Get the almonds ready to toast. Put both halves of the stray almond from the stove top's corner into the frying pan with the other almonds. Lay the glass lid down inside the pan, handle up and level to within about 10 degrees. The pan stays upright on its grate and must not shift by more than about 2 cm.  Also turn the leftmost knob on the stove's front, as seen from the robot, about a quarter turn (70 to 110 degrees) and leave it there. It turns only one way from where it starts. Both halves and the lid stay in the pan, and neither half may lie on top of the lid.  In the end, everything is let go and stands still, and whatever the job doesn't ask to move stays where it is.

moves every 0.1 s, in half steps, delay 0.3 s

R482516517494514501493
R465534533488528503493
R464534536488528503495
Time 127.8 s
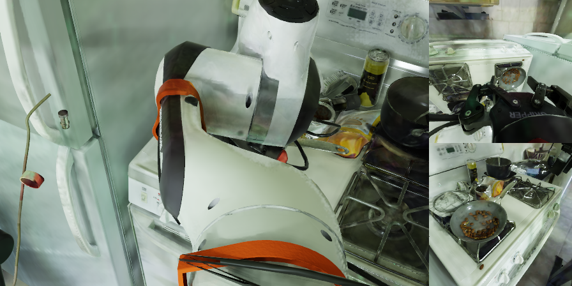C545 R509651404489594531415475546088e509587264

R459538551486534503493
R458538562483540504492
R467526556486534503494
R462530561484536504492
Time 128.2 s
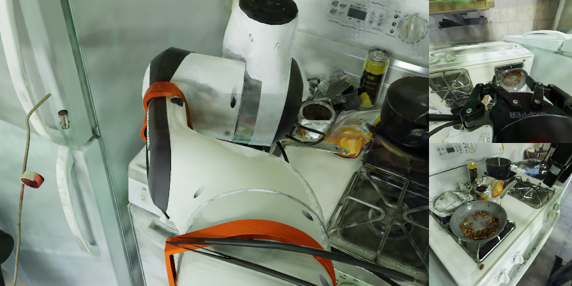C545 R504656405490596527420476555080e509586268

R459534566484540504492
R467524556486534503495
R462530561484536504493
R457534566484540504493
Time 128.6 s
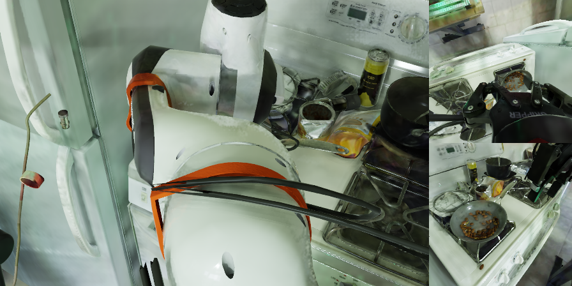C545 R498662411492597521432479570068e508583278

R465526556486534503494
R457532560484536504494
R454534565483540504493
R463526557486534503493
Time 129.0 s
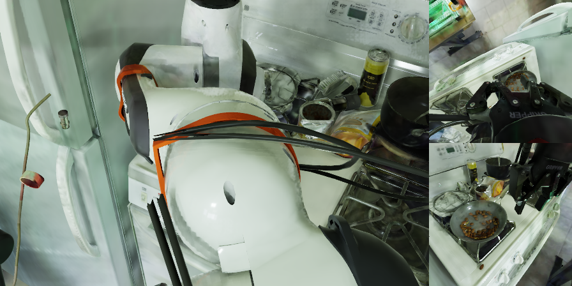C545 R492668417494599515446484582058e509582290

R457532558483536506491
R453536561481542507493
R461526551485534506494
R457528552483534506493
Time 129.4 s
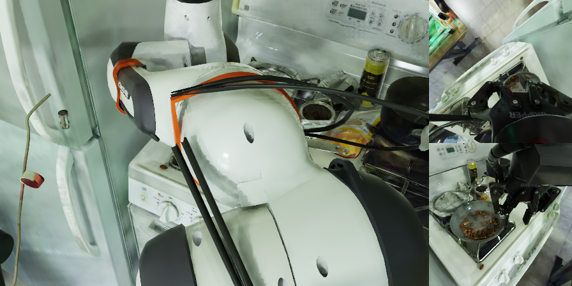C545 R486674424495599509461489591050e513581303

R461526551483534506492
R461526549483534504492
R468518537486524503500
R469514532486520503493
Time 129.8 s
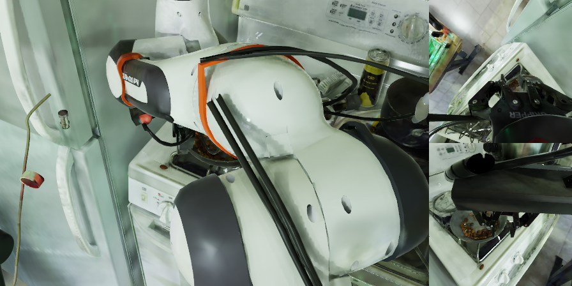C545 R480680430493600504477495597041e518583316

R472510528488520503493
R473506525490518502495
R477506522490516500500
R482506519492514500500
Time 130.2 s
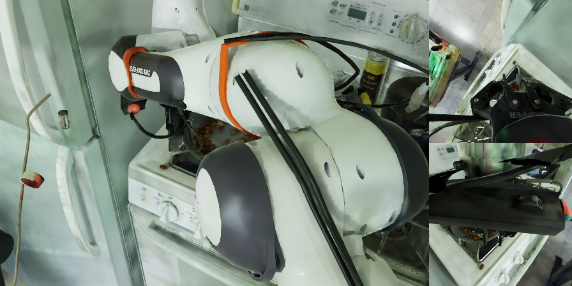C545 R476684435492600500488499599035e522586325

R484504520492514500500
R488504519492512500500
R488504519491512498500
R492502516493510498500
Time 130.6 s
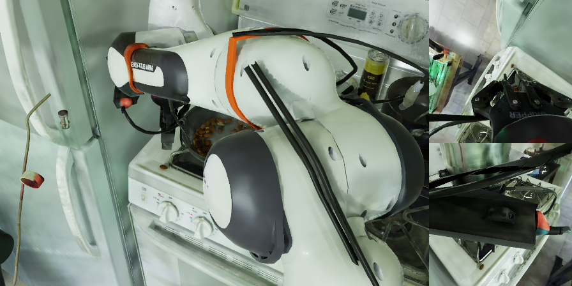C545 R473686437489599497497503600029e523589332

R493500514495508497500
R498496509497506497500
R500494506
R501492506
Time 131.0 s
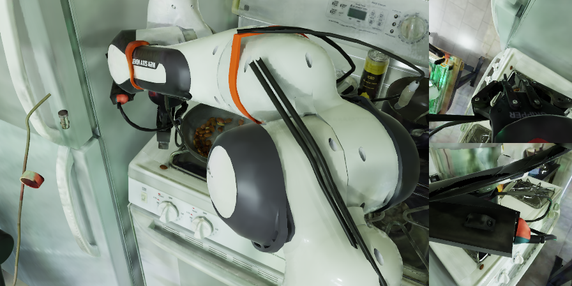C545 R471688439488599495501505600029e524591335

R503492505
R501492506
R501496504
hold
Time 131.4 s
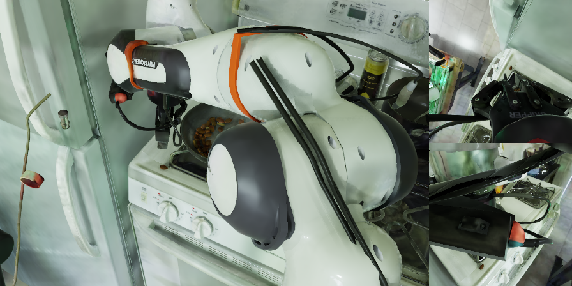C545 R470688440489599494503506600029e524591336

hold
hold
hold
hold
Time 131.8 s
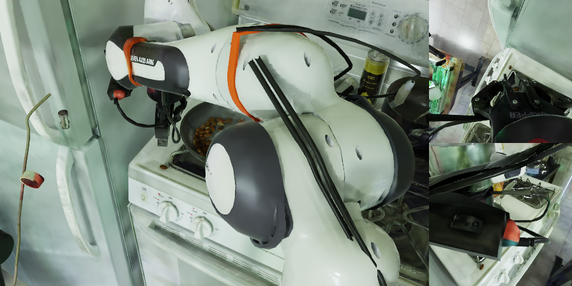C545 R471687440490599494504507600029e524592337

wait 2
R495528505
R488556511500504498500
R487564514
R484574516502506500495
R484572518502504501495
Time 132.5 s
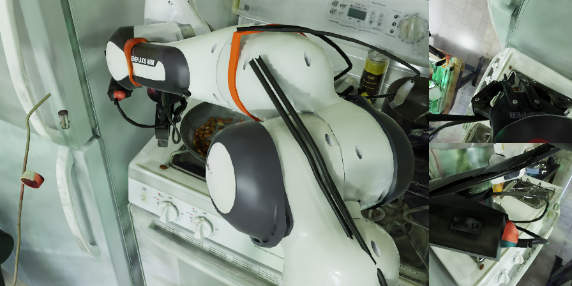C545 R471688440490599493504507600029e524592338

R488564517502504501495
R491548513
R492538510
R494530510505502503500
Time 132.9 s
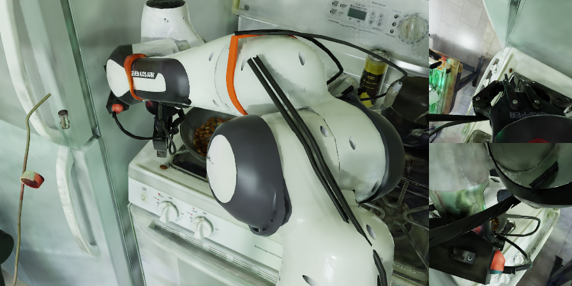C545 R469698441492599492506508599024e524596343

R496526509507502502500
R498524507507502502500
R497524503
R498526500
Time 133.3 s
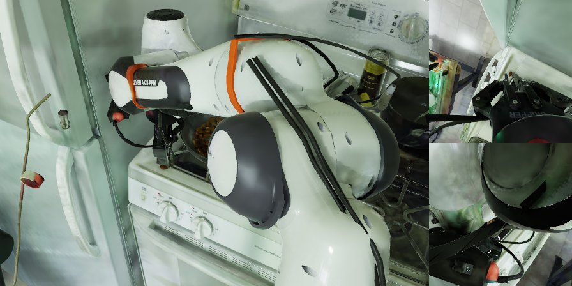C545 R469704442492599491507509599024e524598346

R498526499
R500524500
R500518500
R500510500
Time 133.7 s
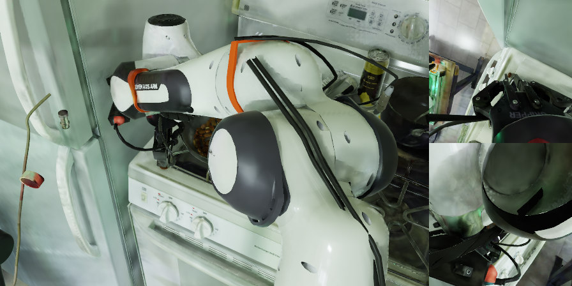C545 R468707443491599492507508599024e524599347

R500506498
R498504499
R500504498
R503500495
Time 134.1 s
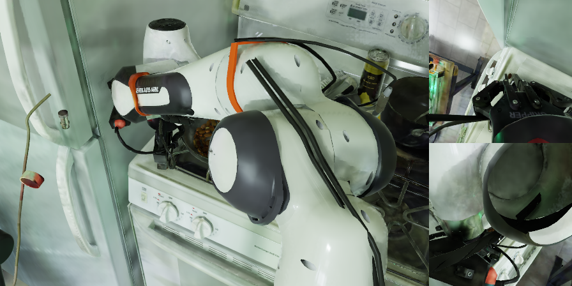C545 R468709443491599492507508599024e524600348

R505498497
R505494497
R503494497
R501494498
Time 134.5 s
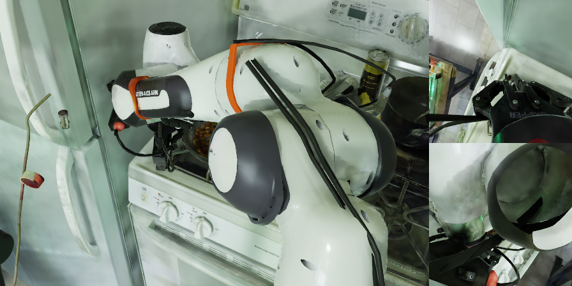C545 R468711443490599494507507600024e524599348

hold
hold
hold
hold
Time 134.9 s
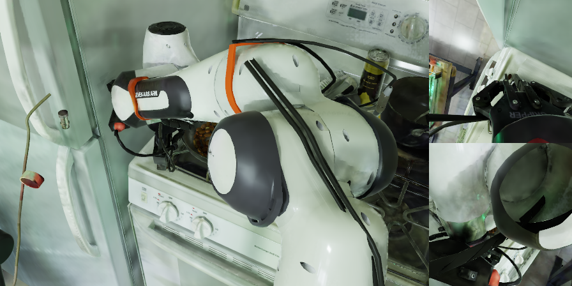C545 R468710443491599495507506600024e524599347

hold
R500508500
R502514500
R502514500
R499516502
R497516503
R497516505
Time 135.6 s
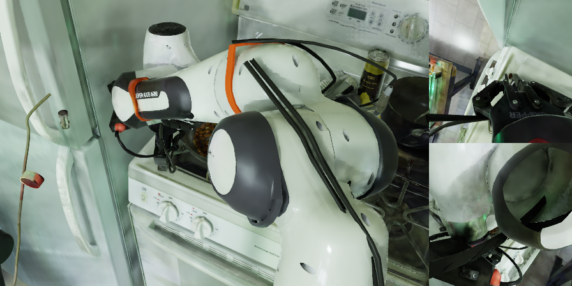C545 R469710442491599494507506600024e524599346

R497518505
R498514507498498500475
R498514507498498500475
R498514507498498500479
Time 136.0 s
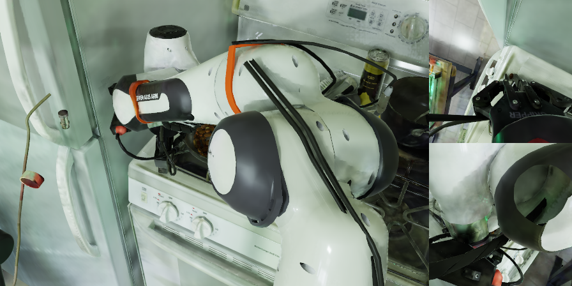C545 R469711442491599494507506600024e524599346

R495512505500498500489
R493512506500498500491
R493512506500498500491
R493512506499498502491
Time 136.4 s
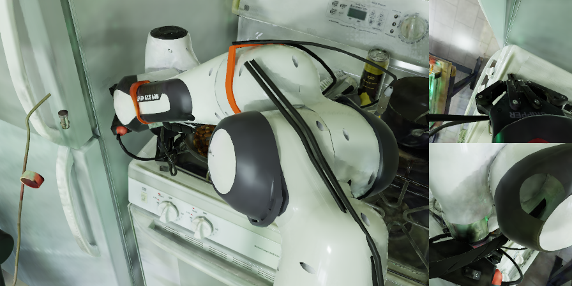C545 R469712442491599494508506599009e524599347

R493510506
R493510506
R495510505
R495510503
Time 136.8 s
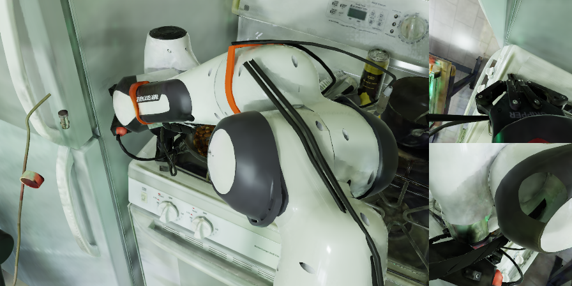C545 R469712442492599494507506600009e524599347

R495510503
R495510503
R495510503
R495510503
R495510503
R495510503
R495510503
R495510503
R495510503
R495510503
R495510503
R494510501
R494510501
R497484503500496502491
R497460503
R501420504505484503491
R507380504507474504491
R519354501509464504491
R530342495512460505491
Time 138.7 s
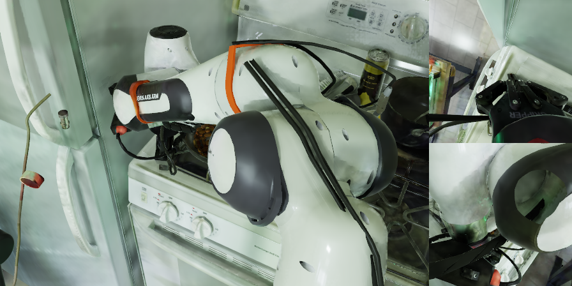C545 R469711443491599495507505600009e524599346

R553370497511454501491
R572404500510452500491
R586444505507452496491
R591470510505452497491
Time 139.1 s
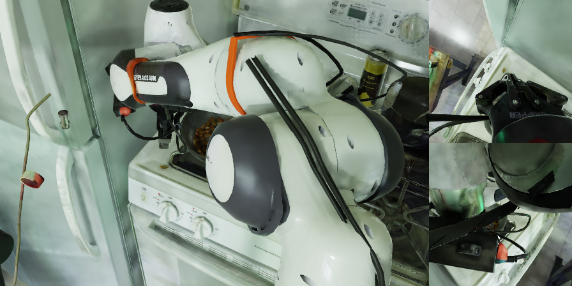C545 R470695447490600501491499600009e524595342

R571482503501462498491
R574490506503462495491
R577494510504460493491
R562494507504466493491
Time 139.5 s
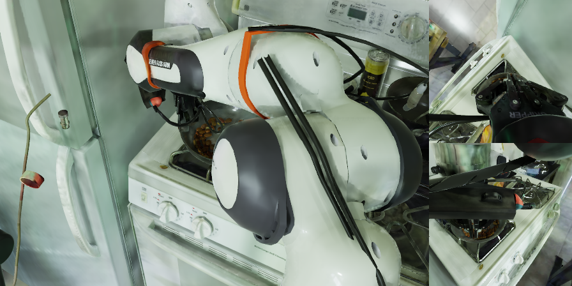C545 R482688450492600504470493595009e526592337

R562512509505468495491
R556522511507468494491
R552528512507470494491
R545532507507474496491
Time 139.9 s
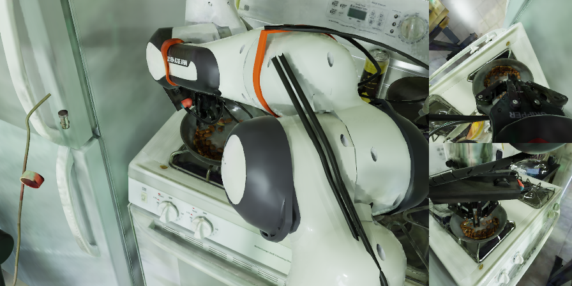C545 R491689452494600505456493589009e528592337

R536528503505478497491
R529522501505482497491
R525514500503486497491
R522508499503488497491
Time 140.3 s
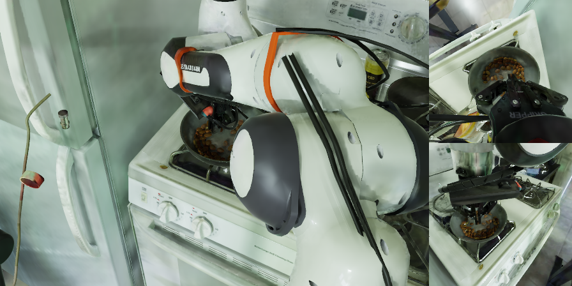C545 R498695455495600507444492582009e530594339

R522504499503488497491
R522504499503488497491
R522504499503488497491
R522504497503490497491
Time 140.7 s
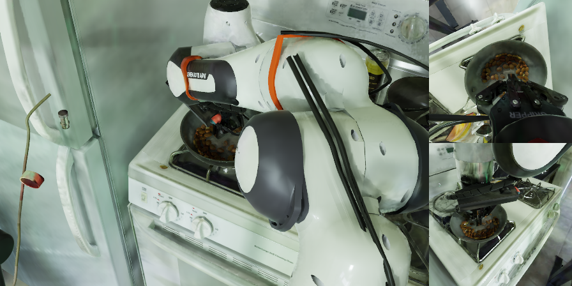C545 R500699456496600507440491579009e532595341

R520498497504492499491
R516492496504494499491
R515488494504494499491
R513486493503494497491
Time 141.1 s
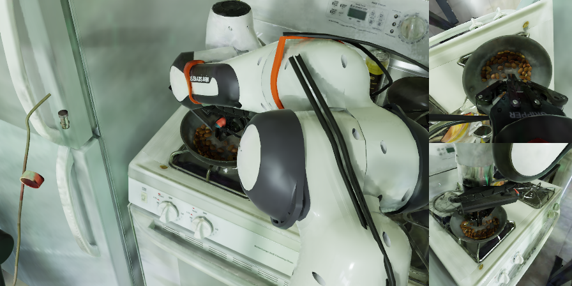C545 R502701457496600508437491577009e532596342

R513486493501494498491
R513486493
R510486491
R508486492
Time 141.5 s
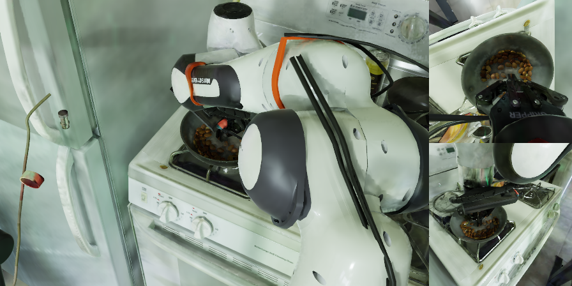C545 R502702457496600509436491577009e532596342

R504490491
R500494492
R499498494
R497500497
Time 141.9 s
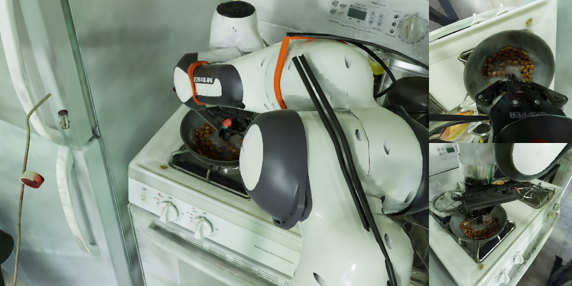C545 R504701457496600509435491575009e533595341

hold
hold
hold
hold
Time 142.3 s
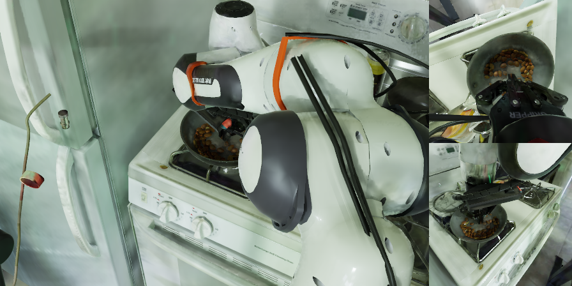C545 R504700456497600509434491575009e532594340

R499500502500502502514
R499500502500502502514
R499500502500502502514
R498500500500502502505
R496500501
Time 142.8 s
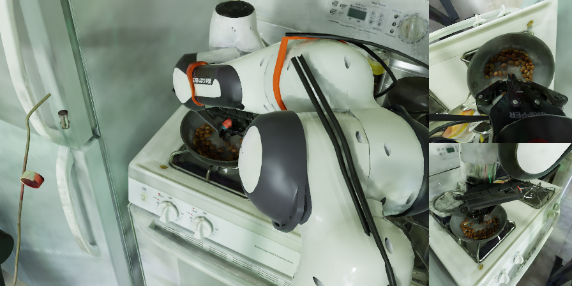C545 R504700456497600509434491575013e532594340

R496500501
R496500501
hold
hold
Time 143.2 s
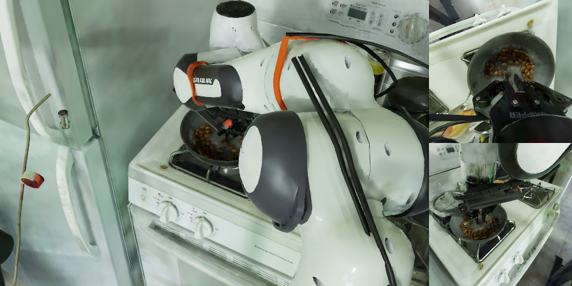C545 R504700456497600509434491575023e533594340

hold
hold
R486478495496514501500
R475452492492530502500
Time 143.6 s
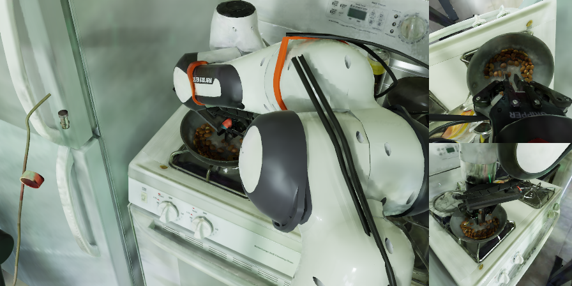C545 R504700456496599509435490575023e533594340

R464434486490542500500
R456420482486548501500
R445430479485550500500
R440444476485550500500
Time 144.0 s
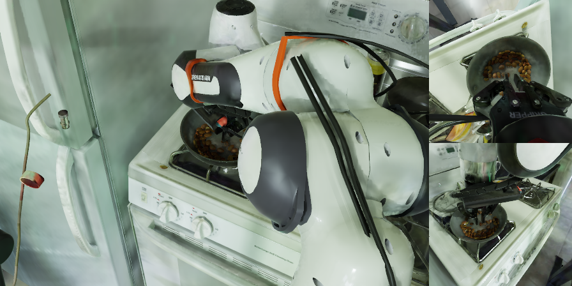C545 R502699456495599509439490579023e532594340

R436468475484552500500
R434484473484552502500
R434494473484552502500
R434498473484552502500
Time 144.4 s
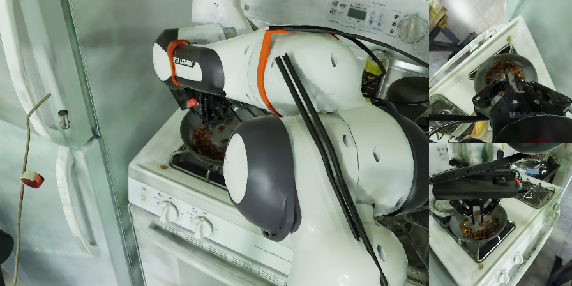C545 R493689452495600505463494593023e528592337

R434498473484552500500
R432498474484552500500
R432500476484552500500
R433502478484552502500
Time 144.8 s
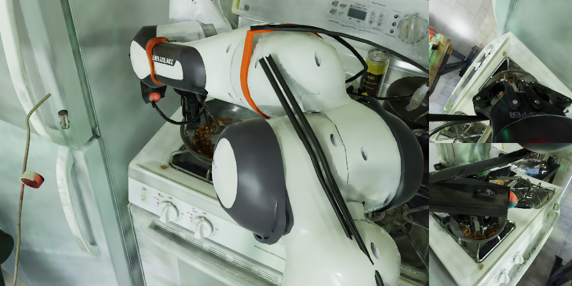C545 R482688448493600500487499599023e525592337

R446530489486540501500
R458556496488528501500
R476576504492518500500
R486582510494510500500
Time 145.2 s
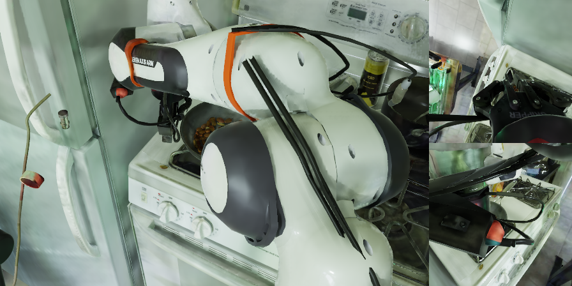C545 R472688443491600496512505599023e522592338

R493578512498506499500
R497558513
R500546510
R502536510500502494500
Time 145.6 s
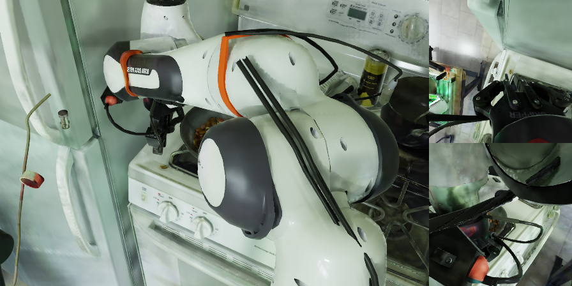C545 R467697442489599492521510597023e522595341

R504534509502502493500
R504532509502500493500
R504532509502500493500
R504532509502500493500
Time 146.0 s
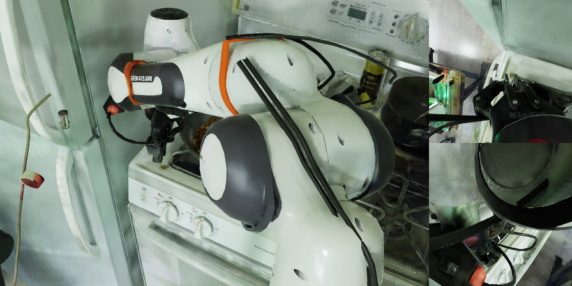C545 R467703442487599491522511597023e522597344

R504530509502500493500
R504528509502500493500
R506522509502500491500
R506518509502500491500
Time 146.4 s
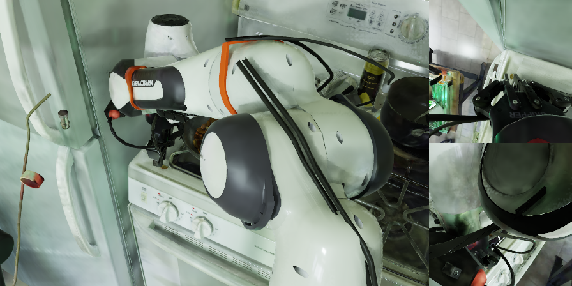C545 R467707442487599492522511597023e522598345

R504514509502500493500
R504512509502500493500
R504510509502500493500
R504512509502500493500
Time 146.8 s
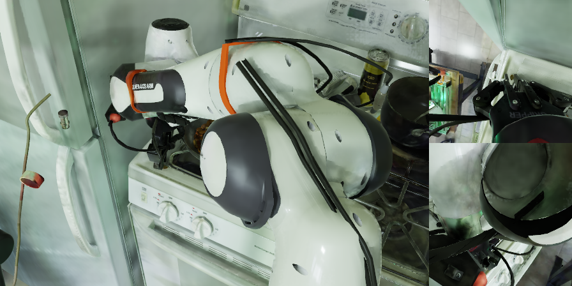C545 R467708442487599492522511597023e522598346

R502510508
R500506506
R500502506
R501498506
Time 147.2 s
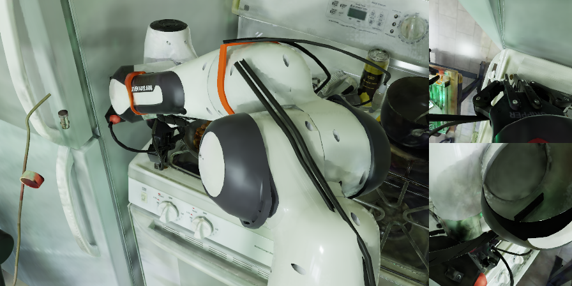C545 R467709442489599492522510597023e521598346

R501496506
R499496504
R499498502
hold
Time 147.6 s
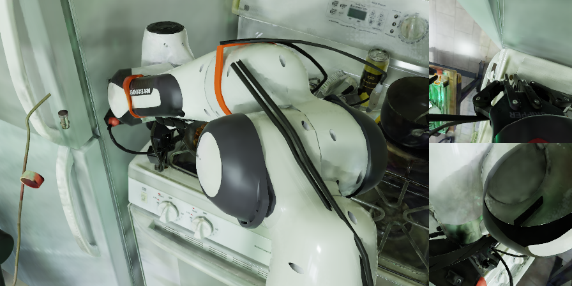C545 R467710443491599493522509597023e521599347

hold
hold
hold
hold
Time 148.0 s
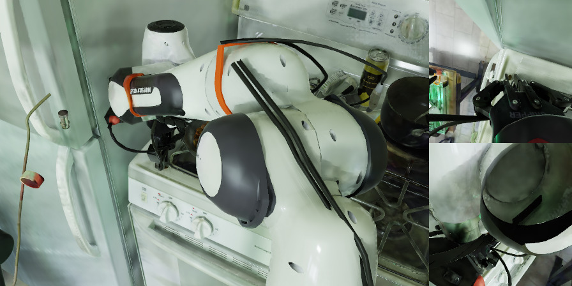C545 R467710443490599493522509597023e521599347

hold
R501504496
R501510496
R501510496
R501514496
R501514498
R502514500
R502514500
R502512501502500500494
R502512501502500500494
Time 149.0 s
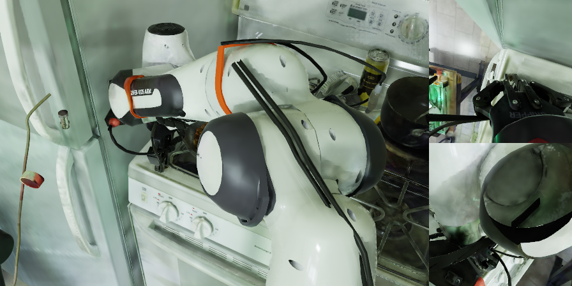C545 R467712443490599492522510597023e521600348

R502512501502500500493
R502510501
R502510501502500500484
R502510501502502500486
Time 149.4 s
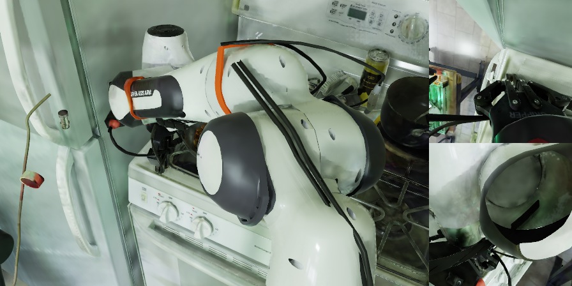C545 R467713443490599492522510597016e521600348

R502510501502502500489
R502510501502502500491
R502510500500500500491
R503510497500500500491
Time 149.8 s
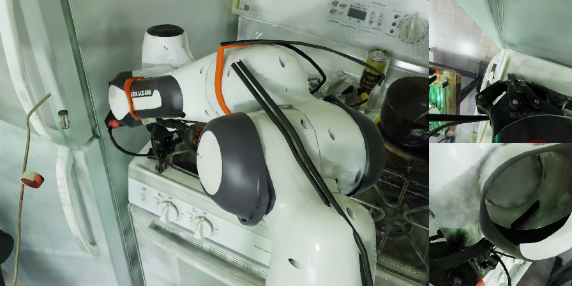C545 R467712443491599492522510597009e521600348

R503510497
R503510497
R503510495
R503510495
R503510495
R503510495
R503510495
R503510495
R503510495
R503510495
R503510495
R503510495
R503510495
R503510495
R503510495
R503510495
R503510495
R503482497500498500491
R506456499502494501491
R510412500507484502491
R517368502511472503491
R530344503516462504491
R538338497514456505491
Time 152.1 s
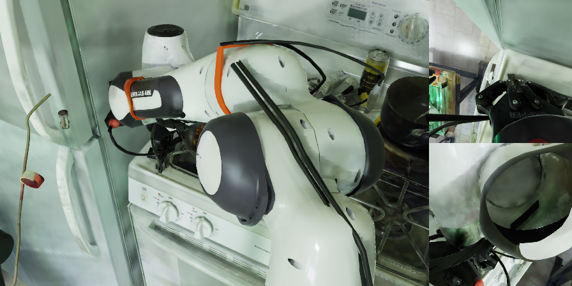C545 R467712444491599493522509597009e521599347

R557372498511450503491
R571412503508446500491
R581450509505446497491
R584474514503446497491
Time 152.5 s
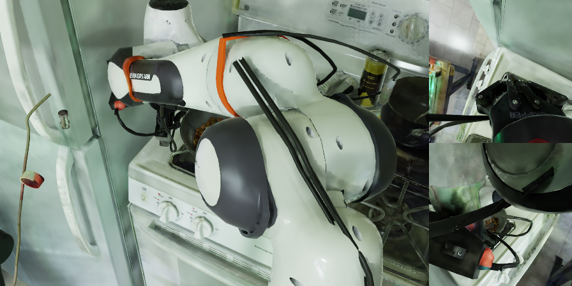C545 R471694448491600501506499600009e521594341

R564484507501458498491
R567488512503458495491
R571492519504454493491
R555492515503462495491
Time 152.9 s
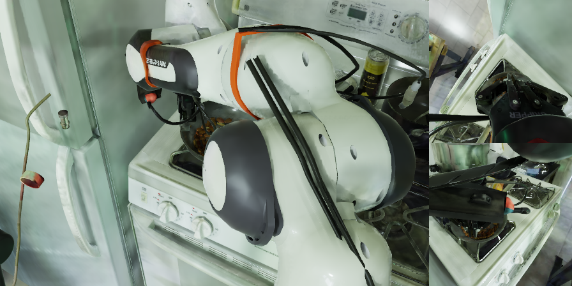C545 R483688451493600505482494598009e523592337

R554508519505462495491
R551518522505462497491
R545524522505464497491
R539528517503468497491
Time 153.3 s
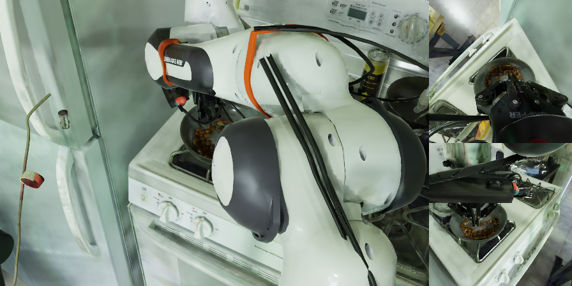C545 R493689454495600506465493593009e526592338

R532526513503474497491
R525520508503478497491
R519514503504480499491
R518508500504484499491
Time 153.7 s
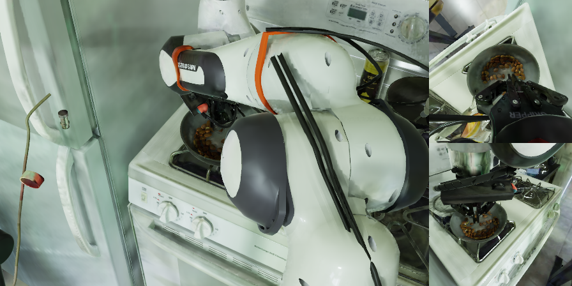C545 R499694457497600507452492587009e528594340

R518504498502486500491
R518504498501486498491
R516502498501486498491
R516504500502486500491
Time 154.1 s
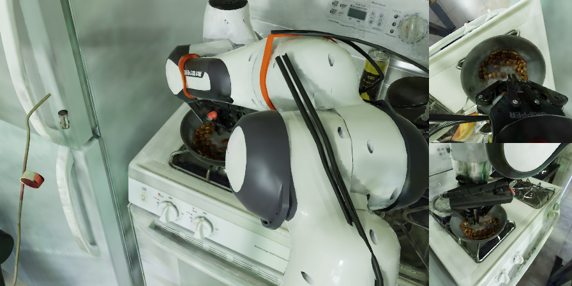C545 R501699459497600509446491584009e529596342

R514500499502488500491
R514494497502490500491
R511490495502492500491
R509486494500494500491
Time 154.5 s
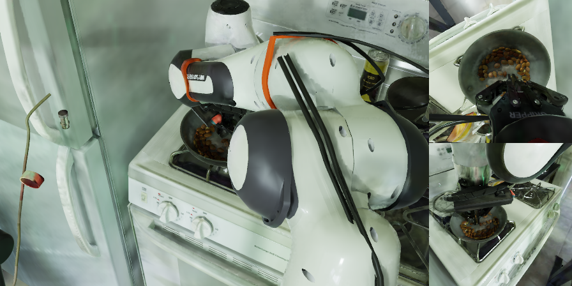C545 R503701459498600509444491582009e530596343

R507486494500494500491
R507486494500494500491
R506486492
R504486493
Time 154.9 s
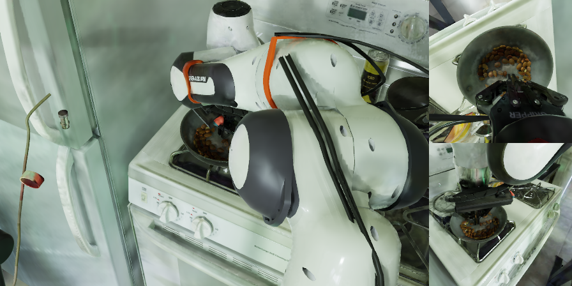C545 R503702460498600510442491581009e530597343

R500488492
R498492490
R496496491
R498500490
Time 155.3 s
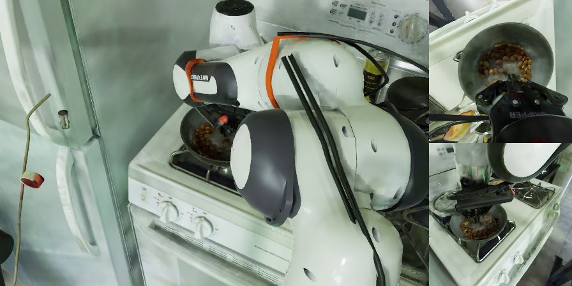C545 R505701460498599510440490580009e531596343

R499502494
R499502496
hold
hold
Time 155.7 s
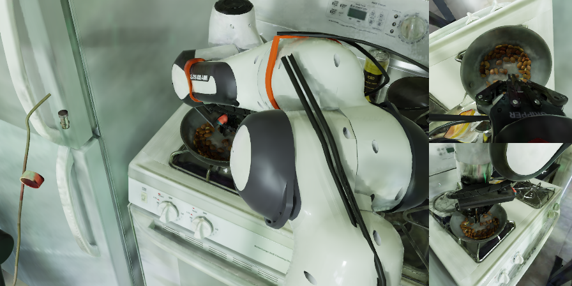C545 R504700459498599510440491579009e530596342

hold
hold
hold
hold
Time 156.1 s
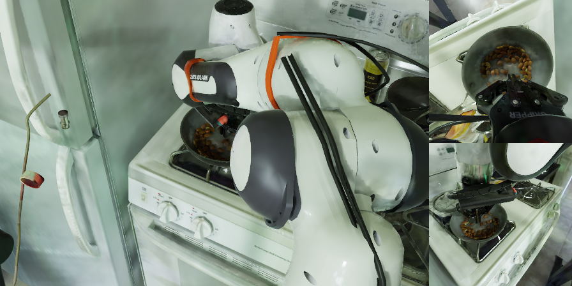C545 R504700459498600510440491580009e530596342

R500500502500500500519
R500500502500500500519
R500500502500500500518
R500500502500500500509
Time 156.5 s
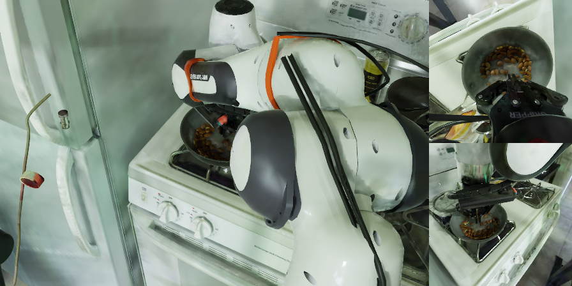C545 R504700459497600509440491580009e530596342

hold
hold
hold
hold
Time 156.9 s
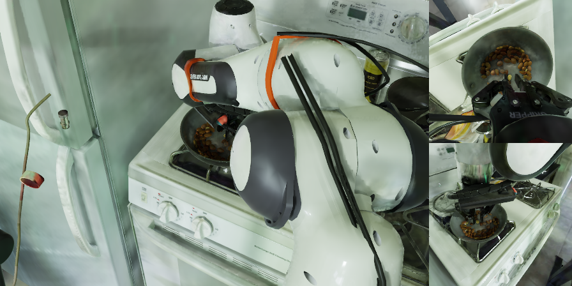C545 R504700459497600509440491580028e530595342

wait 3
R506468507503484497500
R509436512507470494500
R516416523510458491500
R521408528510452491500
R526424539510450491506
R531444548510450491506
R536470563510450491509
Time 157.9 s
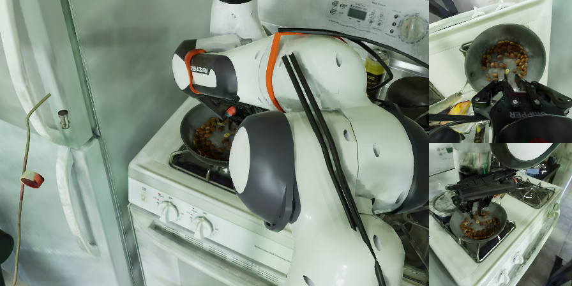C545 R506693461499599513429490570028e530594340

R541486574510448491505
R547500587510448489506
R549506597512448489500
R550508601512448489505
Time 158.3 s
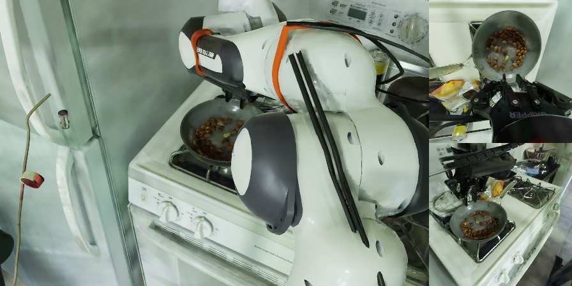C545 R511683467499598518414490550036e531594339

R549506603512448489500
R534506580508462492500
R531506575508464492500
R528504569508466492500
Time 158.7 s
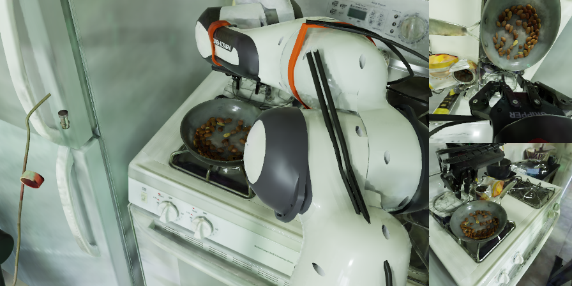C545 R517682476499598522405492529041e534598344

R527502567508468492500
R519504553507476494500
R518506549505480495507
R515506544505482495507
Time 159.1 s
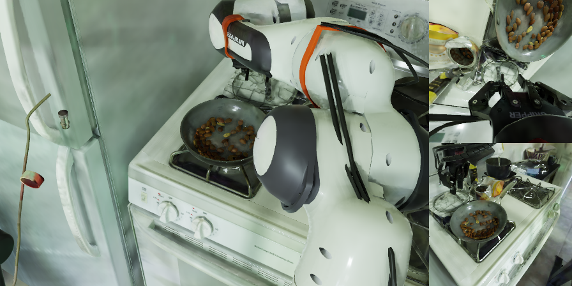C545 R523681487497597526400495508043e537604351

R515506544505482495505
R514506540505484495500
R514506538505486495500
R513506536505488495500
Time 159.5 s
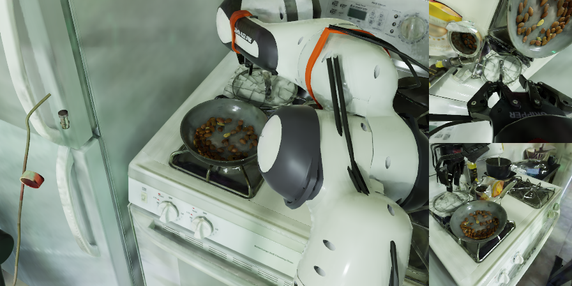C545 R526681491496596528400497498051e539608354

R511506534505488495500
R510506532503488495500
R507508527503490495500
R504508524503494495500
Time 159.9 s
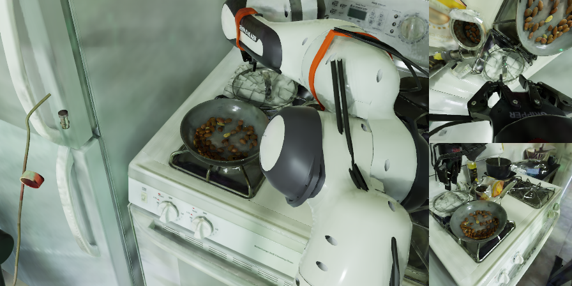C545 R528681495495596529400498491050e540611356

R503508520503496495500
R500508516
R500508515
R500508515
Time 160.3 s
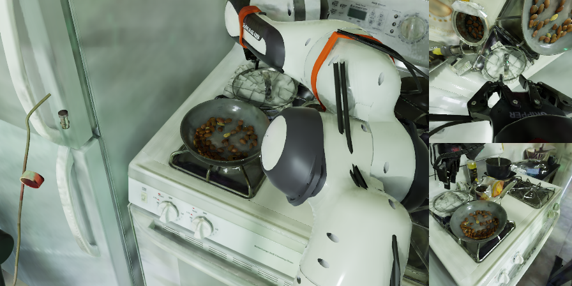C545 R529681496494595529401498488050e540613358

R499508513
R499506511
R500502506
R499498504
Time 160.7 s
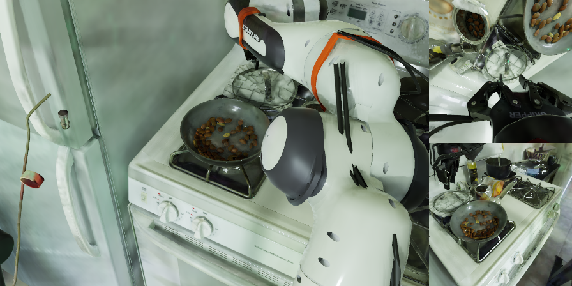C545 R529681497495595530401500486050e540613358

hold
hold
hold
hold
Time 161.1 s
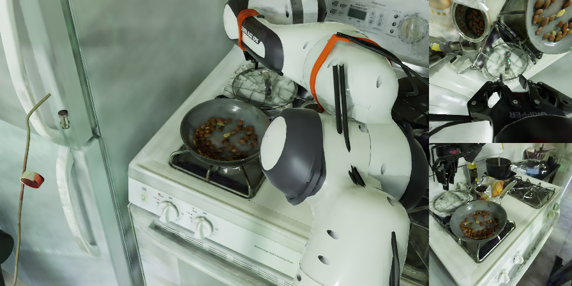C545 R529682499496595530401500486050e540615359

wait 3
R501520504
R502536508
R503546512
R503538514
R504534517
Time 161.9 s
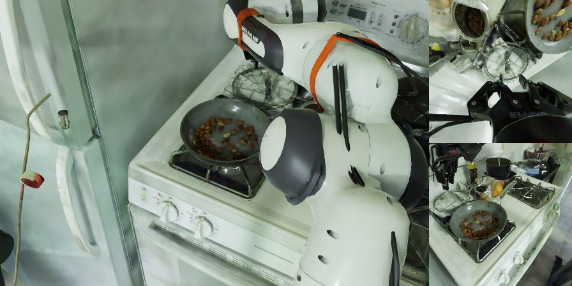C545 R529682499496595530401500486050e540615359

R505526519
R505522521
R505520521
R505520521506502500500
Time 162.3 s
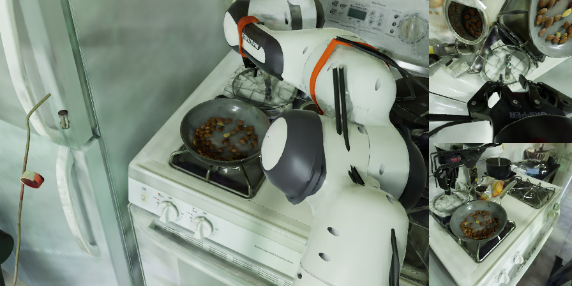C545 R529688499495596528401499485050e540617361

R507520521506502500500
R507520521
R507516519
R506510517
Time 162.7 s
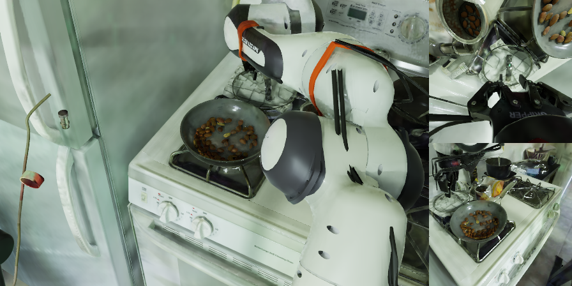C545 R529691500495596528401499485050e541619362

R504504516
R506502515
R506500515
R505502513
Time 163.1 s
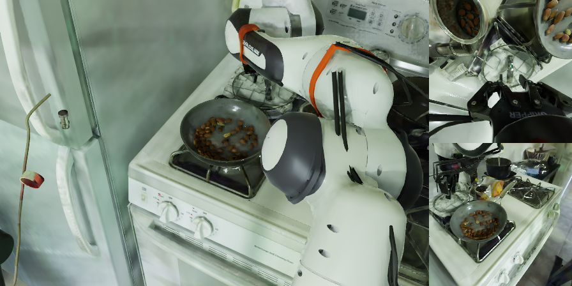C545 R529694500495596528401499486050e541620363

R505502511
R502502508
hold
hold
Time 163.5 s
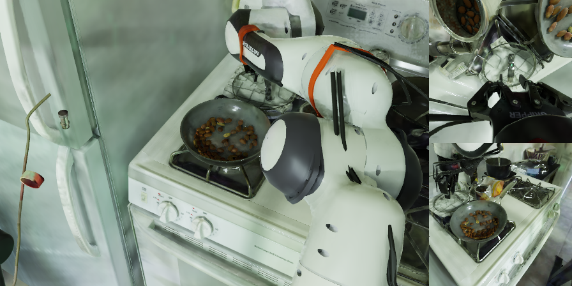C545 R529694501495595530401499486050e541620363

hold
hold
hold
R500500498498500500460
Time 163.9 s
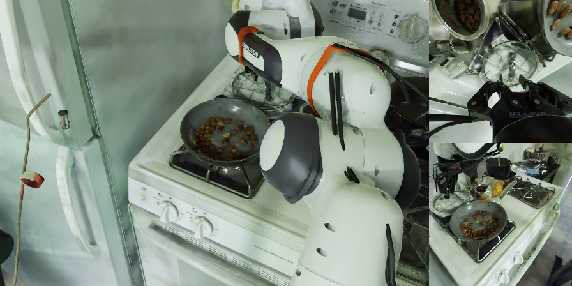C545 R529694502496595530401500486050e540621363

R500500498498500500460
R500500498498500500460
R499502496498500500463
R499502496498500500472
R499500496498500500482
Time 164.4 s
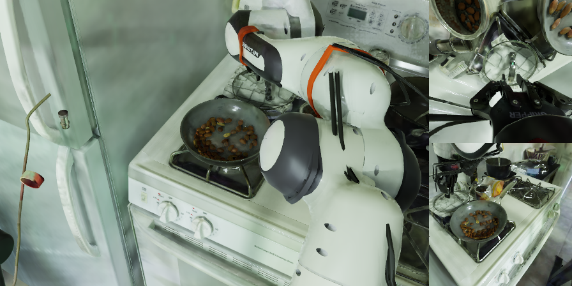C545 R530694502495595531401500486032e540621363

R499500496498500500484
R499500496498500500484
R499500496498500500484
R499500496
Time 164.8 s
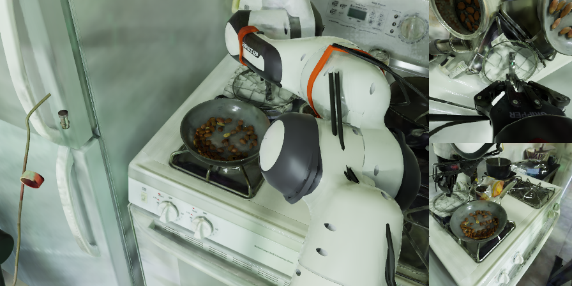C545 R529694503495595531401500486016e540621363

hold
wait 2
R499462496
R497422495
R489398480
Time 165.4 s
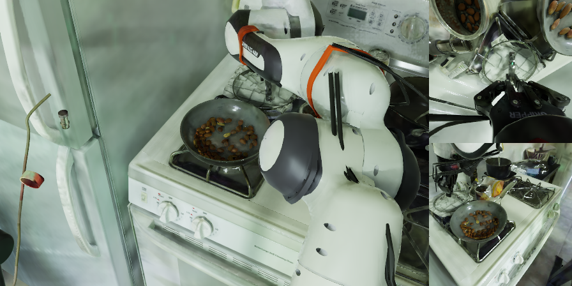C545 R529694502496595530401500486016e540621363

R478382468
R463404443
R455436420
R452466401
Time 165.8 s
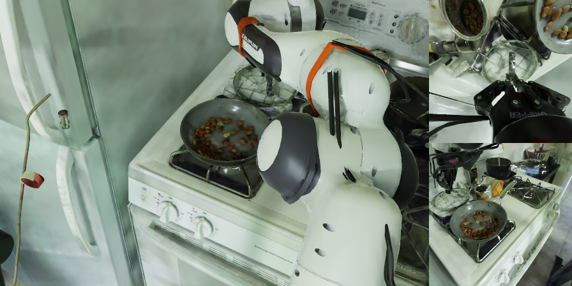C545 R529688501496596529401499487016e539619362

R468484415
R472492412
R471492408506502499490
R462492398506502499490
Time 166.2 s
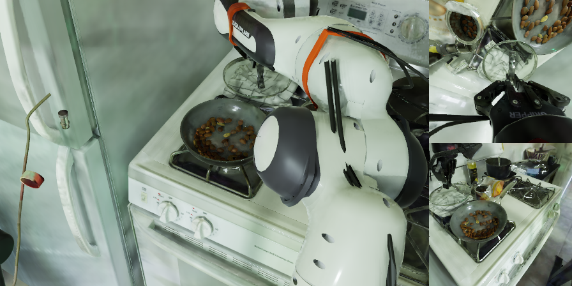C545 R522678494495596528401499486016e538610356

R469490411506502499490
R468488405505502497490
R468488403508502498490
R465490400508500498490
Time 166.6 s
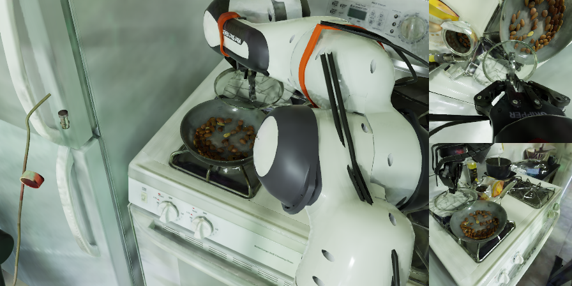C545 R517679484494596527401498486016e537602349

R471490410508500498490
R477490417507502496490
R484490426507502496490
R486492435507502496490
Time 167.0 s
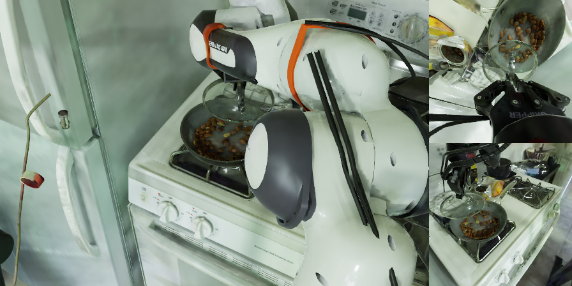C545 R511679474494596527401498486016e534595340

R488492443508502498490
R492492451508502498490
R494492458508502498490
R497492464508500498490
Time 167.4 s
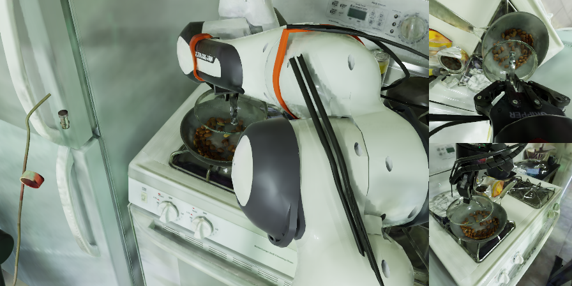C545 R507679466495596527401498486016e531590333

R496492468508500498490
R497492470508500498490
R497492472508500498490
R498490476508500498490
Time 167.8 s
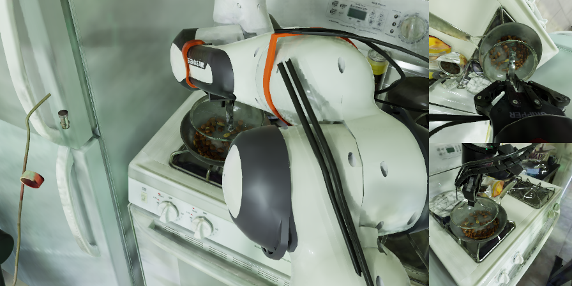C545 R505679460495596527401498487016e528588329

R501490481510500498490
R505490486510500498490
R505492488508500498490
R506492490508500498490
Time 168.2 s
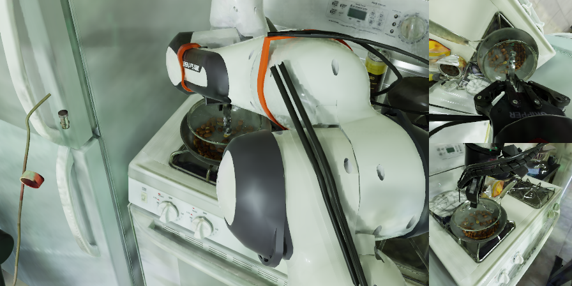C545 R503679458495596527401498487016e527587327

R506492490508500498490
R506494490506500499490
R504496491
R503496495
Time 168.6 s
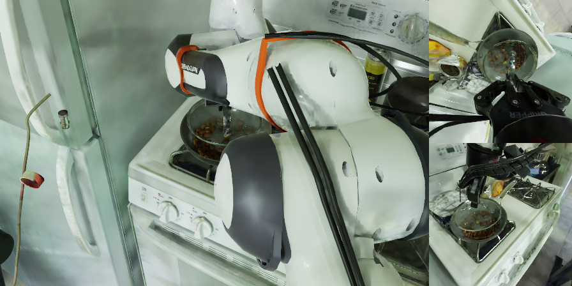C545 R503679458495596527401499487016e526586326

hold
hold
R499500504
R499502504
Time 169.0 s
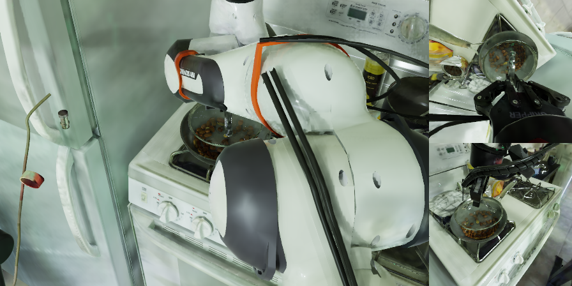C545 R504678456496595530401500488016e525585323

R499502504
R497502505
R497502505
R497502505
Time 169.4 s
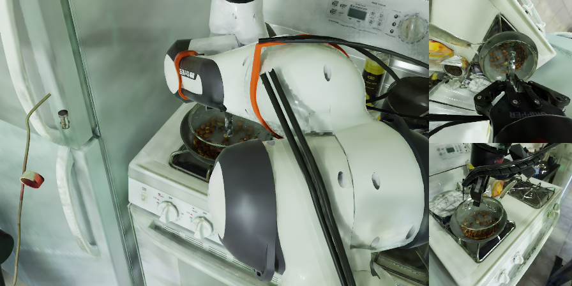C545 R504677456496595530401500488016e525585323

R497502505
R497526505
R497544505
R499550504
R500554502
R502548501
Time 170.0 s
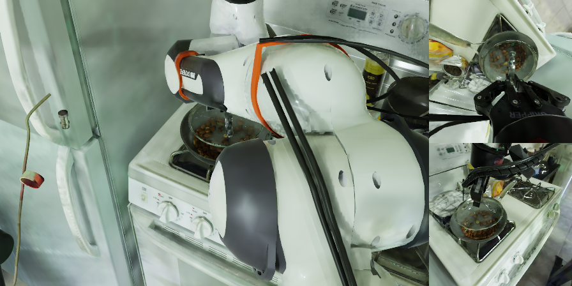C545 R504678456496595530401500487016e526585323

R504542501
R504534501
R504524501503502495490
R504520501503502495490
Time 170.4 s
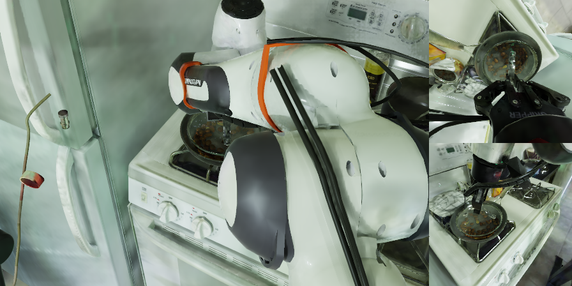C545 R503686456493595529401497486016e527587326

R504518501500504494490
R504520499500504494490
R504522499500504494490
R502522500501504496490
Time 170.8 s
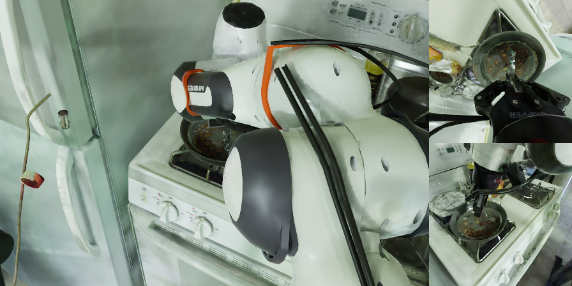C545 R503689457493595530401497485016e529587328

R502518500501506496490
R502512500501506496490
R502508500501506496490
R502506500501506496490
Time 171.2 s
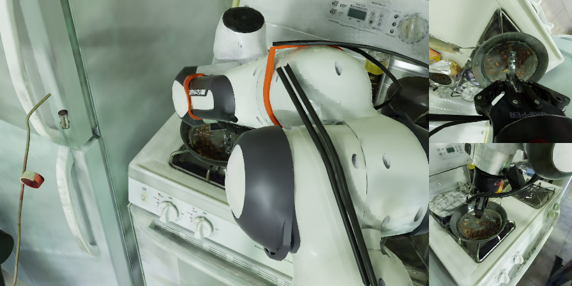C545 R504692456493595530401498484016e529588329

R502504500501506496490
R500504500501506496490
R500504500501504496490
R500504498
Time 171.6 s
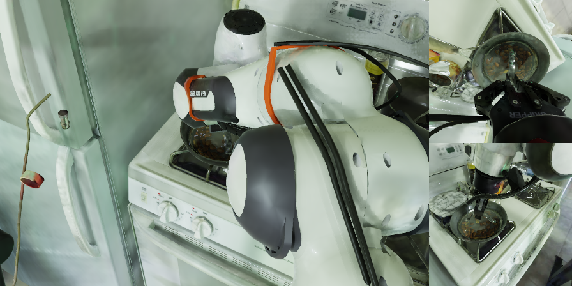C545 R504692456493595530401498484016e529588329

R501504498
R501502496
R501502496
R501502496
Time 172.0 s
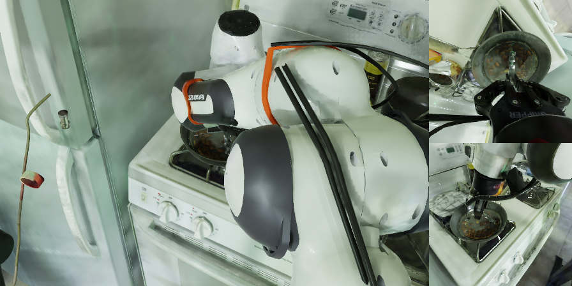C545 R504692457495595531401500486016e529588329

R501502496
R501502496
R501502496500500500523
R501502496500500500523
R501502496500500500523
R500500498500500500515
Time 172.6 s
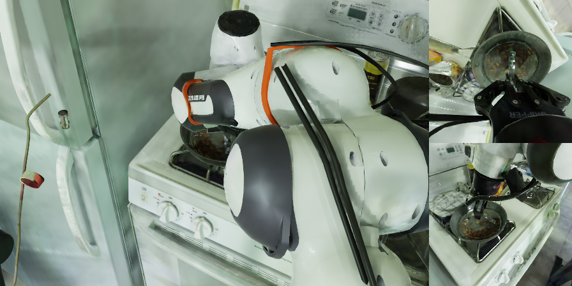C545 R504692457496595531401500487016e529588329

R500498500500500500506
hold
hold
hold
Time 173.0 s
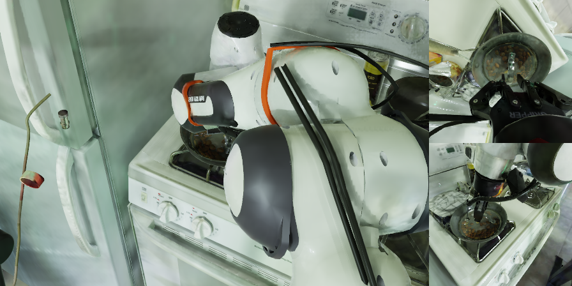C545 R504693456496595530401500486039e529588329

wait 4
R500478494497492486500
R503456489491482473500
R500446467486476462500
R495444454483472457500
R489460433481472457500
R485478417480472460500
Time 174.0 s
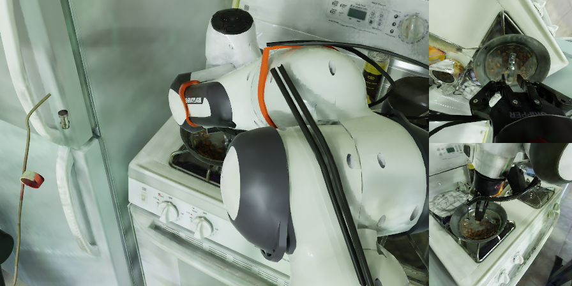C545 R504691455501596529402506482039e527587328

R489492424482476468500
R492502418482476468500
R492504411480474468500
R494504419482476469500
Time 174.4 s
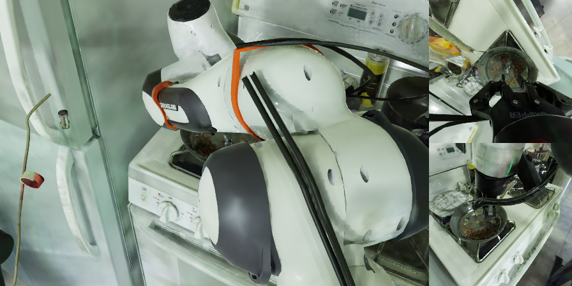C545 R501685446517596522408523470039e522585323

R493506415484476469500
R496512410486476468500
R500512418489478472500
R504522417493478473500
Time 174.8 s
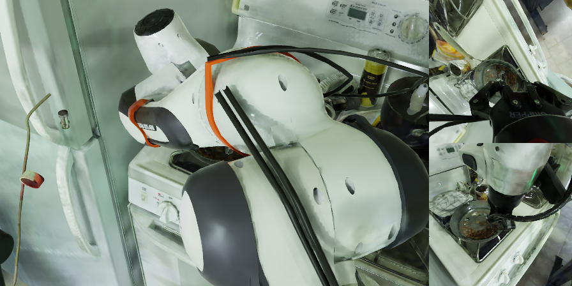C545 R498686435529594517415533459039e518584318

R510528415498478474500
R513532420500480475500
R514542422507480480500
R516550426512482483500
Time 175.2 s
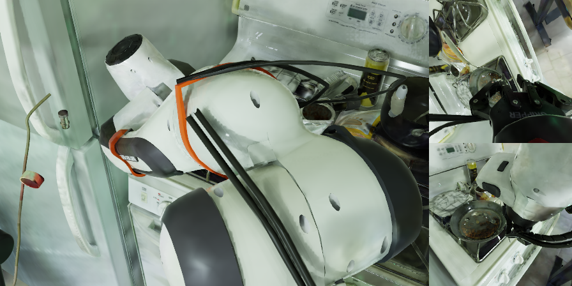C545 R497689423539591516424541450039e515582311

R518556425516482484500
R515540445513488486500
R512542448515484484500
R506546449516480482500
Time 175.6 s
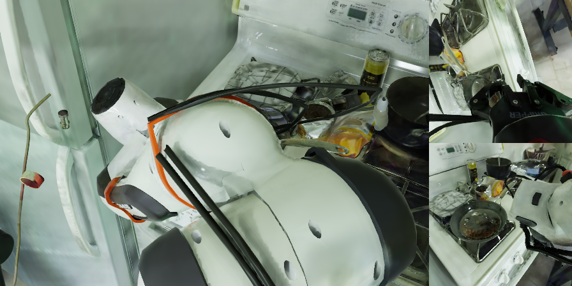C545 R498695413545587520432548445039e512581304

R502542458513482484500
R495542464510480481500
R489538474506476476500
R478532493500470469500
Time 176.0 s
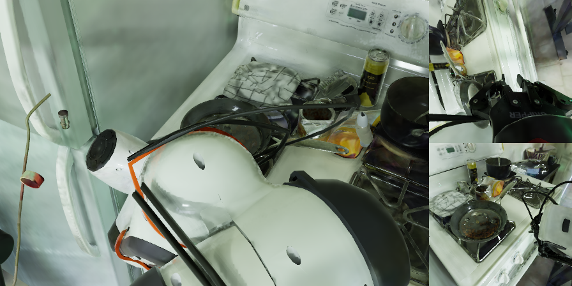C545 R501704404550581530441558443039e508581297

R468530504493466465500
R463528516488466462500
R455528526486468462500
R449530533485468465500
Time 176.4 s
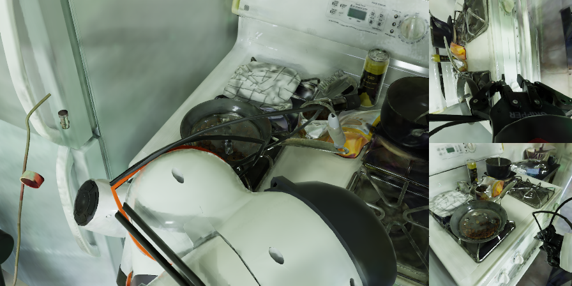C545 R500708399555573539455566440039e507582296

R443532537484470467500
R440536533484470467500
R437536530483468465500
R437536528482468461500
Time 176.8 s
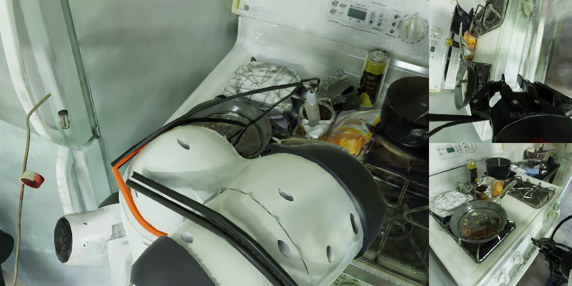C545 R497711400564560549486571431039e509583309

R439536528480466460500
R443536529479466458500
R446534530479468458500
R448532530481468457500
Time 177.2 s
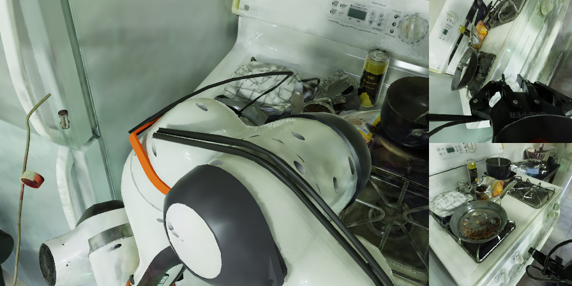C545 R492713402565551556508569428039e513587325

R448532530483468455500
R448530530483466455500
R447532528483466455500
R449530527483468455500
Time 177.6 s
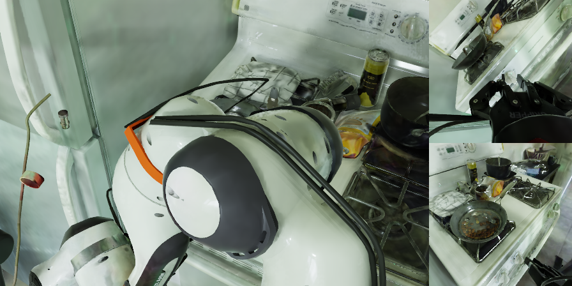C545 R485717405564540565537558428039e510594339

R449528527484468454500
R449528527484468454500
R449528527484468452500
R453528526487470456500
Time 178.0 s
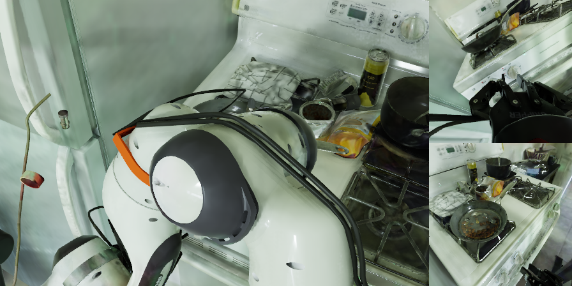C545 R479720408559532574561543433039e505600345

R456526523488472460500
R462522522489478466500
R471516517492486475500
R473512517494488477500
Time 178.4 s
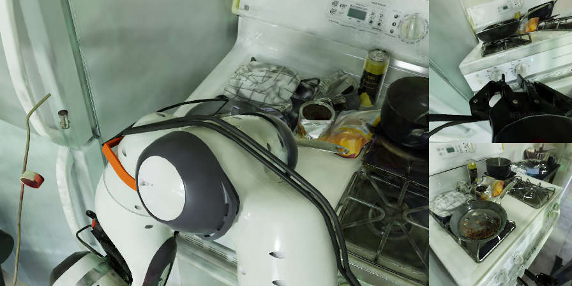C545 R474723410552525581577527442039e501604349

R473512517495488479500
R473514515494486477500
R473516515494486477500
R475514515495488479500
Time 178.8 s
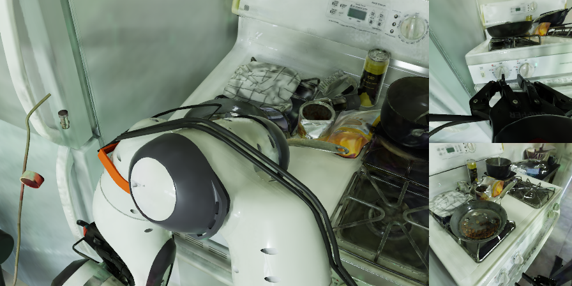C545 R470725412546522586586513450039e499607350

R480512511496492484500
R484510510497496488500
R487508507498498492500
R487506507500500492500
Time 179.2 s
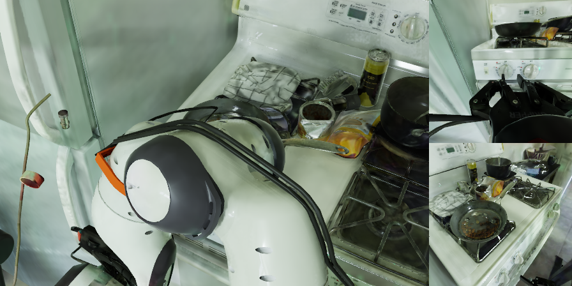C545 R468726413542520588590505456039e498608351

R487506507500500494500
R487506507499500494500
R489508507
R493506506
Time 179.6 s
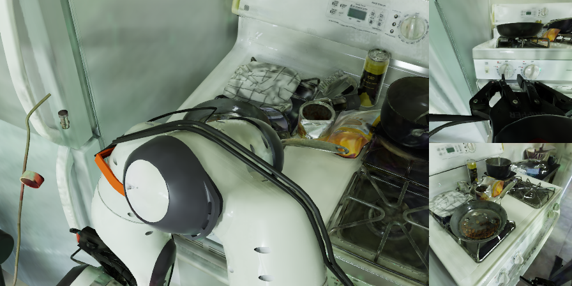C545 R467726413542520589590503457039e497609351

R497504505
hold
hold
hold
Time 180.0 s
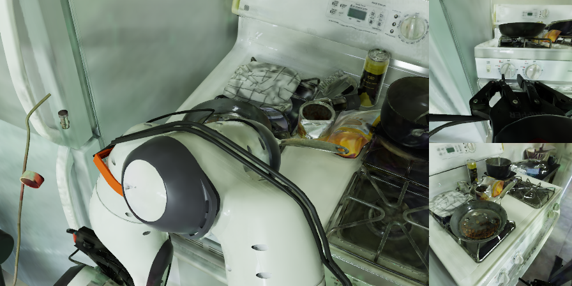C545 R466727414542520589590501457039e497610352

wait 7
R507500513
R512502524
R516502531
R515504527
R512506524
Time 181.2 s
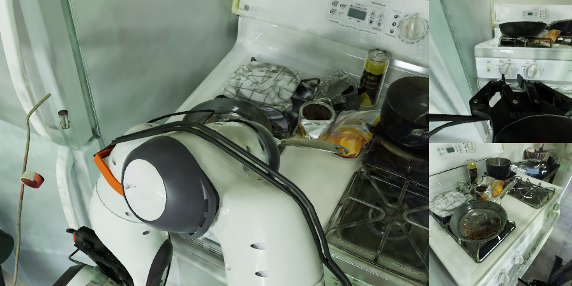C545 R466728415542519589590501457039e496611353

R510508522
R510510522
R512512524
R512512524
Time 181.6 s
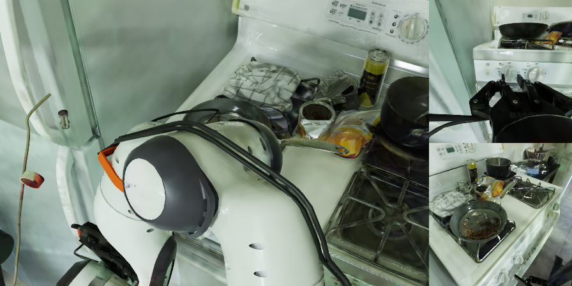C545 R468727418542517589590501457039e497611353

R514512523
R511512518
R508512515
R506510509
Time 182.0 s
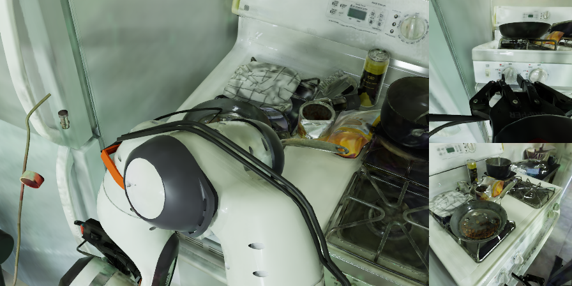C545 R469727421542517589590501457039e497611353

R504510507
R505510505
R505510505
R505508505
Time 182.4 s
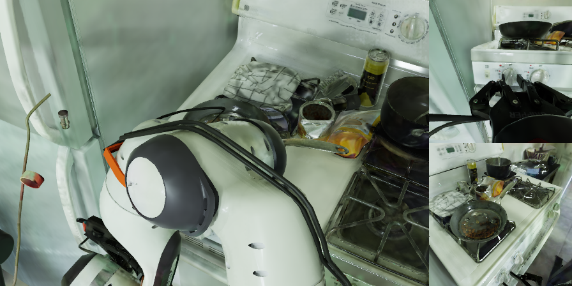C545 R470727422542517589590501457039e498611354

R503504505
hold
hold
R497498497
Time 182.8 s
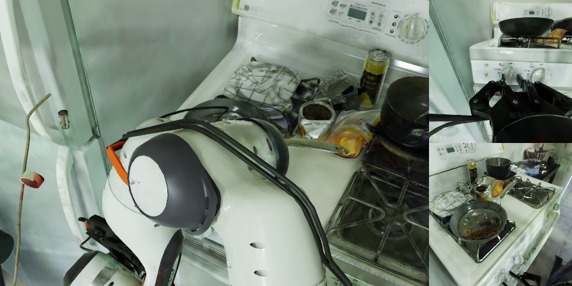C545 R470729422542519589590501457039e499611354

R497498497
R497498497
R499498496
hold
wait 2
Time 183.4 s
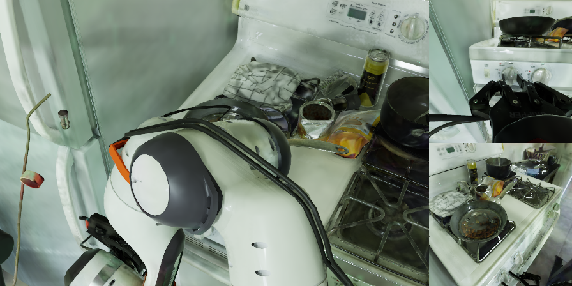C545 R470729423542520589590501457039e499611354

hold
R501498498502500500460
R501498498502500500460
R501498498502500500463
R501498498502500500473
R501498498502500500481
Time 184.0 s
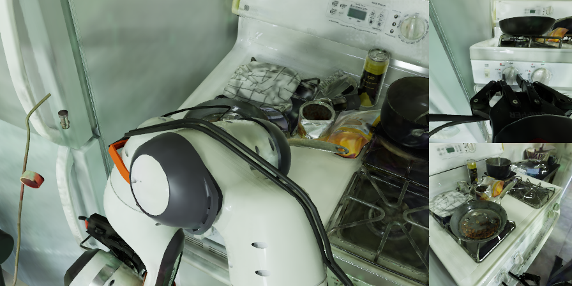C545 R470729423542520589590501457037e499611354

R501498498502500500481
R501498498502500500481
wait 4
R501498498486494468490
R501498498472486437490
R501498498455478404490
R501498498446474384490
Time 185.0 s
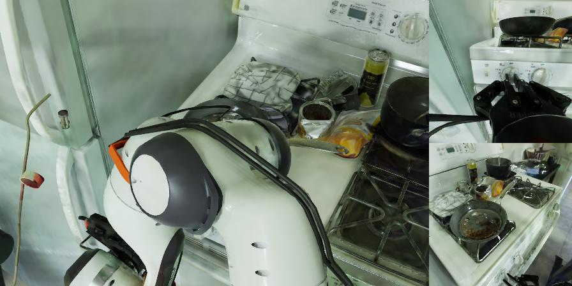C545 R470729423542520589590501457020e499611354

R501498498442472374490
R502498500438472369490
R502498500437474373490
R502498500438476377490
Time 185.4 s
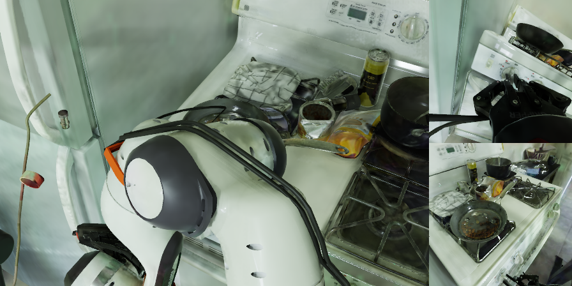C545 R470729423541518589583451472020e497611353

R502496500451482403490
R502496500461488425490
R502496500474494455490
R502496500484498475490
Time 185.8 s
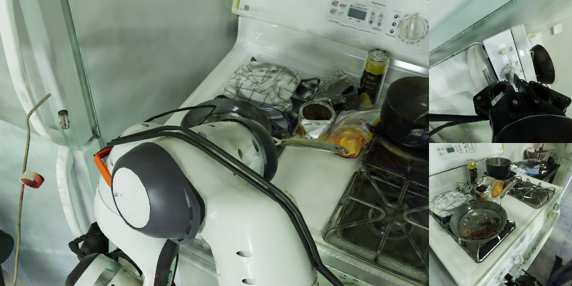C545 R470729423540518590537407501020e494610351

R502496500491500488490
R502496500492502494490
R502496500495502495490
R502496500495502497490
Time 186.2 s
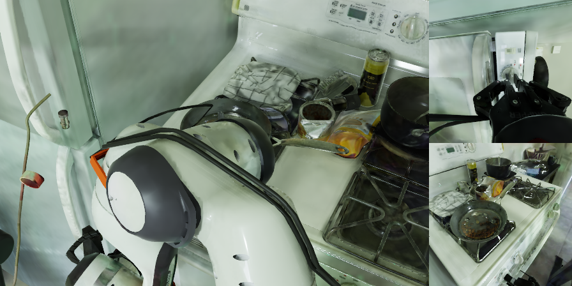C545 R470729423540518590514402513019e493609350

hold
hold
hold
hold
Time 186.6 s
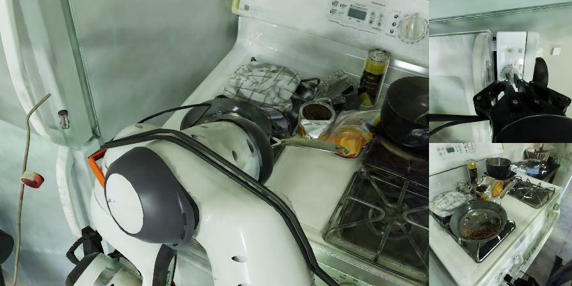C545 R470729423540518590512402515020e493609349

hold
hold
hold
hold
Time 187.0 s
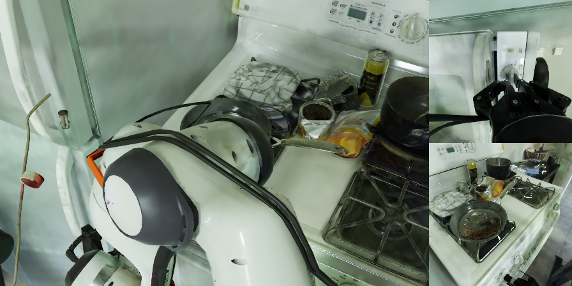C545 R470729423541520589512402516020e493608348

R502496500500502500517
R502496500500502500517
R502496500502502500517
R496500501502498500509
R496508501
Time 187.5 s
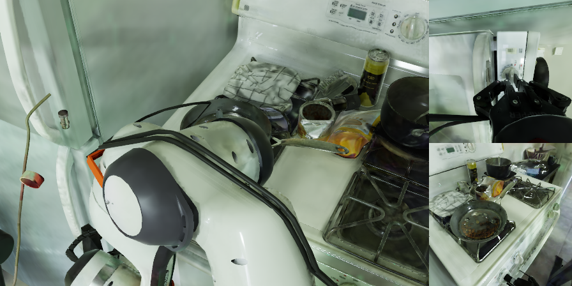C545 R470729423542520589513402516023e493608348

R498512500
R497512503
R495510505
R495510505
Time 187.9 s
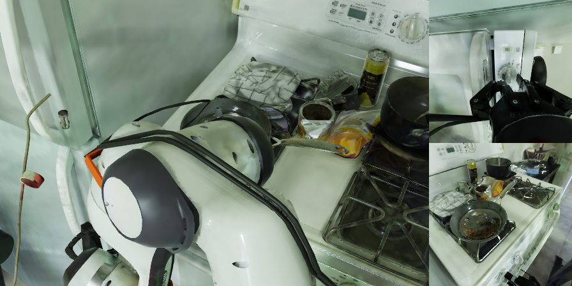C545 R470727422542520588513402516037e493607347

R495510505
R495508505
R489502490
R486498479
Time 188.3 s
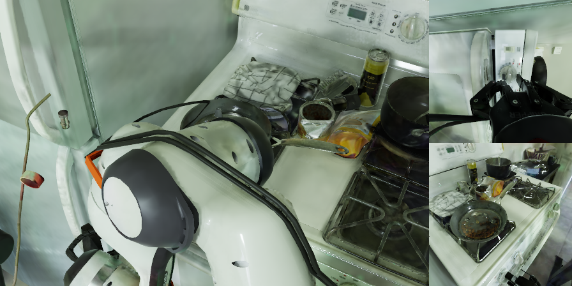C545 R471728422542519589512402516037e493607347

R483494471
R483490465
R489488464
R495488464
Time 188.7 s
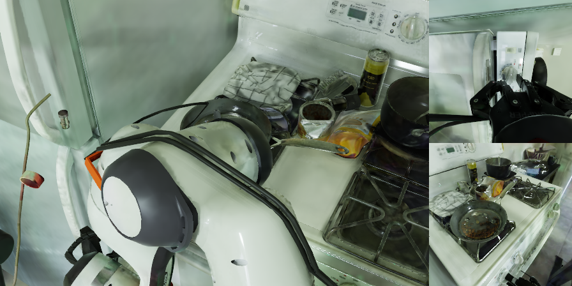C545 R469729421541519589511402516037e492608348

R498486468
R500484469
R500484469
R503482470
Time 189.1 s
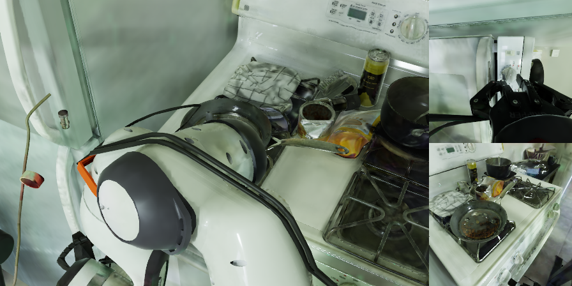C545 R466728418540519590511402516037e491608347

R504482476
R507484480
R510484483
R510484483
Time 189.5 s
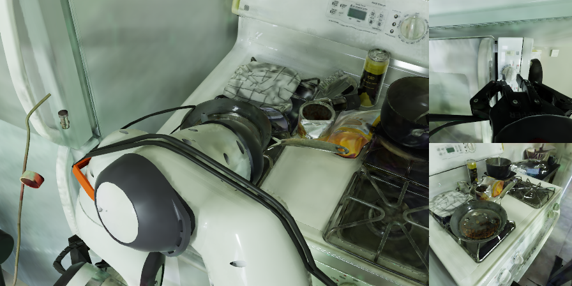C545 R465728416540519590511402516037e490608347

R510484483
R507484486
R504488491
R501494496
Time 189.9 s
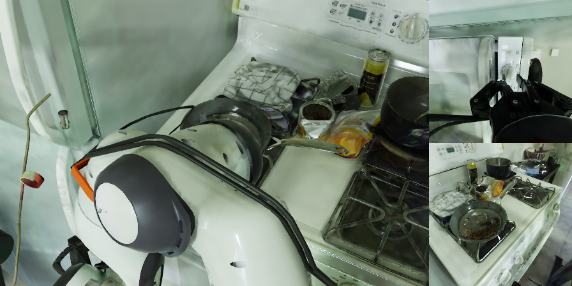C545 R465728416540519589511402516037e490607346

hold
R500504500
R500506502
R500506502
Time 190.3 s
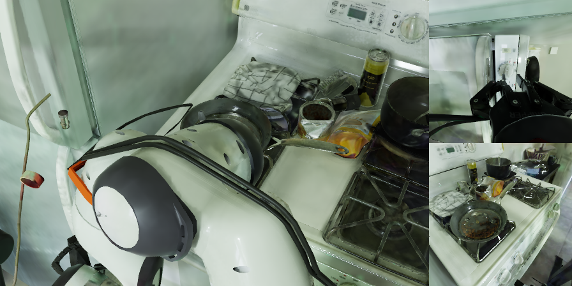C545 R466725414541519589512402515037e490605344

R499506502
R499506502
R499506502
R499506502
R499506502
R500504502
R500504502
R501504504
R501502504
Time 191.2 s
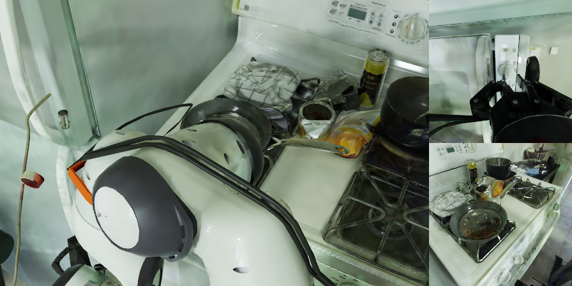C545 R466725413541519589512402515037e490605344

R501502504
R501502504
hold
hold
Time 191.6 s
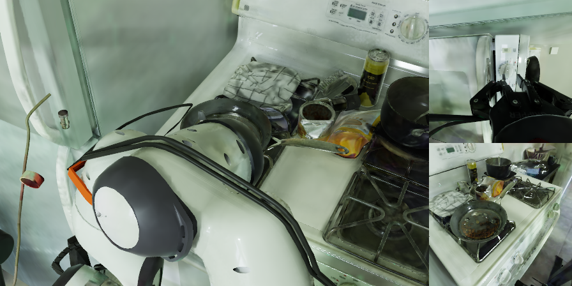C545 R466725413541519589512402515037e490605344

hold
hold
hold
hold
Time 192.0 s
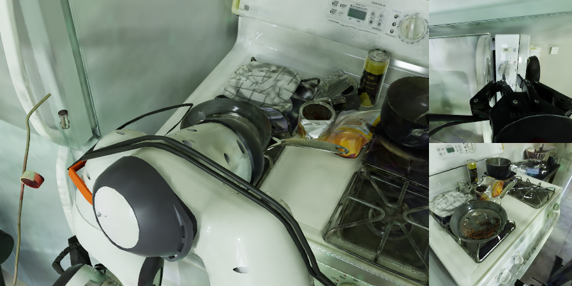C545 R466726414541519589512402515037e490605344

hold
hold
hold
hold
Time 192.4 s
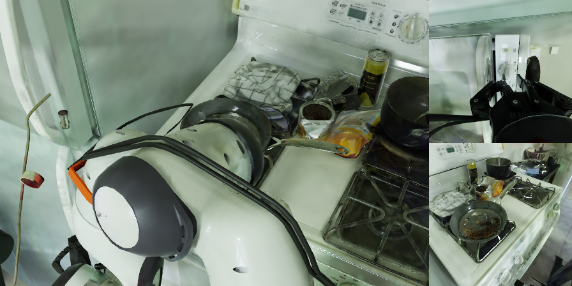C545 R466726414541519589513402515037e490605344

done
